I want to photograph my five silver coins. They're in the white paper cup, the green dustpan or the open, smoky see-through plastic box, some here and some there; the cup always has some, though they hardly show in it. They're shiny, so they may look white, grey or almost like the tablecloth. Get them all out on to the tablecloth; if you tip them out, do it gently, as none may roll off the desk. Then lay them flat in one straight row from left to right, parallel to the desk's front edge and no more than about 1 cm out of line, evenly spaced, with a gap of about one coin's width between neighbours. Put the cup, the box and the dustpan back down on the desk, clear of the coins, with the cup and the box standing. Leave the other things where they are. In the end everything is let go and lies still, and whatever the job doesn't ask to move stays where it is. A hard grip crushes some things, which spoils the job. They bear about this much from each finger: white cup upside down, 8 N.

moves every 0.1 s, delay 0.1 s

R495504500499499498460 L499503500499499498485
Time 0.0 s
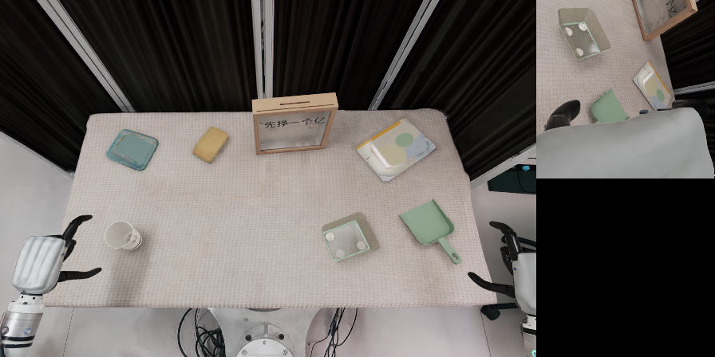C568 R611654273461568562519440577105e620596190 L404666279541579546483457588105e380599202

R490507501497499496460 L497505501499499495485
R479515501494497493466 L494511502497497491495
R473520502492496490481 L492515502496496489500
R479514501494497493495 L495512501497497492500
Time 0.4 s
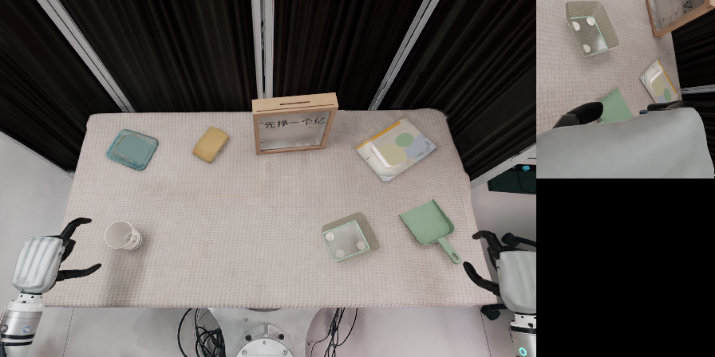C568 R605658274467575557512443581048e620596191 L402669280547576545477461589091e381601202

R480514502494497493500 L494512502497497492500
R476519502493496490500 L493515503496496488500
R476517501493496492500 L493514502496496491500
R476517501493497492500 L494514502496496491500
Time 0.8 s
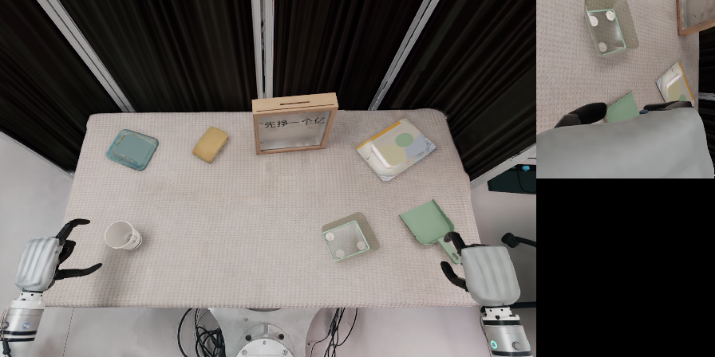C568 R596665274475584548500450587043e620596194 L399674280555571544467470590091e381606203

R473520502492497490500 L493515503496496488500
R475518502493497493500 L494514503497497490500
R475518501493497493500 L494514503497497490500
R473520501492497490500 L493515503496496488500
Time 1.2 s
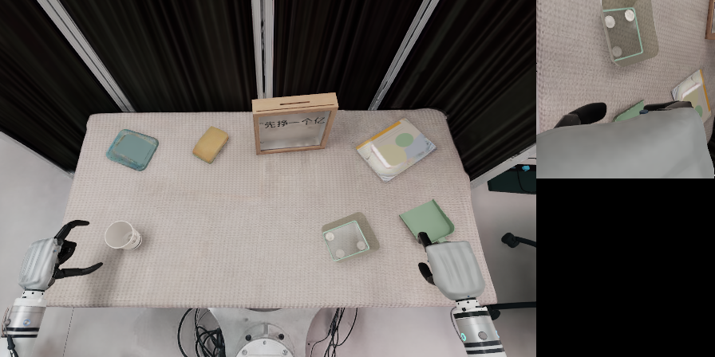C568 R586672275486591539490460591043e620598198 L396679281564563544459480589091e383610203

R474517502493497493500 L494514502496496491500
R475517503493497493500 L495513502496497491500
R473520502492496490500 L494514502496496489500
R473517501493497493500 L494513502497497492500
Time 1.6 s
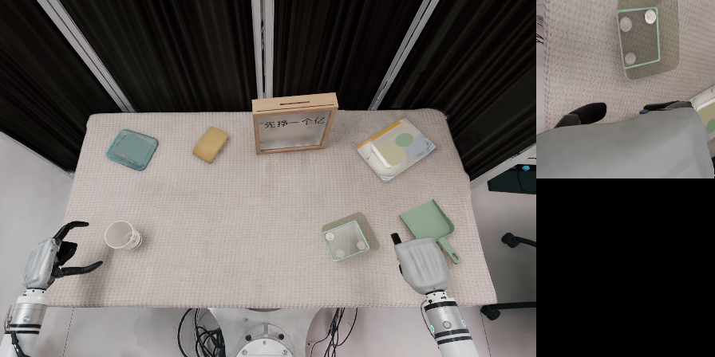C568 R577680275500596528480472594043e618603204 L393684282571555544451492587091e384614203

R474517502493497493500 L497510501498498494500
R473519502493497491500 L499507501498499496500
R474516502494497493500 L500506501498499497500
R479514500494498495500 L500503501
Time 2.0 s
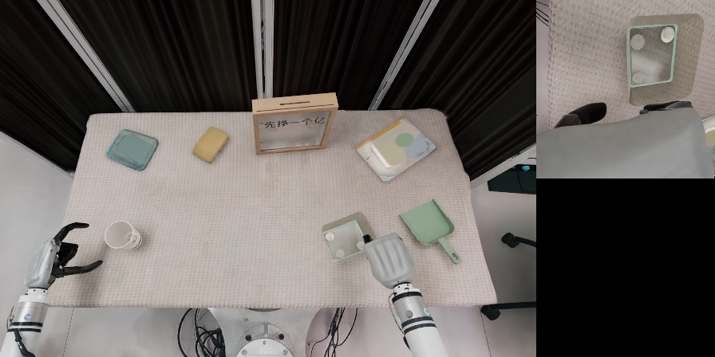C568 R566688276512598519472485595043e614611213 L391688283574551545448499586091e385616204

R483511501495499495500
R484509500496499496500
R487507500497499497500
R490506500498499497500
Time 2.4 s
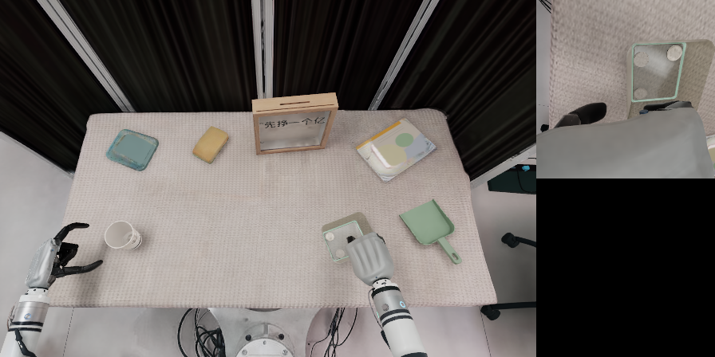C568 R560693276519597512469494595043e609616220 L391688283574550545448500586091e385617204

R492505501498499498500
R493505501498499498500
R494504501
R494504500499500498500
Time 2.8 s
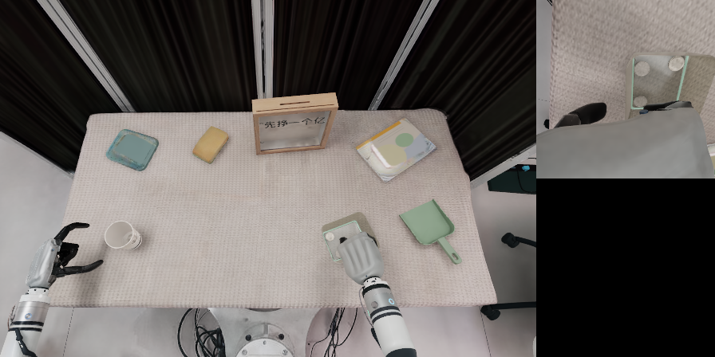C568 R557695276522597510467498594043e606619223 L391688283574550545448500586091e385617204

R495504500498500497500
R495503501
R498501501
hold
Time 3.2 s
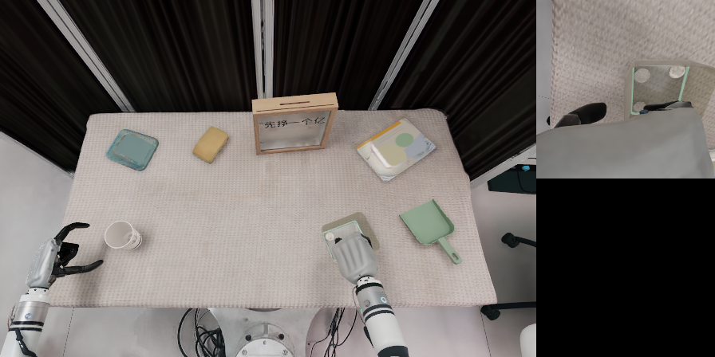C568 R555696276525597508467501594043e603621225 L391688283574550545448500586091e385617204

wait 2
R500505500 L506506504
R500510500 L512511507
R499514499 L516514509
R499515499 L514513509
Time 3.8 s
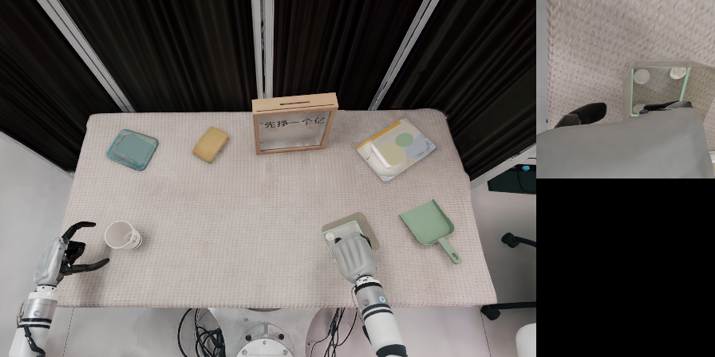C568 R555699276525596508467500594043e602622225 L394691285574550545448500586091e387619205

R499513499 L512511508
R499511499 L510509506
R499507499 L506505504
R499505499 L504504503
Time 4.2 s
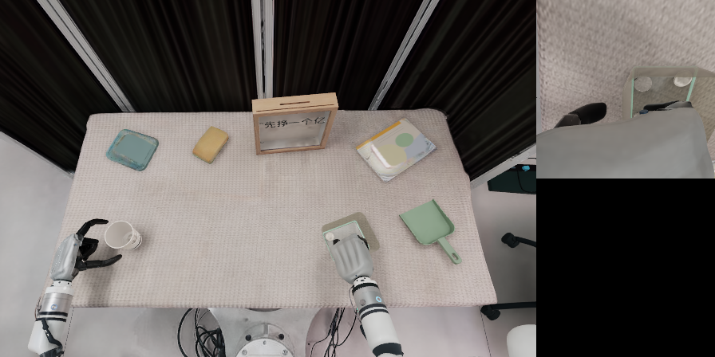C568 R555704276525596508467501594043e601624224 L400696287574550544448501586091e389624207

R500504499 L503504504
R500505499 L505504504
R500505499 L505504503
R499505499 L504504503
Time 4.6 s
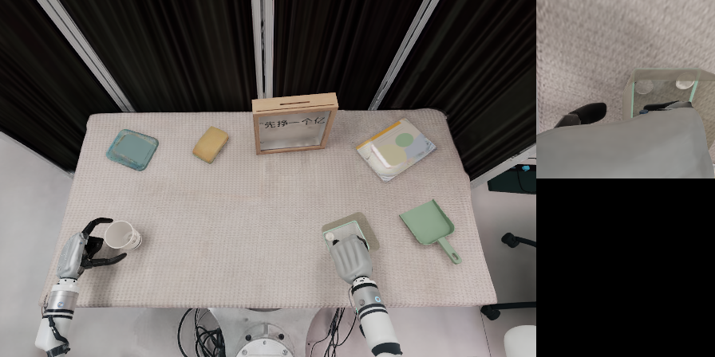C568 R555705276525596508467500594043e601625224 L401697288574550545448501586091e391626207

R499505499 L504504503
R499503499 L502502503
hold
hold
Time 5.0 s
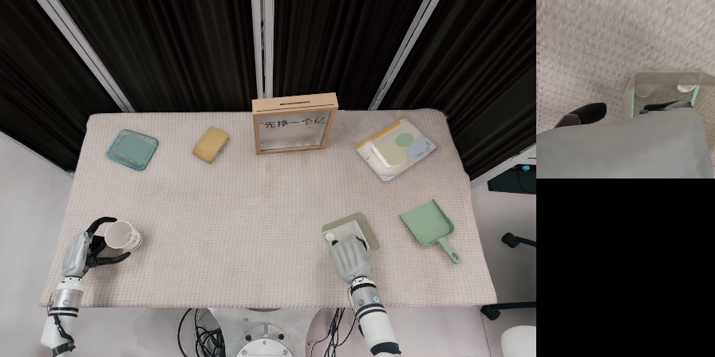C568 R555706276525596508467500594043e600626223 L402699289574550545448500586091e392627208

hold
hold
R500500500500499500460 L500500500501500500473
R500500500500500500460 L500500500500500500473
R501500500500500500493 L501499500500500500492
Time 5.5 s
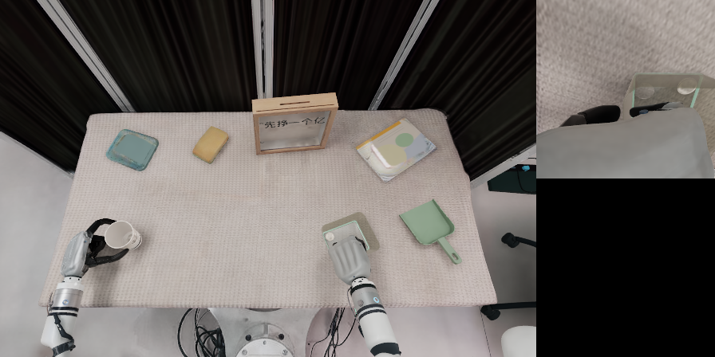C568 R555707276525597508466501594001e600626223 L403699289574550545448500586065e392627208

hold
hold
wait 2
R500497500 L500497500
R500493500 L500493500
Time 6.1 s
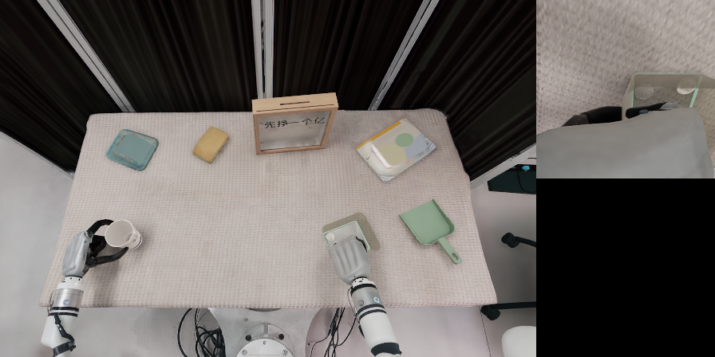C568 R555707276525597508466501594001e601625223 L403699290574550545448500586065e391626208

R500486501 L499487500
R500482502 L499483500
R500488502 L498489500
R500496502 L498496500
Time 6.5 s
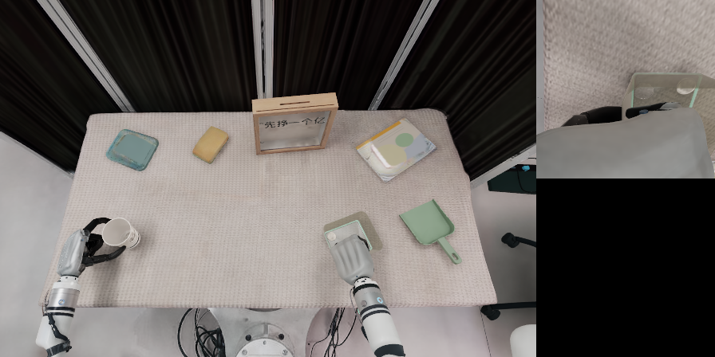C568 R555702276525597508466501594001e602623224 L403694290574550545448500586065e389622208

hold
R499498501
R499498501
R499498501
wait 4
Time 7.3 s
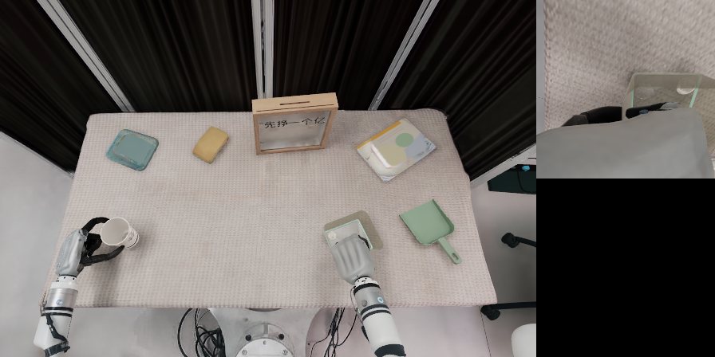C568 R555701276525597508467501594001e602623225 L402693290574550545448500585065e388621208

R495497500499501502500 L502499501499502502500
R490495500498502504500 L504498502498504503500
R480489501495504509500 L508496505497509507500
R472486500493506513500 L511496506496512510500
R468483502492506515500 L513494508495513511500
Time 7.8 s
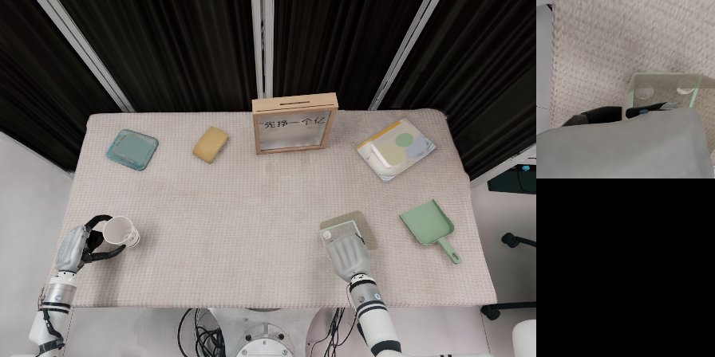C568 R549698276516599502471502596001e601622226 L404692291574557537455500589065e387617211

R469484501491506516500 L514495508495514512500
R481490501495504510500 L509496506497509507500
R482492501496504510500 L509497506498509508500
R474489501493506514500 L513499507497512511500
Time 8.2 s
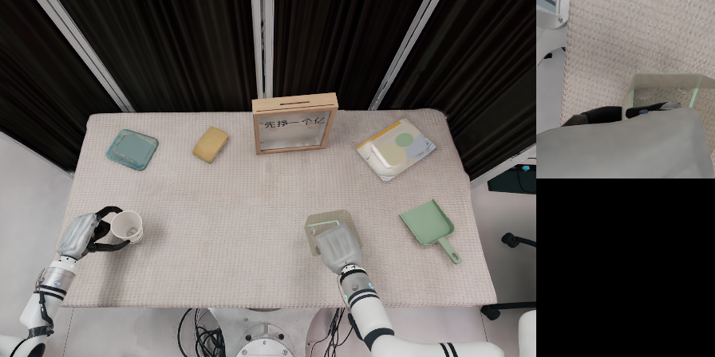C568 R539692277497600493478506597001e600620230 L409690293570568522470499595065e386608217

R469486503493506517500 L516495511497514513500
R471488503494506517500 L516496510497514513500
R474490502494506517500 L517497510498515513500
R474491503494506517500 L517498510499515513500
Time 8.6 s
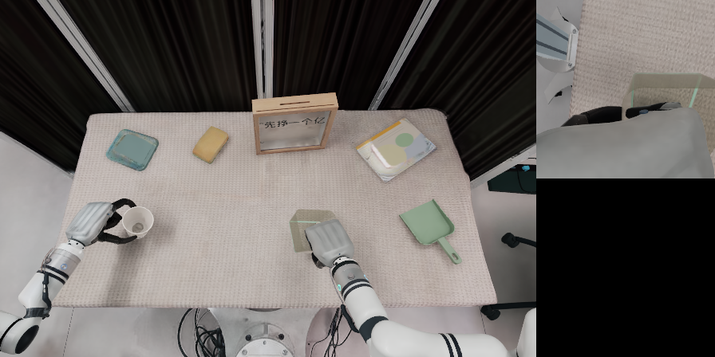C568 R526686279469594485485511598001e599620231 L416689298558581505492499600065e388600225

R476493503494506517500 L518499510500514513500
R476495503495507518500 L518499510500514514500
R478497502495507518500 L520500510501514513500
R479498502496506518500 L520500511502514513500
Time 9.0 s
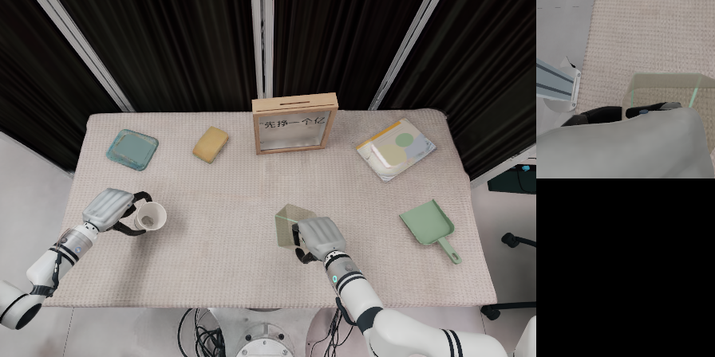C568 R517684280447583483491515599001e599622228 L423689301543590497509499600065e391595232

R480499503497506518500 L521502509502514513500
R480501502497507518500 L521502509503515513500
R481503502497507518500 L522503509503515512500
R482505501497506518500 L522504509504514512500
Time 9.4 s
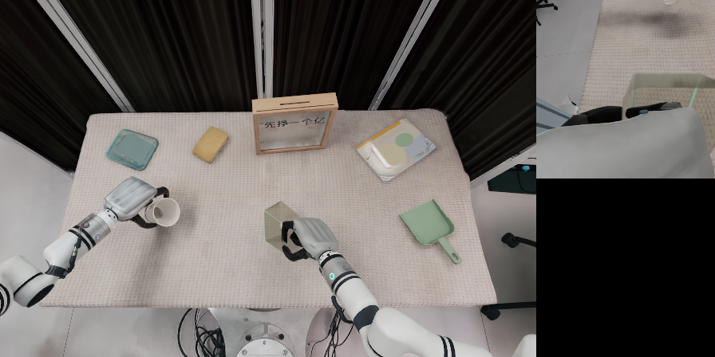C568 R509683281426566486497518598001e599630220 L431689305525597494530499595065e396592238

R485506501498506518500 L524505508505514512500
R486505500499506518500 L525506507504514512500
R494503499499504517500 L527506507505514511500
R501501499500502516500 L526506507506514510500
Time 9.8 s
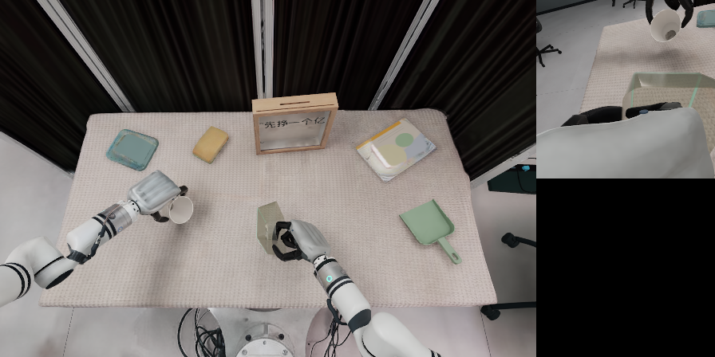C568 R503685282411544491500520598001e595639207 L440691309506600498548499587065e401591243

R508501500500501515500 L526508505507514510500
R509499499500500515500 L526508506508514510500
R507498499500499514500 L527509505507514509500
R504498499500499512500 L527509505508514509500
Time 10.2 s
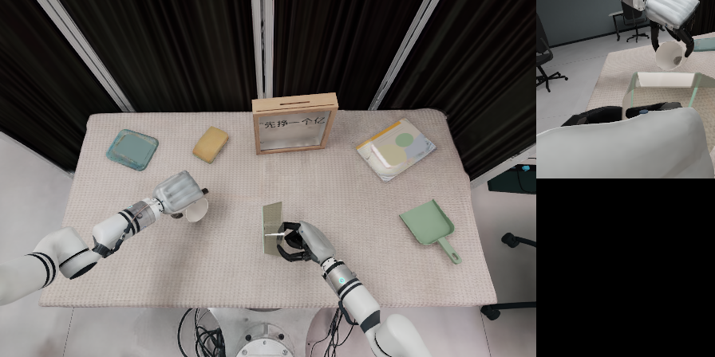C568 R507686282403524493498520598001e592643195 L450694311491599509565499576065e406593247

R500498498500500511500 L527511503509514509500
R498498499499500511500 L527512502509514508500
R497498499499500510500 L525511502509513508500
R498498499500500510500 L525509501510512508500
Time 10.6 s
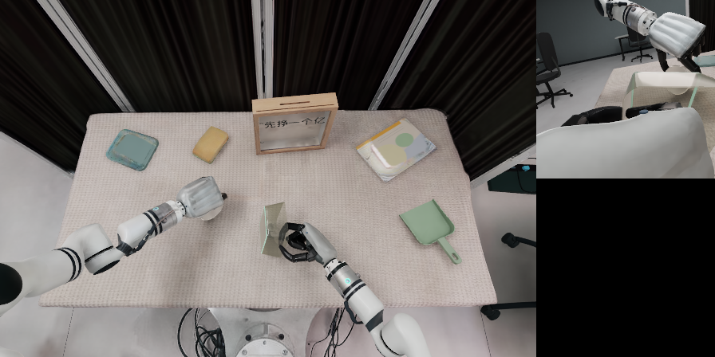C568 R507685282401510492494520598001e587647190 L459698313482595526579499561065e411598250

R497499499500500510500 L520506498512509508500
R498499500499500510500 L514504495513505508500
R497498500499500511500 L505503491511501506500
R497499500500500510500 L499502491510499505500
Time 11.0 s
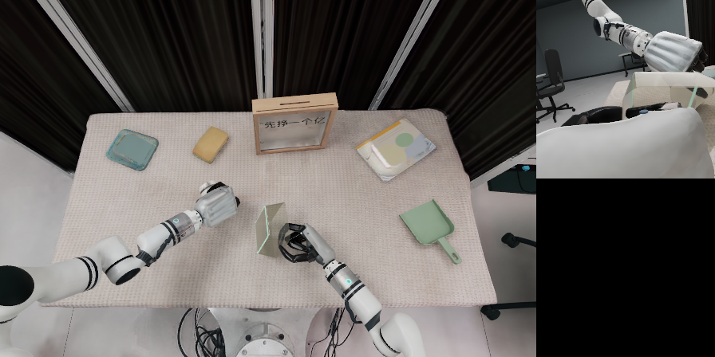C568 R507686282400497492492519598001e582649189 L466700313473584547587500550065e411604249

R497499499500500510500 L491501492510498505500
R497498499500500511500 L488500492509498504500
R497497500500500510500 L484499493509499505500
R496495500499500509500 L483499494509500505500
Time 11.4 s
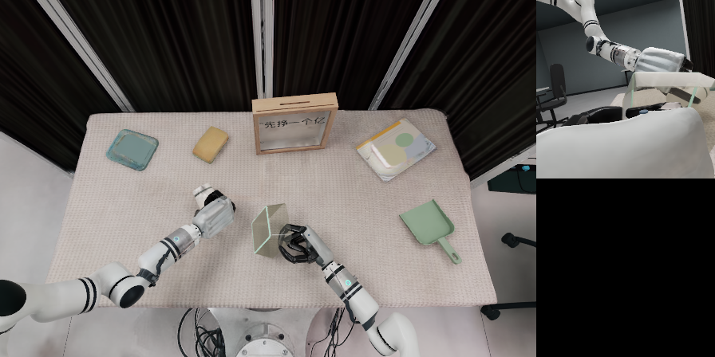C568 R507687282401485493490518598001e579651192 L461699311466573560586499551065e406609244

R497490500500499506500 L483500493510500505500
R498486499500499503500 L484500493511500506500
R499485499 L485502492510500506500
R500490499 L484501493510500505500
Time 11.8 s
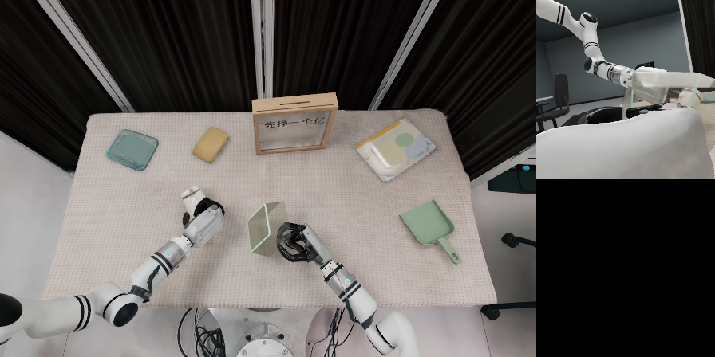C568 R506682282403478492488517598001e580650194 L454699308460559570586499550065e403613240

R500497499e509496501 L490501496505500503500
Re508497504 L493500497504500503500
L492497497506500504500
L494500497504500502500
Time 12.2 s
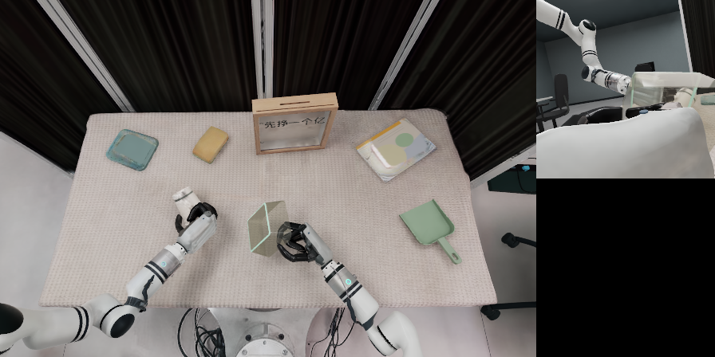C568 R506681282403478492488517598001e583649194 L449699307456550575586500550065e402616237

L499497498
L501492500
L499491500501500500500
L499492501
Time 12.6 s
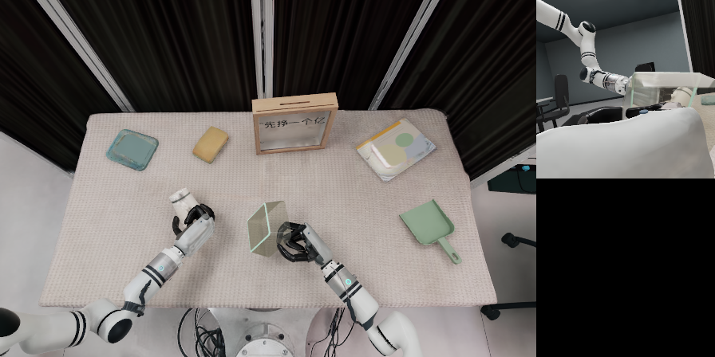C568 R506681282403478492488518598001e583649194 L448697306456548576586499550065e401616236

Re506497505 L500493501
Re507497505 L500492501
L500493501
L501496501
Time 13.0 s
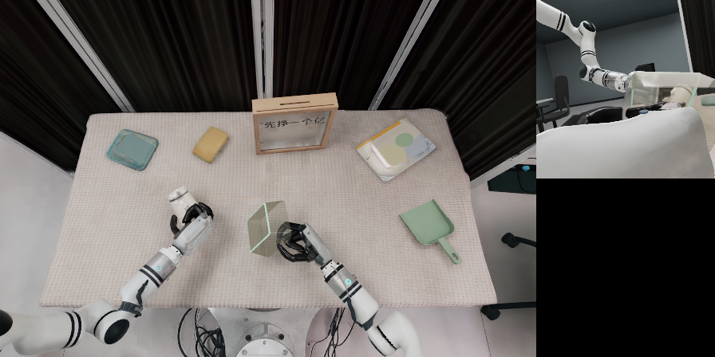C568 R506681282403477492488518598001e584648195 L447694306456548576586499551065e400614236

hold
hold
hold
hold
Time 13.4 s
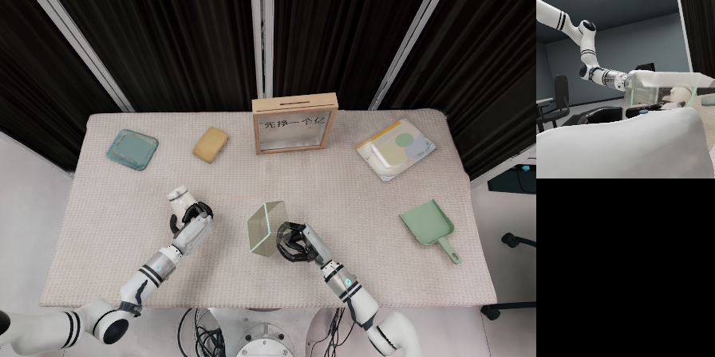C568 R506681282403477492488518598001e584648196 L447694306456548576586499551065e399614236

hold
hold
hold
R502499500500500497500 L498500501499498500500
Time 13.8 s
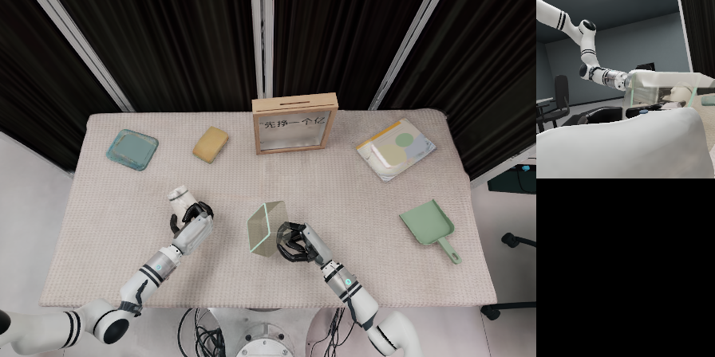C568 R506681282403478492488518598001e585648196 L448694306456547576586499550065e399614236

R503499501500499495500 L496501501497497498500
R506500502500498489500 L493501502493494495500
R507501501501496484500 L489501502490491493500
R508499501502495482500 L487500503489489491500
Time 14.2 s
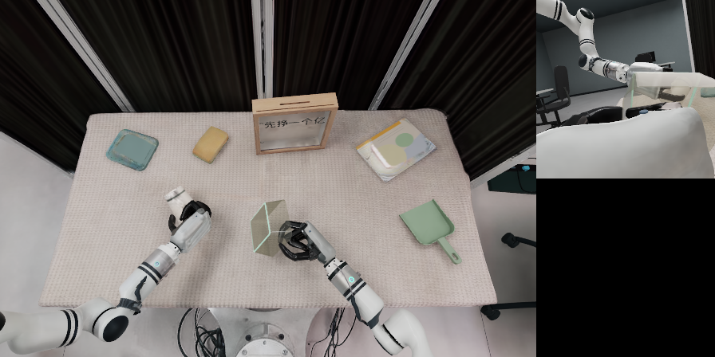C568 R507680282401491489487518597001e591644196 L445694307453557567582499558065e398611236

R510502501501496481500 L485501503488489491500
R510503501502496480500 L485501502489489491500
R510504500502495480500 L485501502489489491500
R510505500502495481500 L485502501489489489500
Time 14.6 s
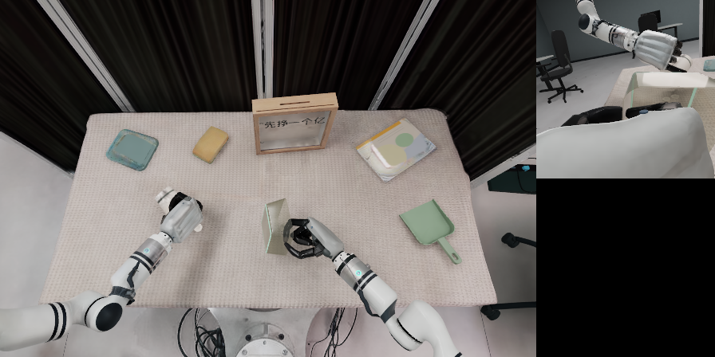C568 R511680282403519482486520597001e600636201 L439695307453574548571499571065e397605236

R510505499503495481500 L484501502491489489500
R510505498503496480500 L482502500491489490500
R510504499504496481500 L482503499491489489500
R512503499504495481500 L482502499492489488500
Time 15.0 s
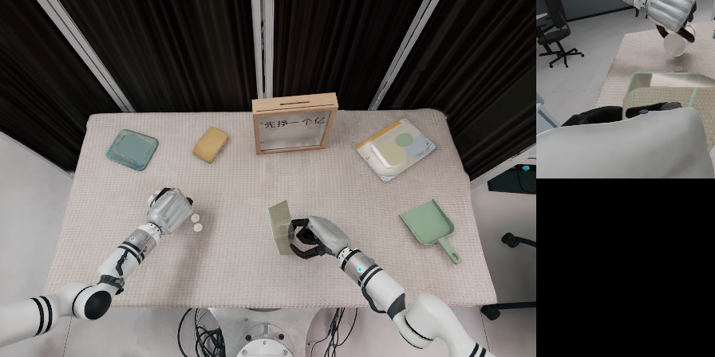C568 R515682282414545477485519597001e606627209 L434696307461588529558499582065e394601235

R513502498504495481500 L481501498492489488500
R512501498505495481500 L481498497493489488500
R513503497505496481500 L481495498494489489500
R515504497505496482500 L482494497494489488500
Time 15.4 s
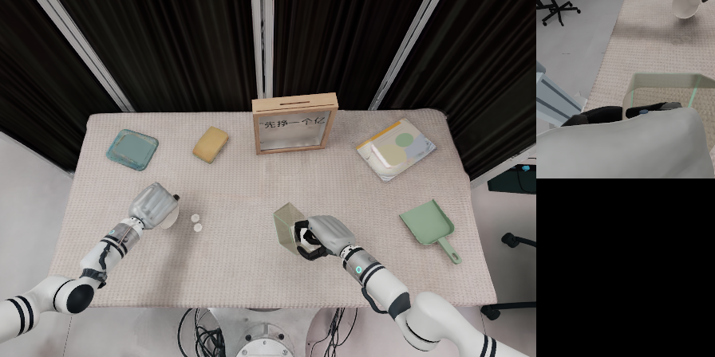C568 R519683280429565475483518597001e609620216 L428696306474595515545498589065e391598231

R516505497505496482500 L482493496494489487500
R517506498506496482500 L481495495495489488500
R516507498507496482500 L482495495496489488500
R518508497507496482500 L483496493497489487500
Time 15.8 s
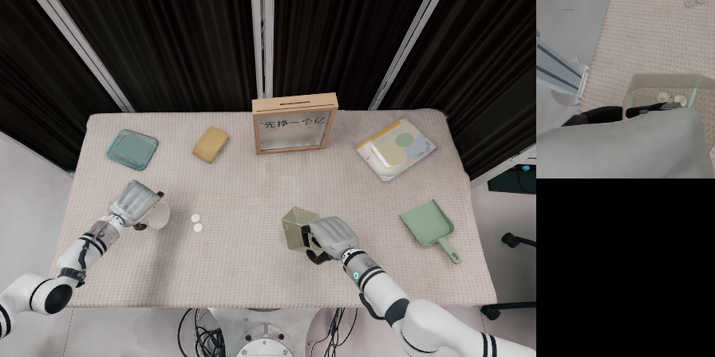C568 R525685279450584477481515597001e608615222 L422693305493600503529499596065e387596226

R518509497507495483500e494495513 L482496493497490487500
R519510497507495483500e493498512 L484497493498490487500
R521511498508496482500 L484497494499490488500
R521512498508496483500 L485499491499489486500
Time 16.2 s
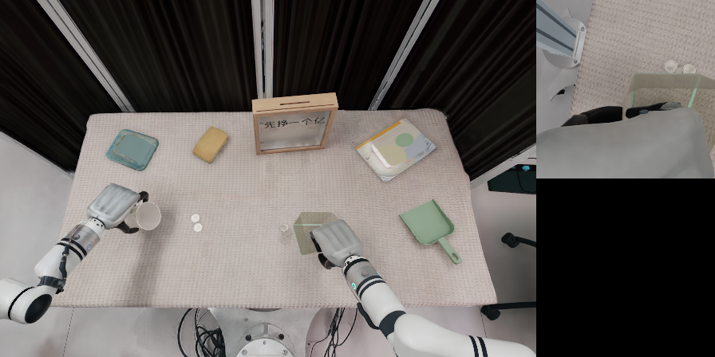C568 R534689277475595483477511597001e606614226 L416691302515599499513499599065e385596221

R521513497508495484500 L485499491499489486500
R523514499509496484500 L487501491500489486500
R525515499509497483500 L489501491501490486500
R521513499507497487500 L490503490501490485500
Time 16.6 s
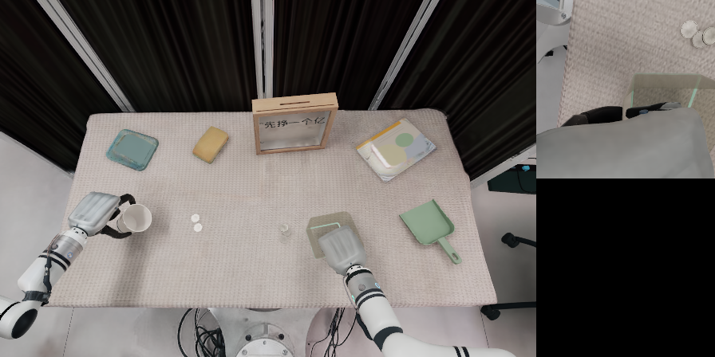C568 R543695276501600494472506596001e604619225 L411690299536593502496499600065e383598216

R516510500506497491500 L490503490502489486500
R518511501506498490500 L492504490502489486500
R518513500506498489500 L493504490503489485500
R516513500506498491500 L493504491504489485500
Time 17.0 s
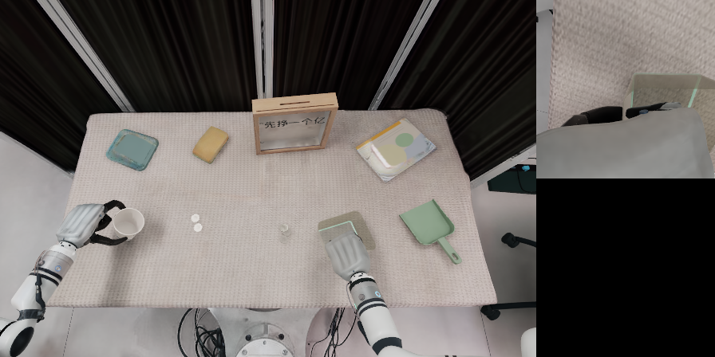C568 R551701276517598503468503595001e603623223 L407690296554583512480499598065e383603211

R512513500505498493500 L494506490504489485500
R507510500503499497500e496505500 L495506491505489486500
R502506500e497502502 L496506491505489486500
R500503502 L497507492506489485500
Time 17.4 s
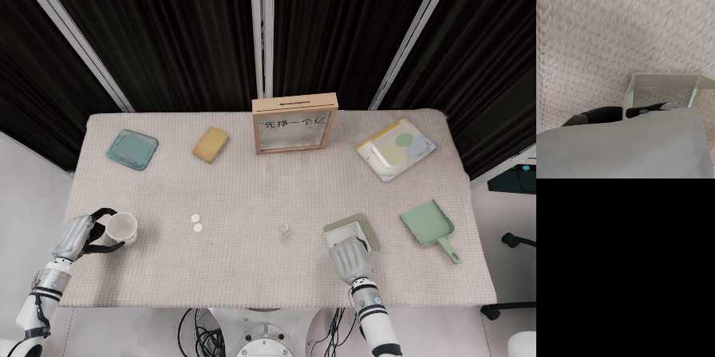C568 R555706276524597508467501594001e602626222 L404692292568569527464499593065e384613205

R499503501 L496507493507488486500
R499502500 L498509494505491490500
L500508496503495494500
L500507498503497496500
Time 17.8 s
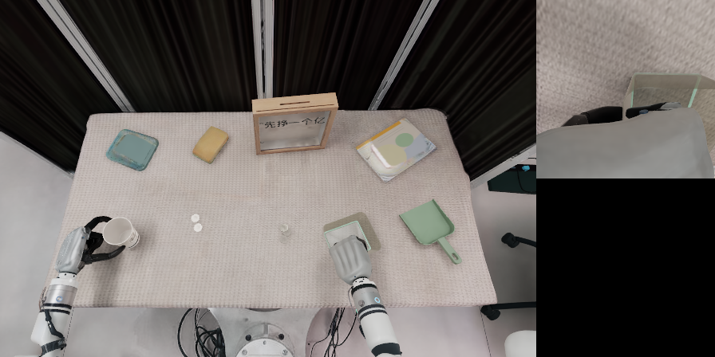C568 R555706276525596509466500594001e601626222 L403695290573554541451500587065e388623201

L500506498502497496500
L501507498
L501507499
L501506499
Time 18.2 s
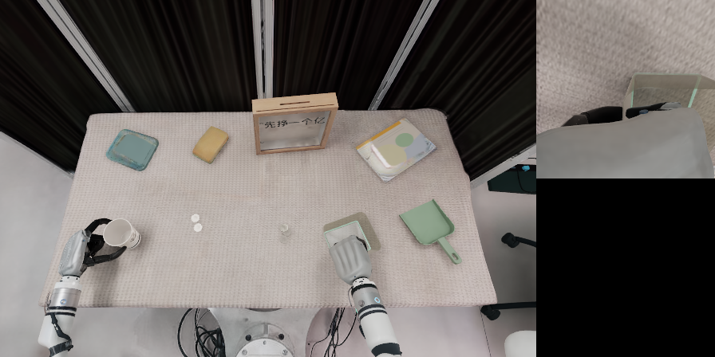C568 R555706276525596509466500594001e601626222 L402697290574551545448500586065e390627200

L503503499
L502501499
hold
hold
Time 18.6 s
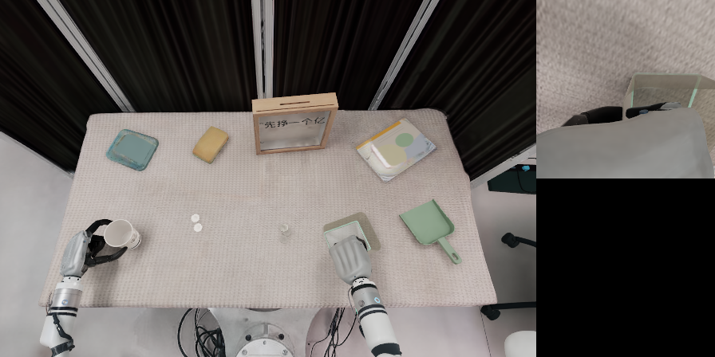C568 R555706276525596509466500594001e601626222 L402698290574551545448500585065e391628201

L502501500
L502501500
hold
hold
hold
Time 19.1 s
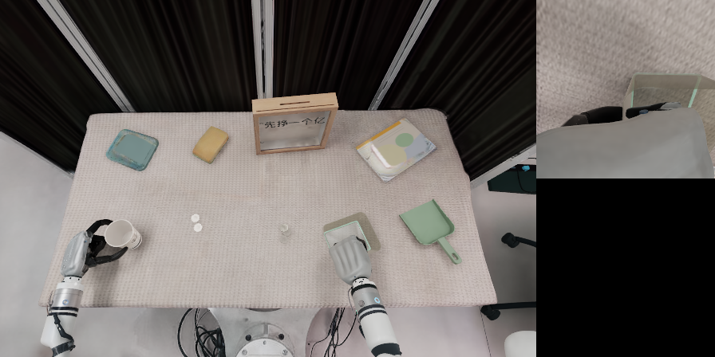C568 R555706276525596509466500594001e601626222 L402699290574550545448500586065e392629201

R500500500500500499540 L500500500500500500528
R500500500500500499540 L500500500500500500528
R500499501500500500525 L500500500500500500514
R501498503501500500507
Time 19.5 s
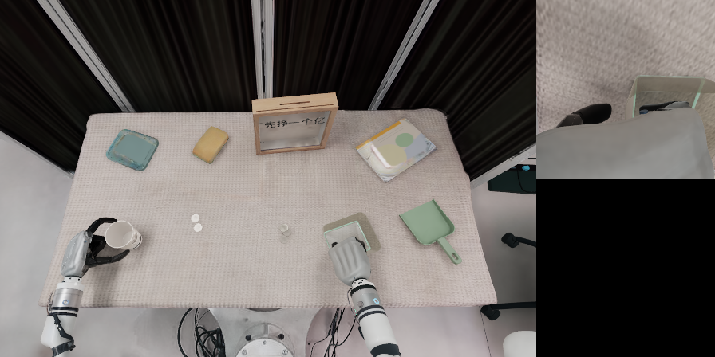C568 R555707275525597508466501594034e601627222 L402699290574550545448500586084e392629201

R501498503
R500498502
hold
R500497501 L499499499
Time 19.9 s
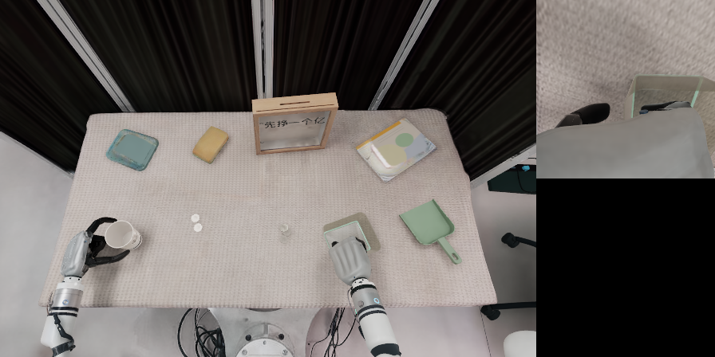C568 R555707276525596509466500594036e601626222 L402699290574550545448500586085e391628201

R500494500 L498497498
R500484500 L491492495
R501475500 L484487491
R506469504 L478481488
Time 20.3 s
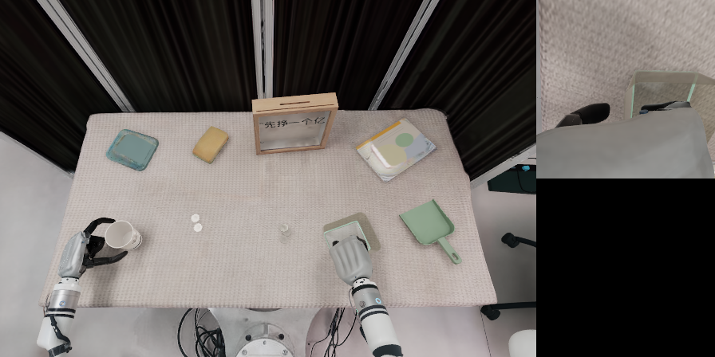C568 R555700276525596509466500594036e603622223 L400696288574550545449500586085e389625199

R512467506 L477477486
R523469512 L479475488
R531474516 L484474491
R524485511 L491481495
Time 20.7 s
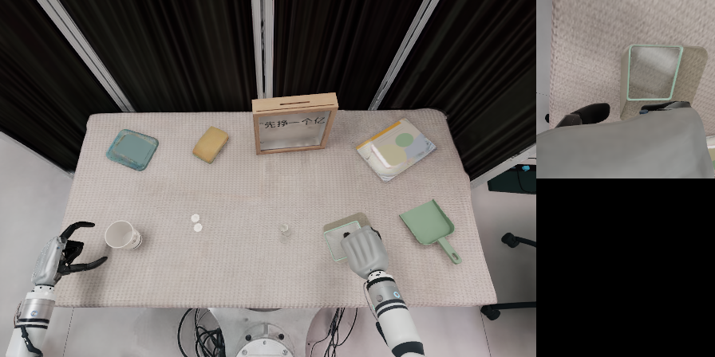C568 R561689279524597509466500594036e608613224 L393687284574550545449500586085e385618197

R510493505 L495490498
R503497501 L498495499
R505496503 L497495499
R505497502 L497495500
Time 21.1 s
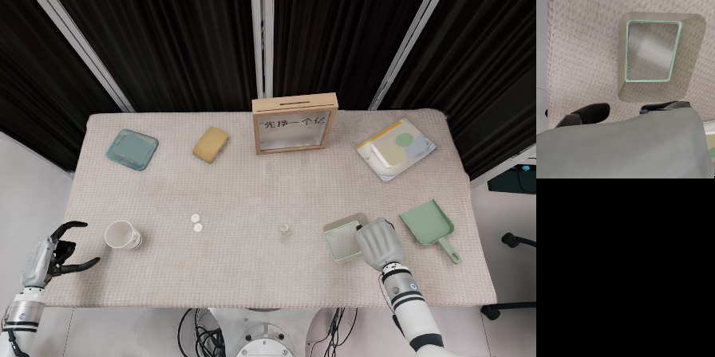C568 R566686282525596509467500594036e611605223 L392683283574550544449500586085e383613195

R503498501 L497497500
L497499500
L498500499
L498500499
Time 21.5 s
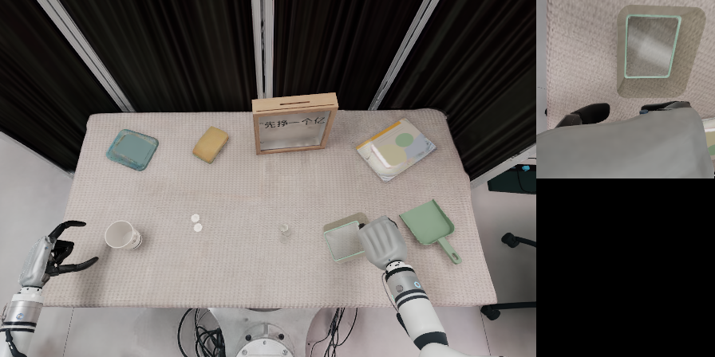C568 R567685282525596509466500594036e612603223 L392682283574550544449500586085e383612195

L498500500
L498500500
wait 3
L502500501500502501460
L505500501500504503460
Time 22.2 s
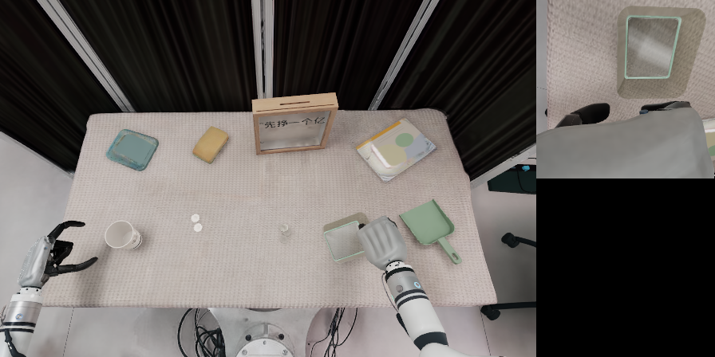C568 R567685282525596509466500594037e612603223 L392682283574551544449500586076e383612195

L512500503500509507481
L517499504500513510500
L519498505500515511500
L519499505500515512500
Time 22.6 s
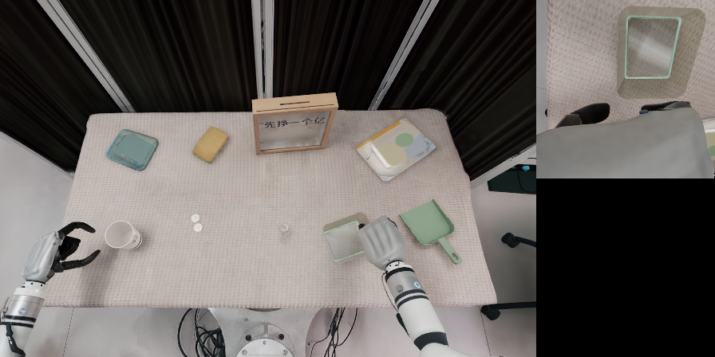C568 R567685282525596509466500594037e612603223 L397682284573560532463495593046e382609199

L520500506500515512500
L521501505500515512500
L520503505500515512500
L520503505499515512500
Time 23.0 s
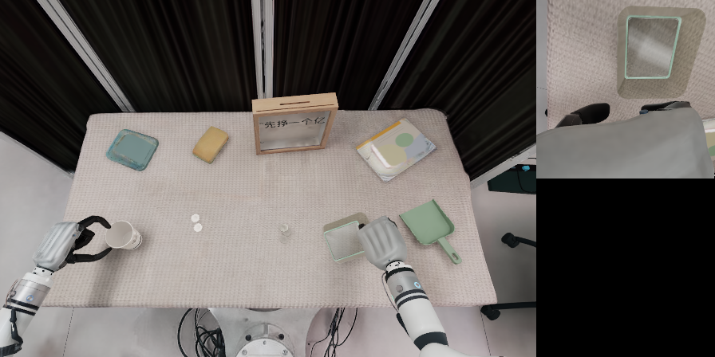C568 R567685282525596509466500594037e612603223 L405682286568571519483490598046e382606205

L520504505499516512500
L520504505499516512500
L520506505500515513500
L520506505500515512500
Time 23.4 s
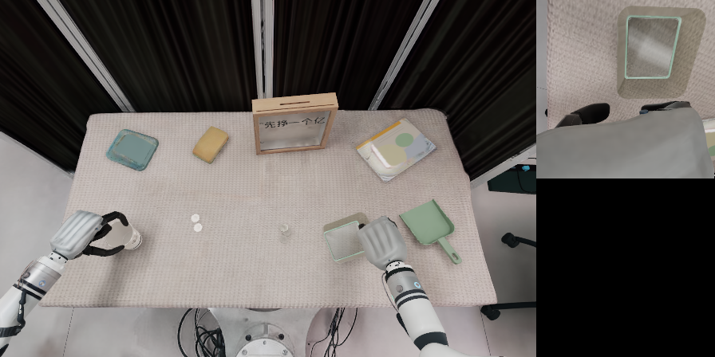C568 R567685282525596509466500594037e612603223 L414684289554584504509490599046e383602214

L521507504499515511500
L520507504499515512500
L520507504499515512500
L520508505499516512500
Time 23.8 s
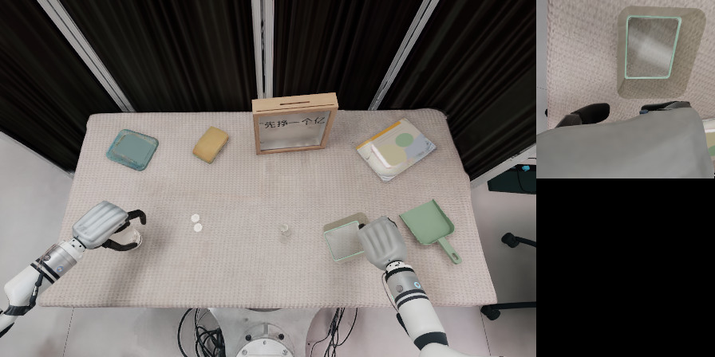C568 R567685282525596509466500594037e612603223 L421687290541591494529493596046e385598221

L520509505500516513500
L520510505500515513500
L520511504499515512500
L520511504499515512500
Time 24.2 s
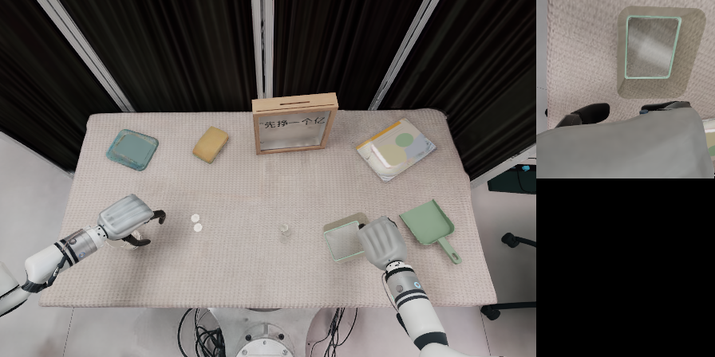C568 R567685282525596509466500594037e612603223 L430691292520597486552502586046e391594231

L521512505499515512500
L521513504499516512500
L521514504500515512500
L518513503500513510500
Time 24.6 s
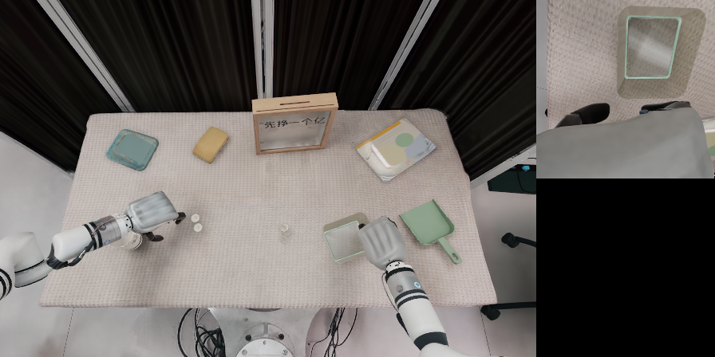C568 R567685282525596509466500594037e612603223 L438696294499599484567513573046e398592240

L514510501499509507500
L510508502499508506500
L508507502500507506500
L508507501500506505500
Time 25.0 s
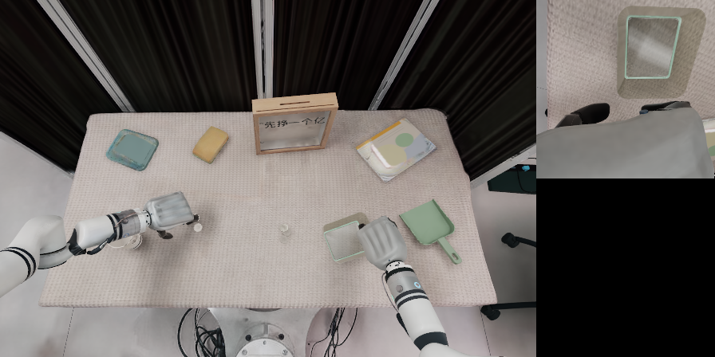C568 R567685282525596509466500594037e612603223 L442699295489598484573519565046e404592245

L507506499499505504500
L507506500499505504500
L504504501500503502500
L504504500500503502500
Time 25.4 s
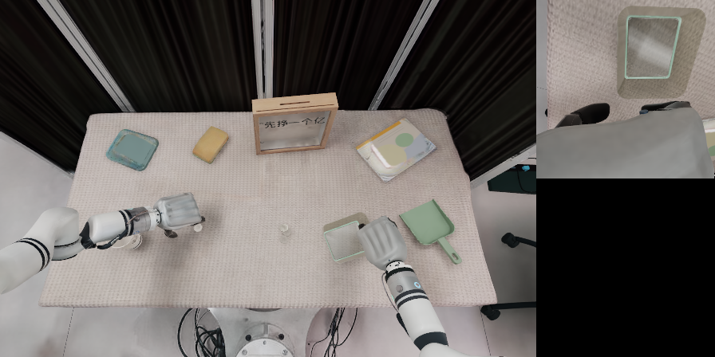C568 R567685282525596509466500594037e612603223 L445701296483597484576523560046e408592248

L505504500500504503500
L506504500500504503500
L502503500
hold
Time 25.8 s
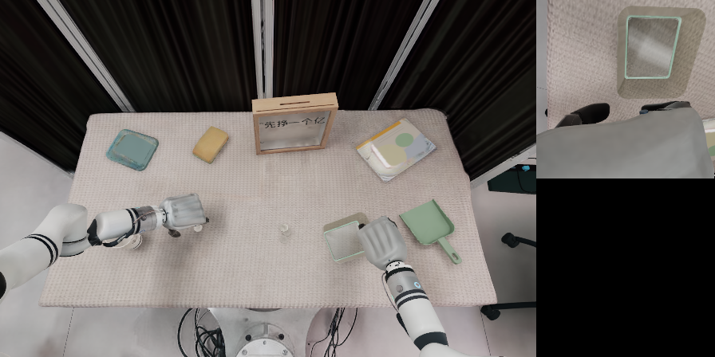C568 R567685282525596509466500594037e612603223 L446702296479597486578525557046e410592249

hold
hold
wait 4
L499506499
L497512498
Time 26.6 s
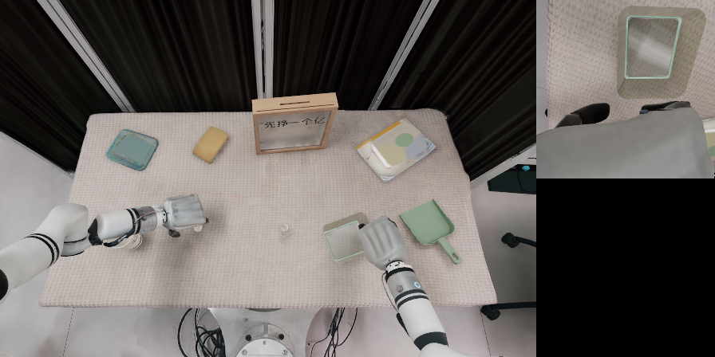C568 R567685282525596509466500594037e612603223 L446703296478597486578526557046e410593250

L496514497
L497511498
L498508498
L499506498
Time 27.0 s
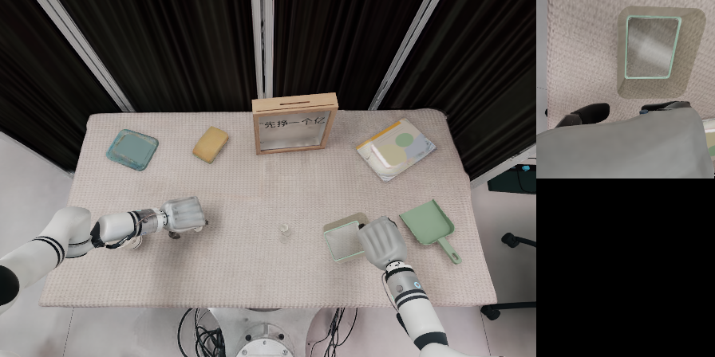C568 R567685282525596509466500594037e612603223 L445708296478597486578526557046e410597249

L499506499
L499507500
L499508499
L500506499
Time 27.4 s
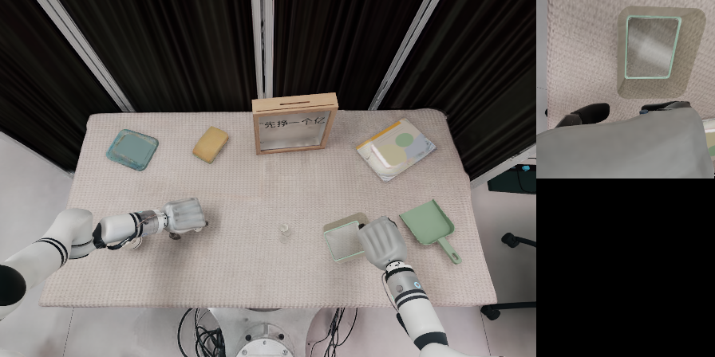C568 R567685282525596509466500594037e612603223 L445710296478597486578526557046e410600249

L500503499
L500502499
L499502498
L499501498
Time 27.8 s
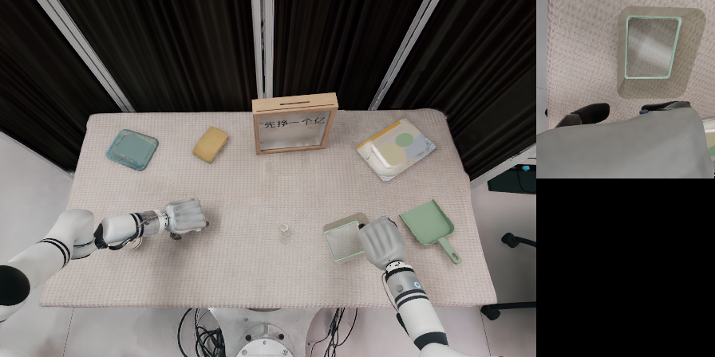C568 R567685282525596509466500594037e612603223 L445710296479597486578526557045e411601249

L499501498
L499502498
L499501499
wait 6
L505502497
L510503495
L520503491
L530502487
L534502484
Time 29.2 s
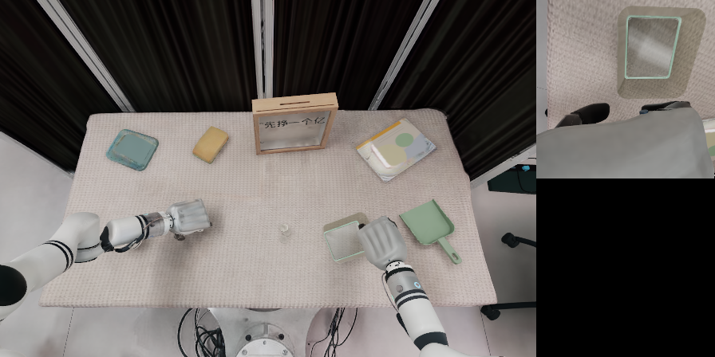C568 R567685282525596509466500594037e612603223 L451711294478597487578526557042e411600249

L532502484
L500500500
L500500500500500500500
L486501510504500504500
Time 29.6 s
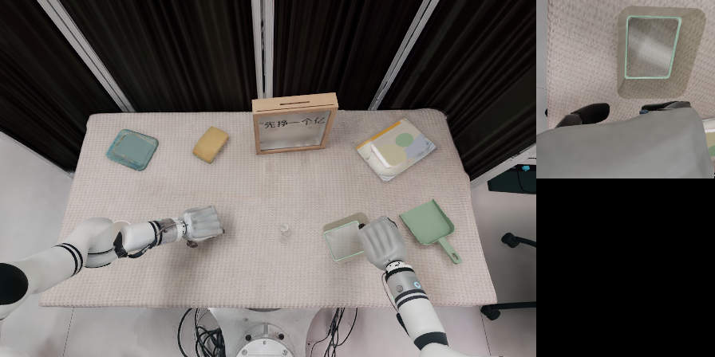C568 R567685282525596509466500594037e612603223 L455711292479597486579525556041e411599250

L498500502
L497500502
L497496502
L498492502
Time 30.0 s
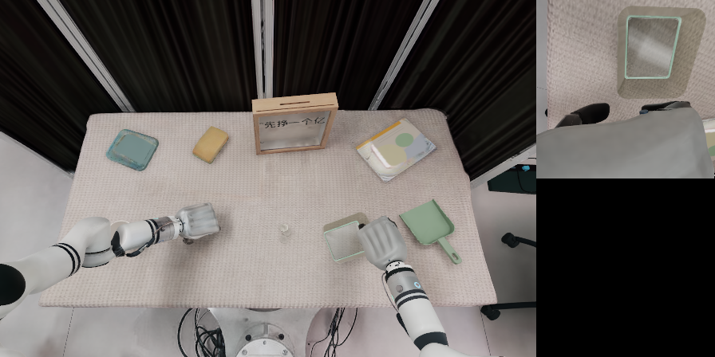C568 R567685282525596509466500594037e612603223 L453711293478597487578526557041e411598250

L499485503499499500500
L502477505499499498500
L502478506
L502484505
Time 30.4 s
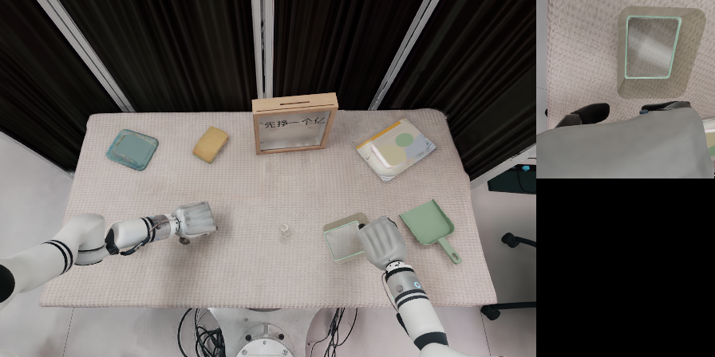C568 R567685282525596509466500594037e612603223 L452705292477596485578527557042e411594250

L503490504
L503494505
L504495504
L504495504
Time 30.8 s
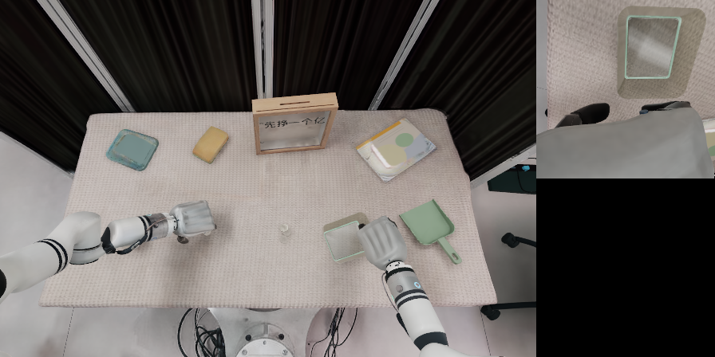C568 R567685282525596509466500594037e612603223 L452704292477596485578527557042e410592250

L503495505
L503496506
L503497504
L502498502
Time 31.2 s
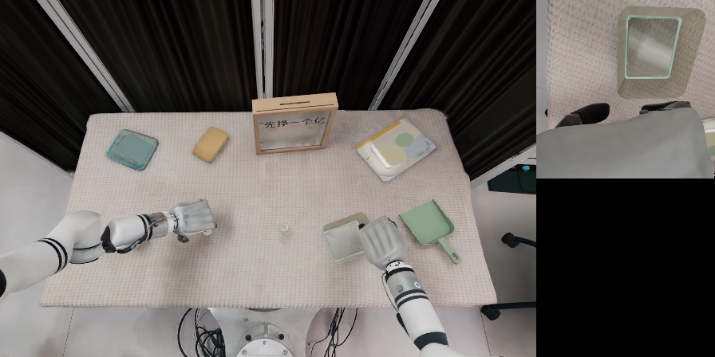C568 R567685282525596509466500594037e612603223 L452703293478596486578527557042e410591250

L501499501
hold
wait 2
L500506500499500499500
L499511500
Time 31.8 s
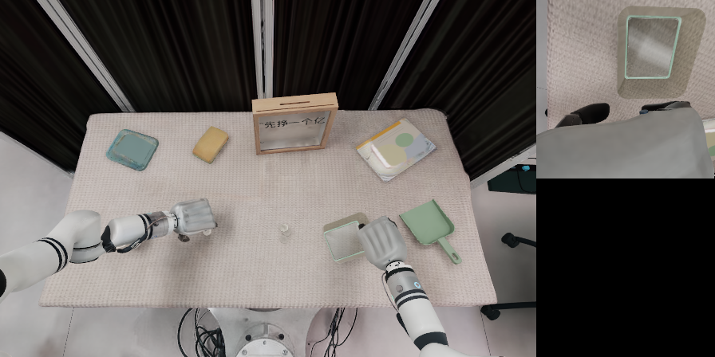C568 R567685282525596509466500594037e612603223 L452703294479597486578526557042e411592250

L498514498
L499512497
L499510497
L499507497
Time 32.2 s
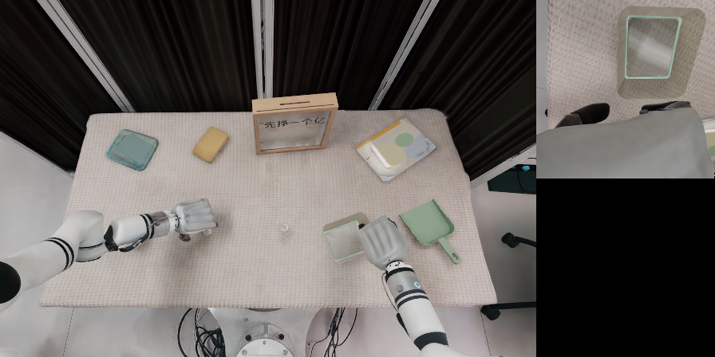C568 R567685282525596509466500594037e612603223 L452707294479597485578525557042e412596250

L499507498
L499508498
L499510497
L499508497
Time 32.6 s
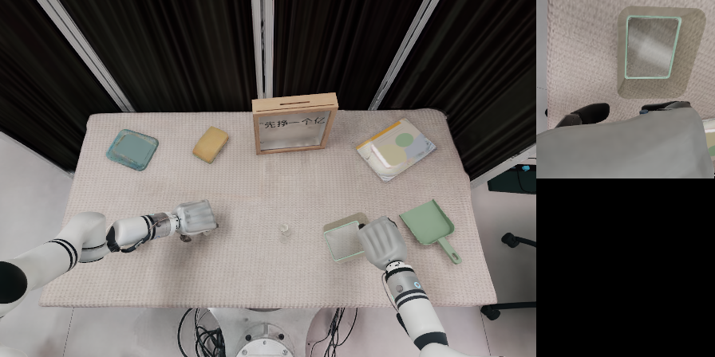C568 R567685282525596509466500594037e612603223 L452710294479597485578525557042e412598250

L499504498
L499502498
L500502498
L500502498
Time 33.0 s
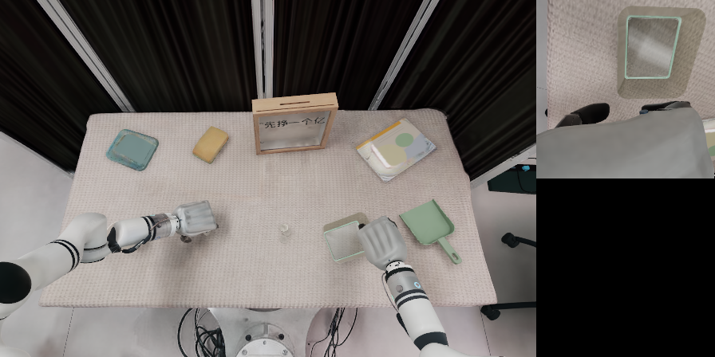C568 R567685282525596509466500594037e612603223 L452711294479597485578526557042e412599250

L500502498
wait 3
L504500497
L509500496
L516500494
L520500493
L522500492
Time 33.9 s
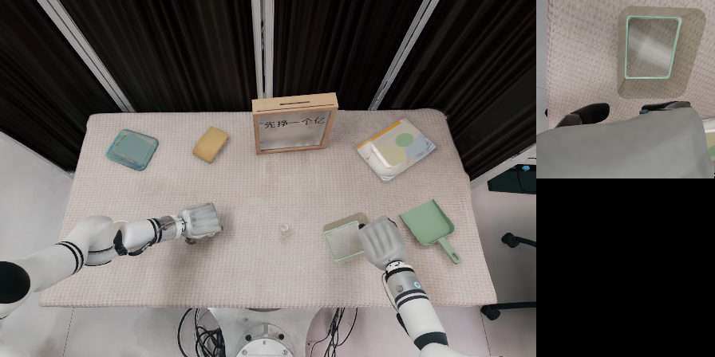C568 R567685282525596509466500594037e612603223 L457711292479597485578526557042e412599250

L521500492
L521500492
L521500492
L521500492
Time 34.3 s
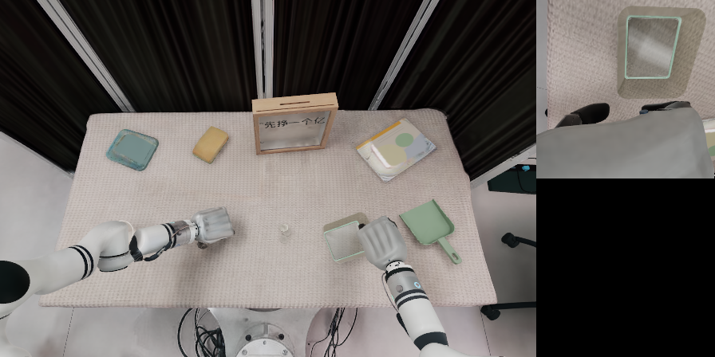C568 R567685282525596509466500594037e612603223 L464711289479597486578526557042e413599251

L521500492
L516500494
L512500495
L505496498
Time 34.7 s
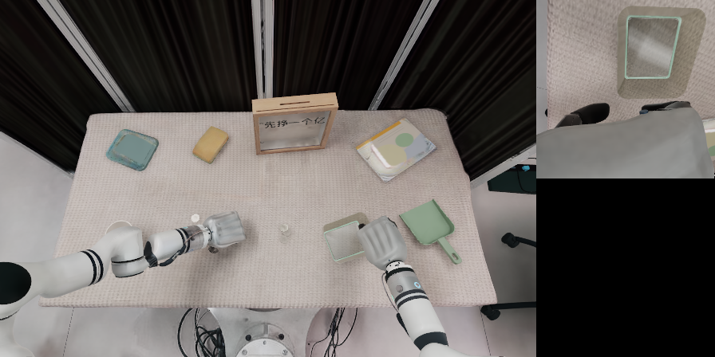C568 R567685282525596509466500594037e612603223 L471711287479597485578526557042e413601250

L503491499
L514492506
L529494511
L537496509
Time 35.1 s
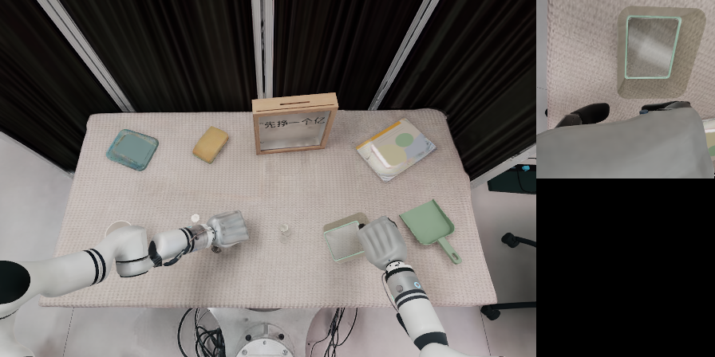C568 R567685282525596509466500594037e612603223 L477709288478596485578526557042e416600252

L536497508
L536497509
L536497509e531499511
L535497509e534498510
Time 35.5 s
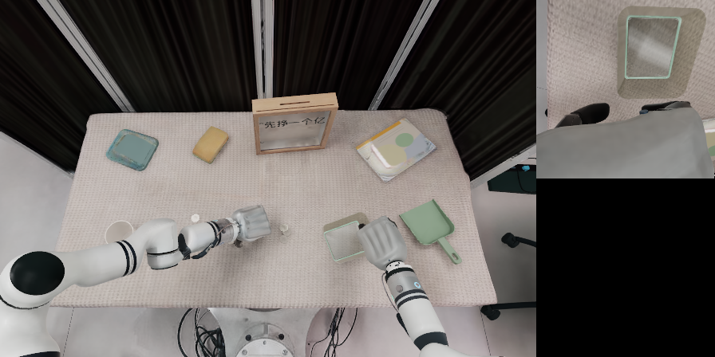C568 R567685282525596509466500594037e612603223 L489708291478597485578526557042e424602255

L533498507
L529498506
L523498505
L524489506
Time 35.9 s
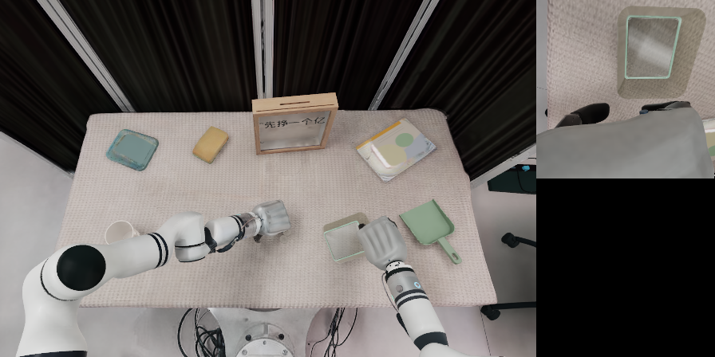C568 R567685282525596509466500594037e612603223 L501708293479596485578526557042e437601258

L529479507
L520484506
L506493505
L499499502
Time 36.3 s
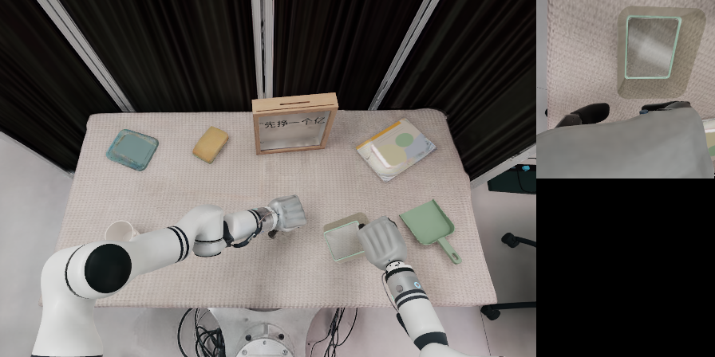C568 R567685282525596509466500594037e612603223 L510703295479597485578526557042e446596259

L501498501
L501498501
L501498501
hold
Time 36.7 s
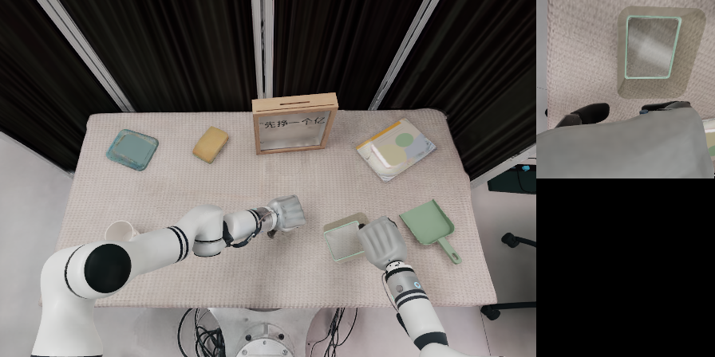C568 R567685282525596509466500594038e612603223 L509703295479597485578526557042e446596259

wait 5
L500511501e509507499
L500522501e514516498
L501523498
L503517497
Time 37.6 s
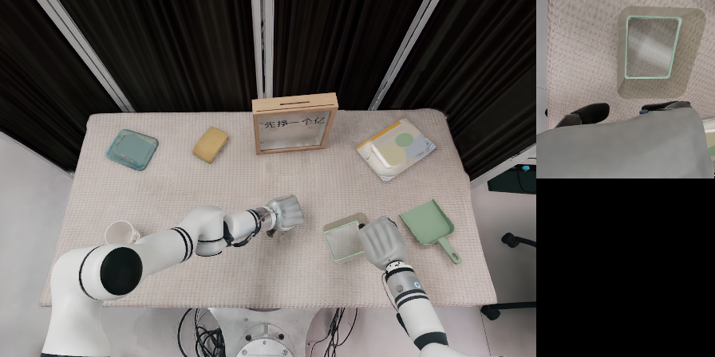C568 R567685282525596509466500594038e612603223 L509708296479597485578526558042e448599258

L499508499
L496504498
L492502499
L489502499
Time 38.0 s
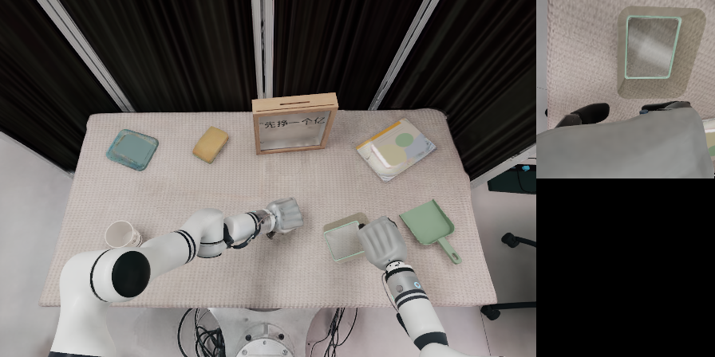C568 R567685282525596509466500594038e612603223 L508711296479597485578525557042e449602258

L485502499
L484502499
L483502496
L481502493
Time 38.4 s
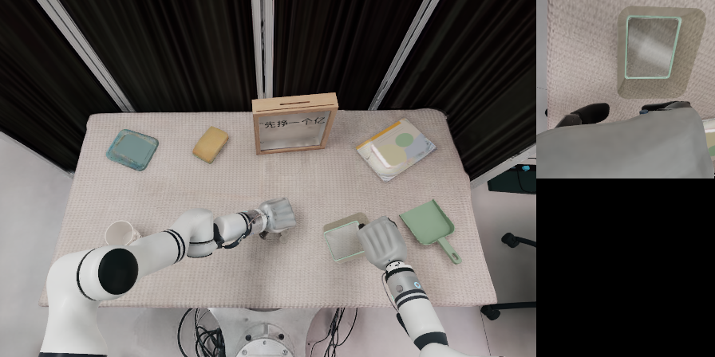C568 R567685282525596509466500594038e612603223 L503711296479597485578525557042e444602258

L479501492
L477501491
L476502490
L476502490
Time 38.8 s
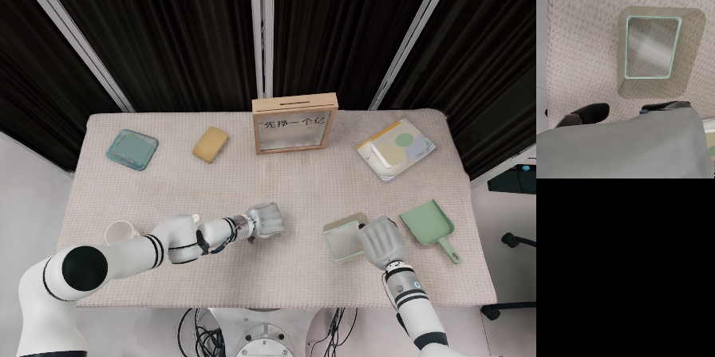C568 R567685282525596509466500594038e612603223 L495711293479597486579525556042e434602257

L475501490
L474501490
L475502491
L477502491
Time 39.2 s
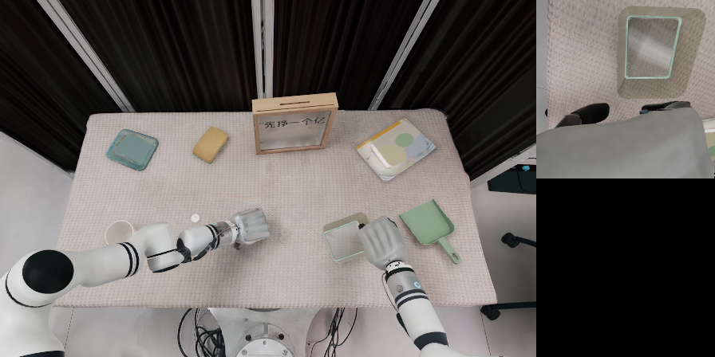C568 R567685282525596509466500594038e612603223 L486711289480597485578525557042e424602255

L483502493
L488502495
L493496497
L496491498
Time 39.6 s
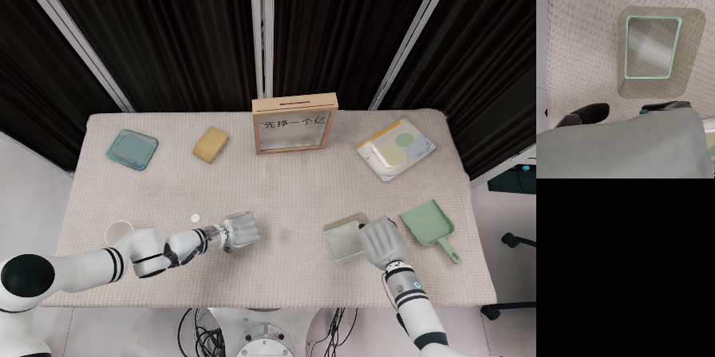C568 R567685282525596509466500594038e612603223 L480711286479597485578526557042e419601253

L513492503
L529496507
L528498504
L528499503
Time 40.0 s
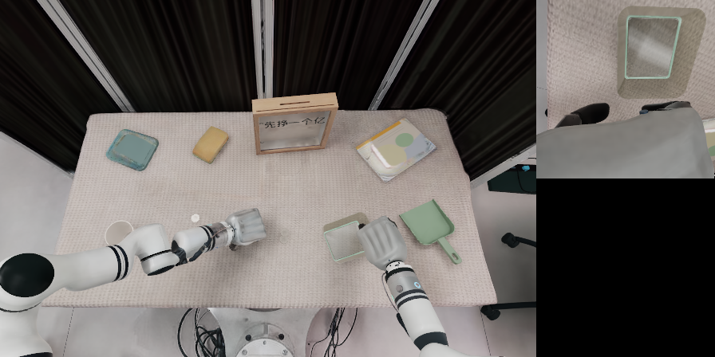C568 R567685282525596509466500594038e612603223 L486708288479597485578526557042e421601254

L531500506
L529498504e524501507
L526499503e527496508
L523501508503504502500e532493509
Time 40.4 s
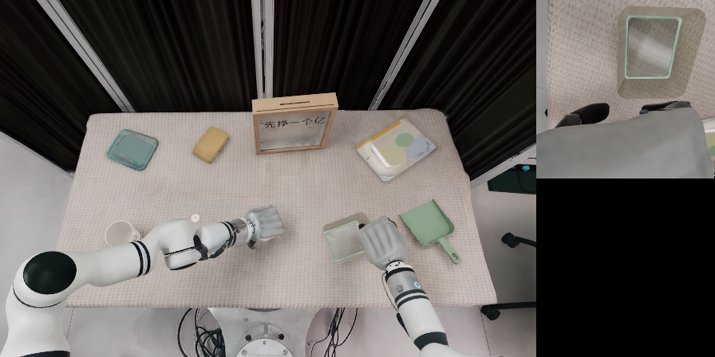C568 R567685282525596509466500594038e612603223 L497707289481596481576526559042e427605255

L524500507503505501500e533492508
L516500502e524493505
L519491502e523486505
L527482503e531478506
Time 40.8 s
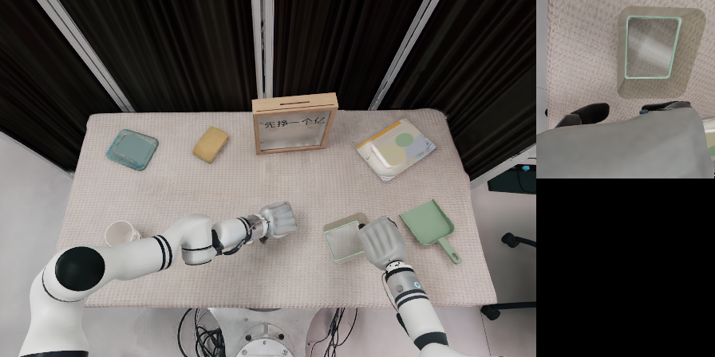C568 R567685282525596509466500594038e612603223 L505707292478597486579526556042e436603257

L522484503
L507495502
L497501501
L500500501
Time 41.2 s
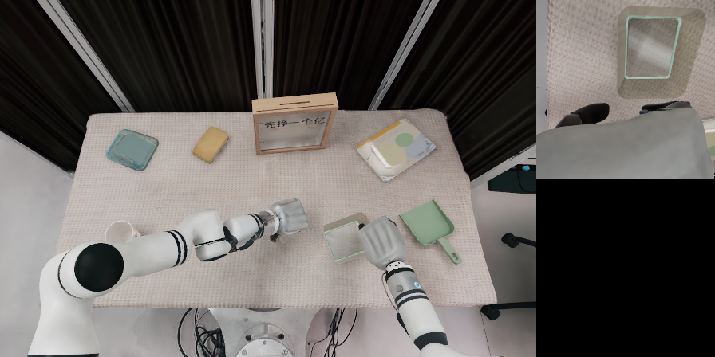C568 R567685282525596509466500594038e612603223 L511703293480597484578526557042e443598259

hold
hold
hold
Le497503500
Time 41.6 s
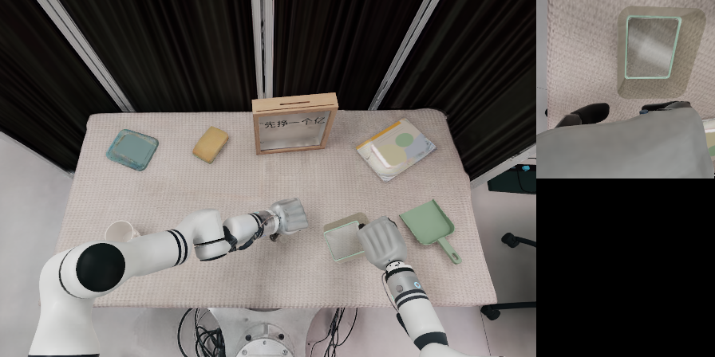C568 R567685282525596509466500594038e612603223 L511702293480597485578526557042e443597259

Le496503500
hold
hold
hold
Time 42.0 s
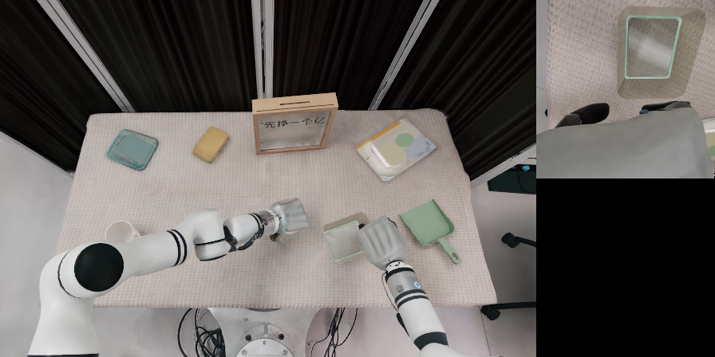C568 R567685282525596509466500594038e612603223 L511702293480597485578525557042e443598259

hold
hold
hold
hold
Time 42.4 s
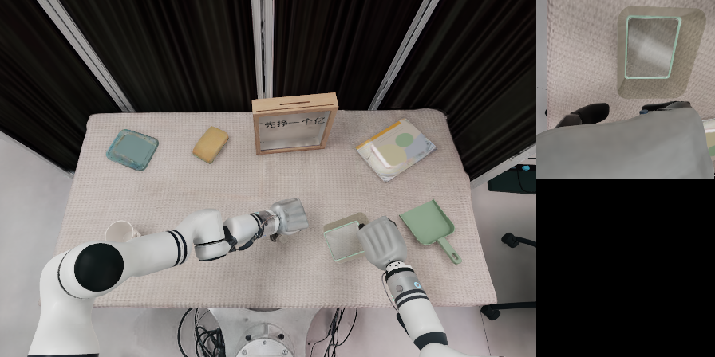C568 R567685282525596509466500594038e612603223 L511703293480597485578525557042e443598259

L496511499
L493523499
L494523498e510512498
L499515498
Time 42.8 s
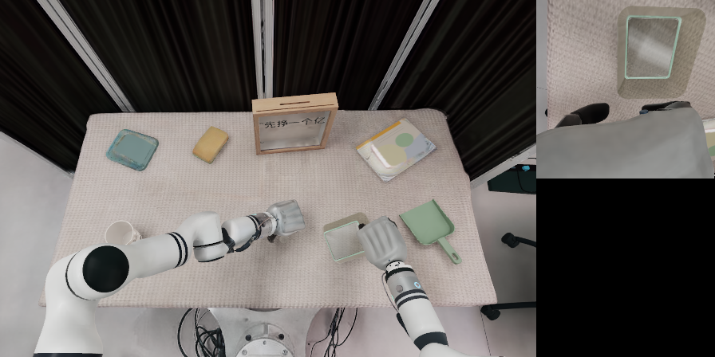C568 R567685282525596509466500594038e612603223 L509708293480597484578526557042e444601258

L499506502
L496502505
L491501509
L488501511
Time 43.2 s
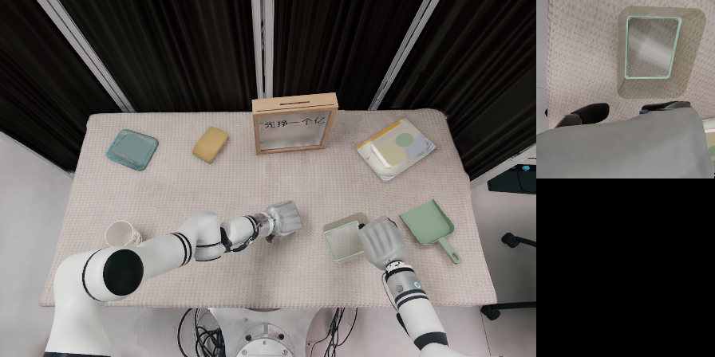C568 R567685282525596509466500594038e612603223 L508711294481597483578525557042e447602258

L486501502
L485502493
L482501486
L478501486
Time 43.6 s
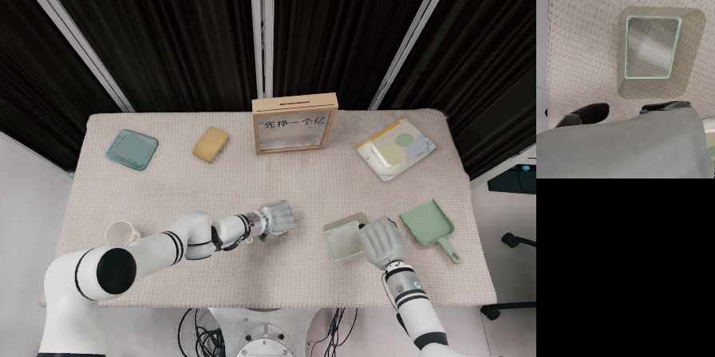C568 R567685282525596509466500594038e612603223 L503711294480597486579524556042e443602258

L478501485
L478501485
L483501488
L489501492e479509492
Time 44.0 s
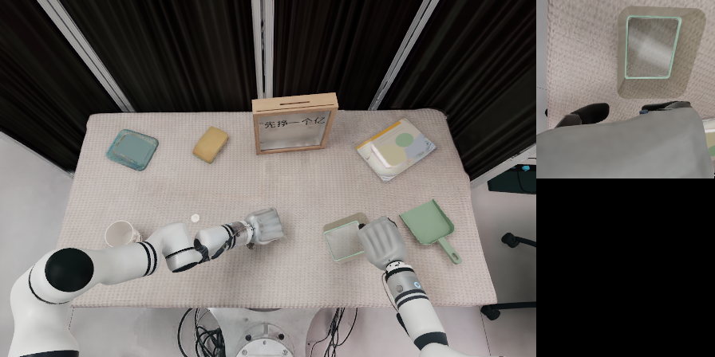C568 R567685282525596509466500594038e612603223 L495711289480597486579524556042e430604256

L494496496e483506494
L497491498
L485491505
L471495511
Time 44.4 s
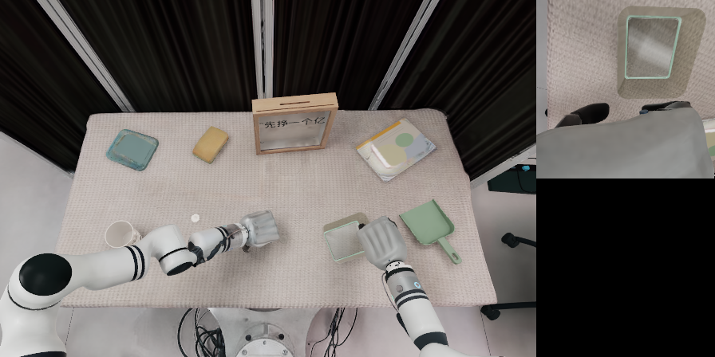C568 R567685282525596509466500594038e612603223 L492709287480597484578525557042e424604255

L469499511
L469498514504505503500
L469498512
L470498511
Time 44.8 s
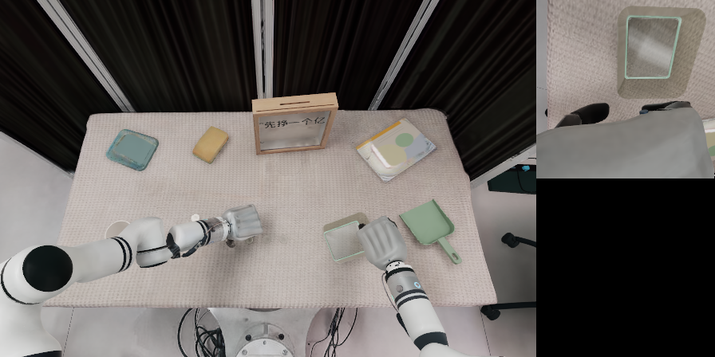C568 R567685282525596509466500594038e612603223 L481709291480597483578526557042e426597256

L471498511
L469498511
L470499510
L471499509
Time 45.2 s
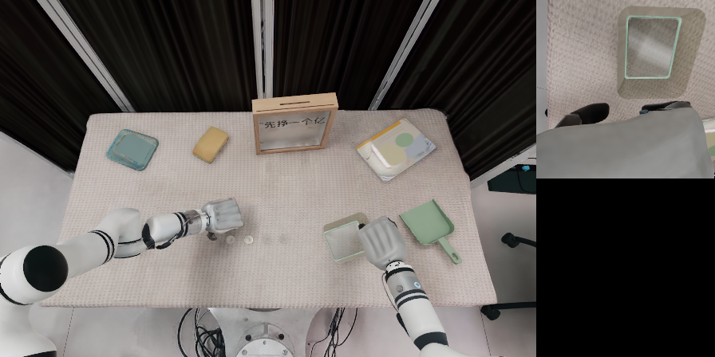C568 R567685282525596509466500594038e612603223 L468708295479597484578526557042e425595256

L469498510
L471499509
L473500507
L475500507
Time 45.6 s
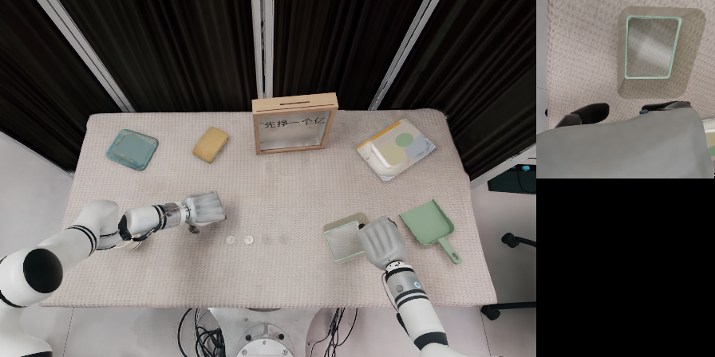C568 R567685282525596509466500594038e612603223 L457707300479597485578526557042e422597255

L474500507
L484500503
L481491504
L476482506
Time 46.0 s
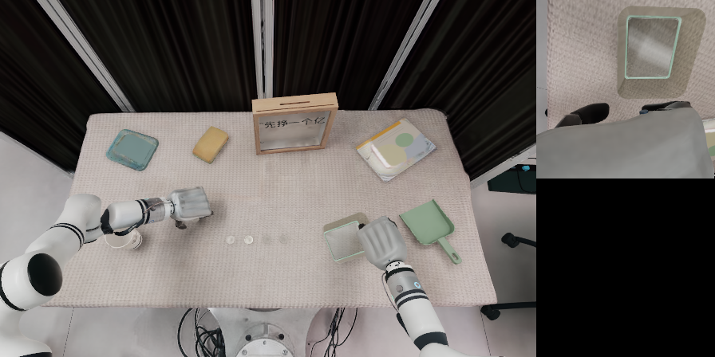C568 R567685282525596509466500594038e612603223 L448707302479597484578526557042e420600254

L481486507
L493495502
L501499498
hold
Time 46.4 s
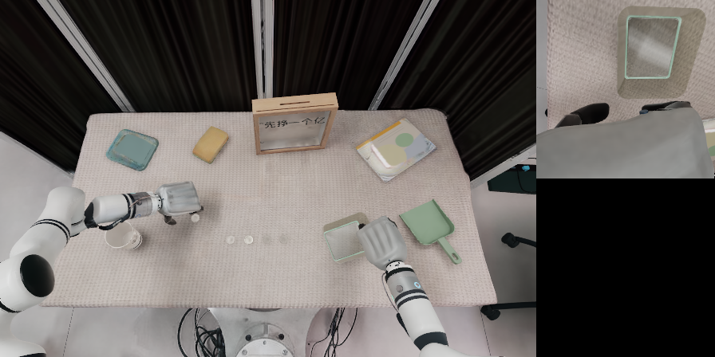C568 R567685282525596509466500594038e612603223 L442703304479597485578526557042e418599253

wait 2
L500512500
L500524500
L500524496
L501517496
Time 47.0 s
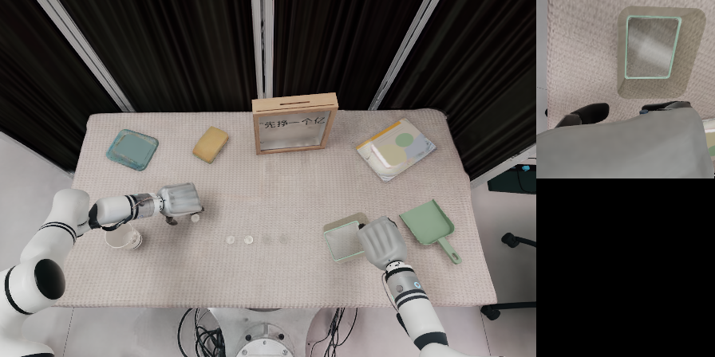C568 R567685282525596509466500594038e612603223 L442708305479597485578526557042e419604253

L505508495
L508503491
L511501487
L512501485
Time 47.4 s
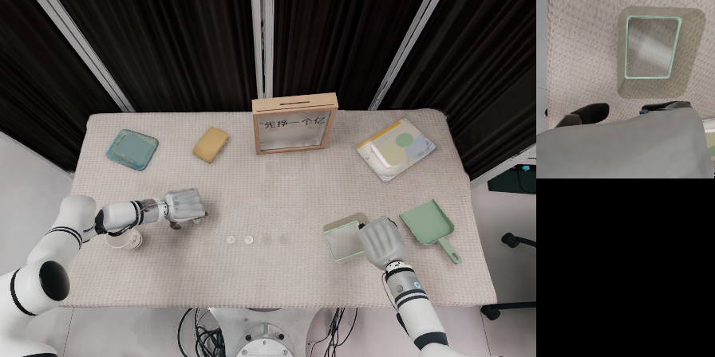C568 R567685282525596509466500594038e612603223 L444711302479597485578525557042e419605252

L514501484
L513501484
L513501484
L513501484
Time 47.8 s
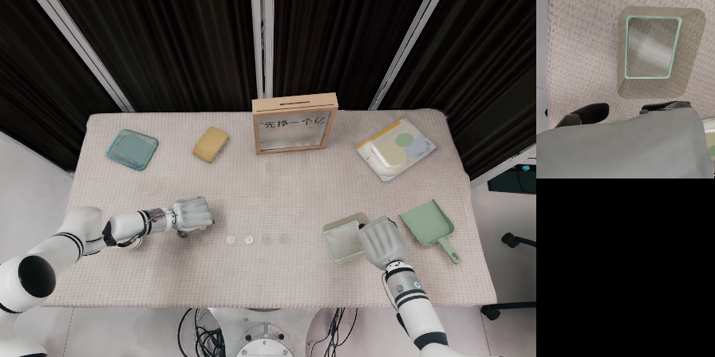C568 R567685282525596509466500594038e612603223 L450711296479597485578525557042e418600253

L513500484
L513501484
L513501485
L512501484
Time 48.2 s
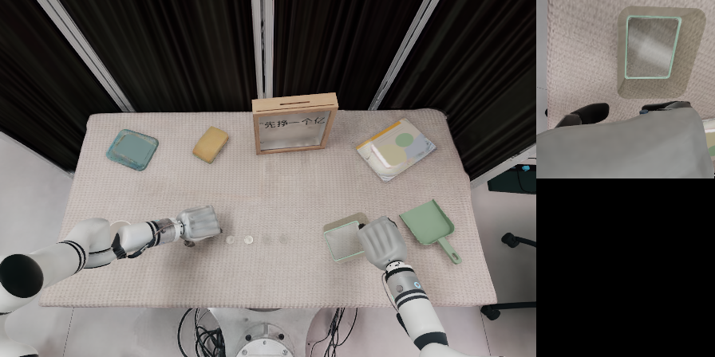C568 R567685282525596509466500594038e612603223 L455711290479597485578525556042e416596253

L509501488
L506501492
L501496496
L500491498
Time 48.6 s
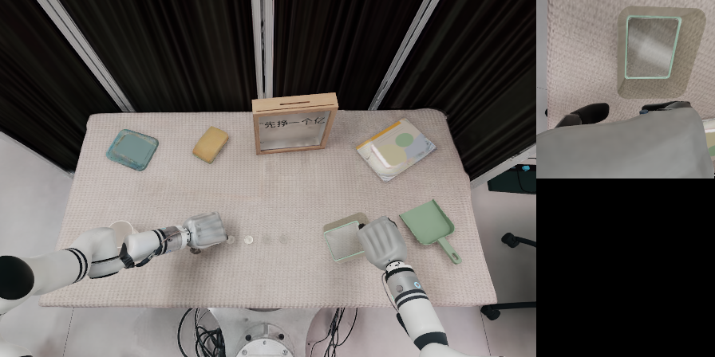C568 R567685282525596509466500594038e612603223 L459710285479597484578526557042e414594252

L499481502
L500473502
L499482502
L499494502
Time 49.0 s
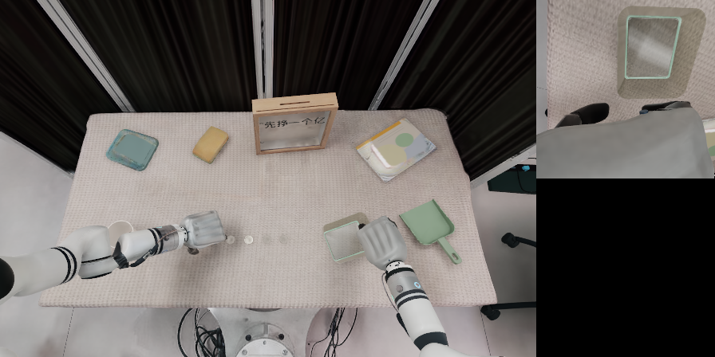C568 R567685282525596509466500594038e612603223 L459703285479597484578526557042e414589252

hold
hold
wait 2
L499505504
L498510506
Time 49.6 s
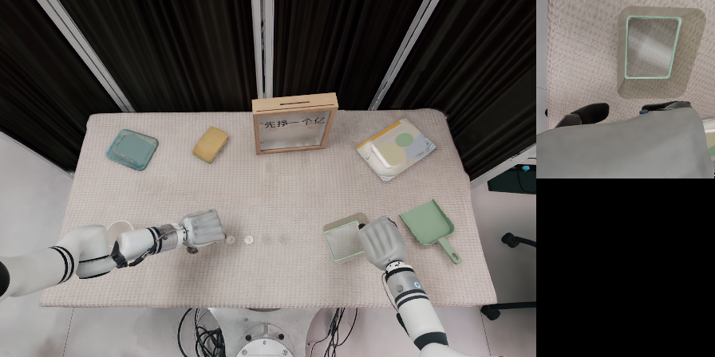C568 R567685282525596509466500594038e612603223 L459703286479597485578526557042e414588252

L498515505
L498518504
L499517501
L500515498
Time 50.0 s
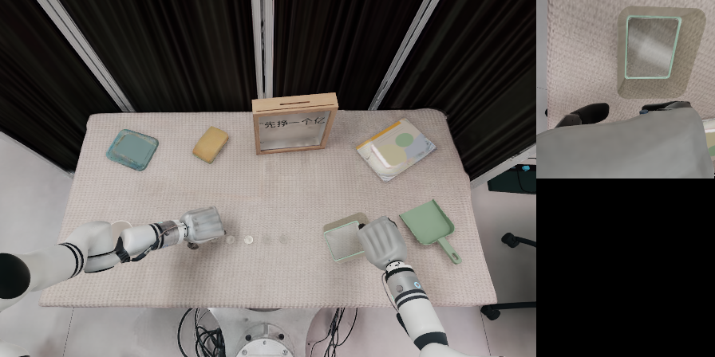C568 R567685282525596509466500594038e612603223 L457709289479597485578526557042e415593253

L500509495
L498503493
L498501492
L497502493
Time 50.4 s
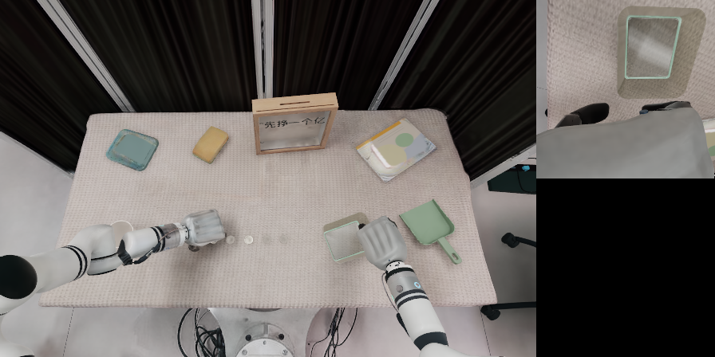C568 R567685282525596509466500594038e612603223 L458711288479597485578525557042e415596252

L497497496
L498491498
L499481501
L500473502
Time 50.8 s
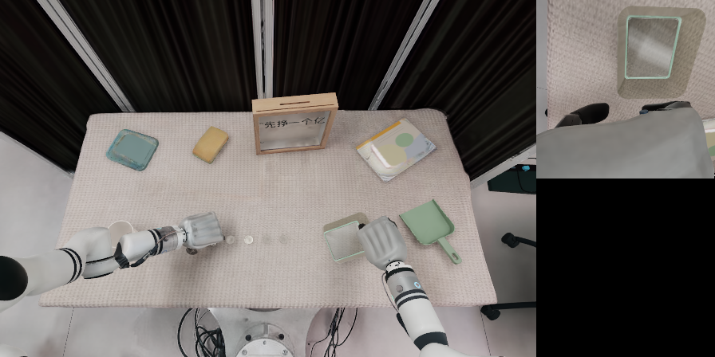C568 R567685282525596509466500594038e612603223 L457707286479597484578526557042e414592252

L499482502
L499495501
L499501499
hold
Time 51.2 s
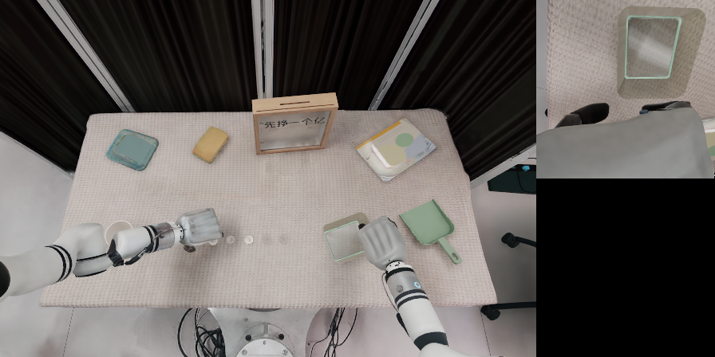C568 R567685282525596509466500594038e612603223 L457703286479597485578526557042e413587251

hold
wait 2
L497493499500501500540
L493486499500501500540
L486472502500500500540
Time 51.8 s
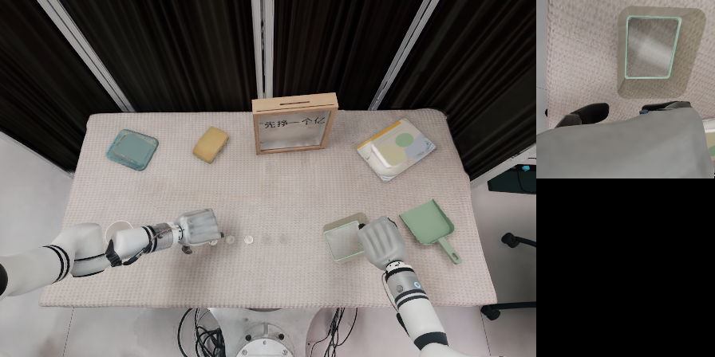C568 R567685282525596509466500594038e612603223 L456701286479597484578526557066e413585251

L481462502500500500529
L478458503501501501515
L478459502501501501505
L483468502
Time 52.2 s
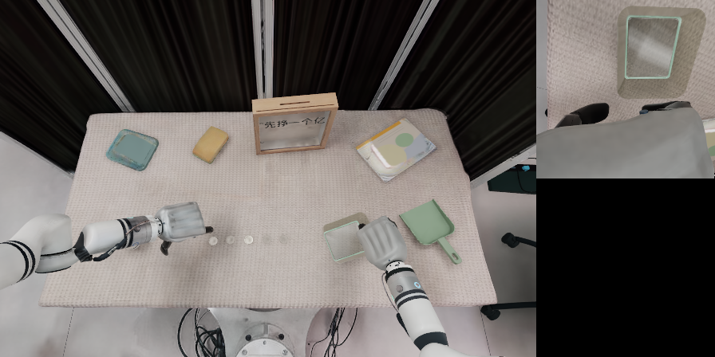C568 R567685282525596509466500594038e612603223 L447685286479596483578527556099e412573248

L489477502
L496489500
L499496500
hold
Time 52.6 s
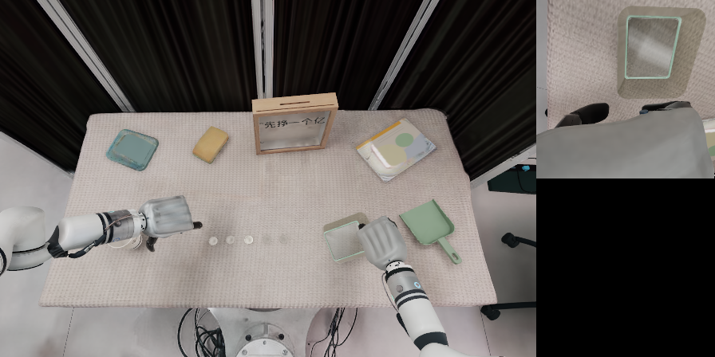C568 R567685282525596509466500594038e612603223 L445679286479596484578526556100e412567245

hold
hold
hold
hold
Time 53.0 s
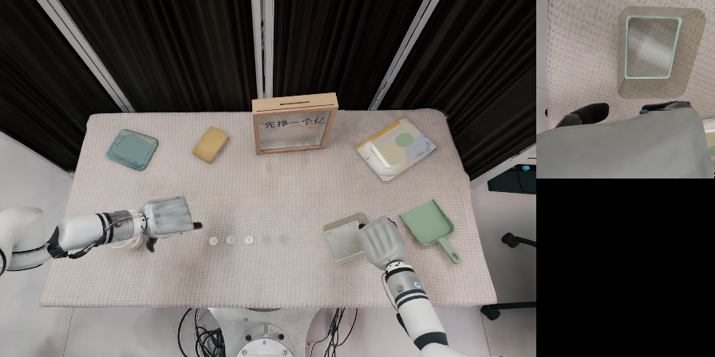C568 R567685282525596509466500594038e612603223 L445679286479596484578526556100e412567245

hold
hold
hold
hold
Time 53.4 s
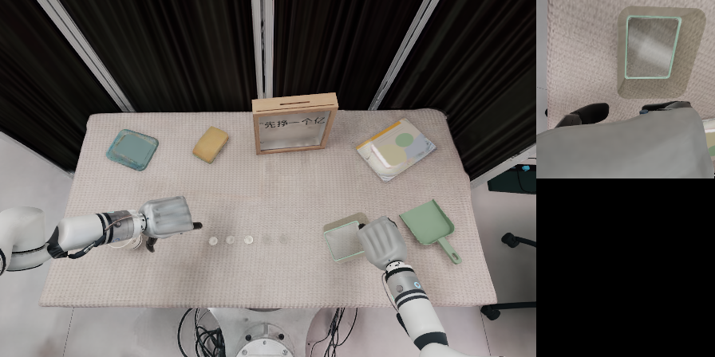C568 R567685282525596509466500594038e612603223 L445679286479596484578526556100e412566245

hold
hold
hold
hold
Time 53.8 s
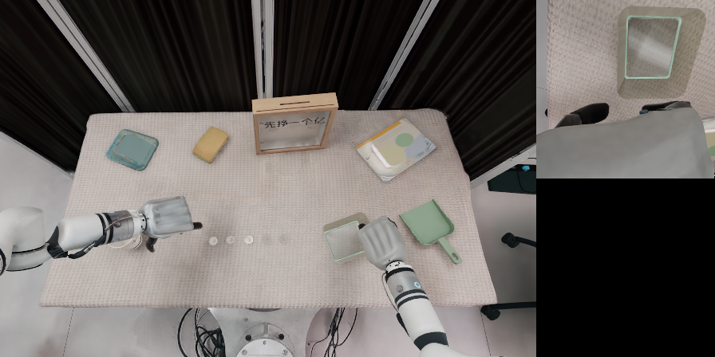C568 R567685282525596509466500594038e612603223 L445679286479596484578526556100e412566245

done
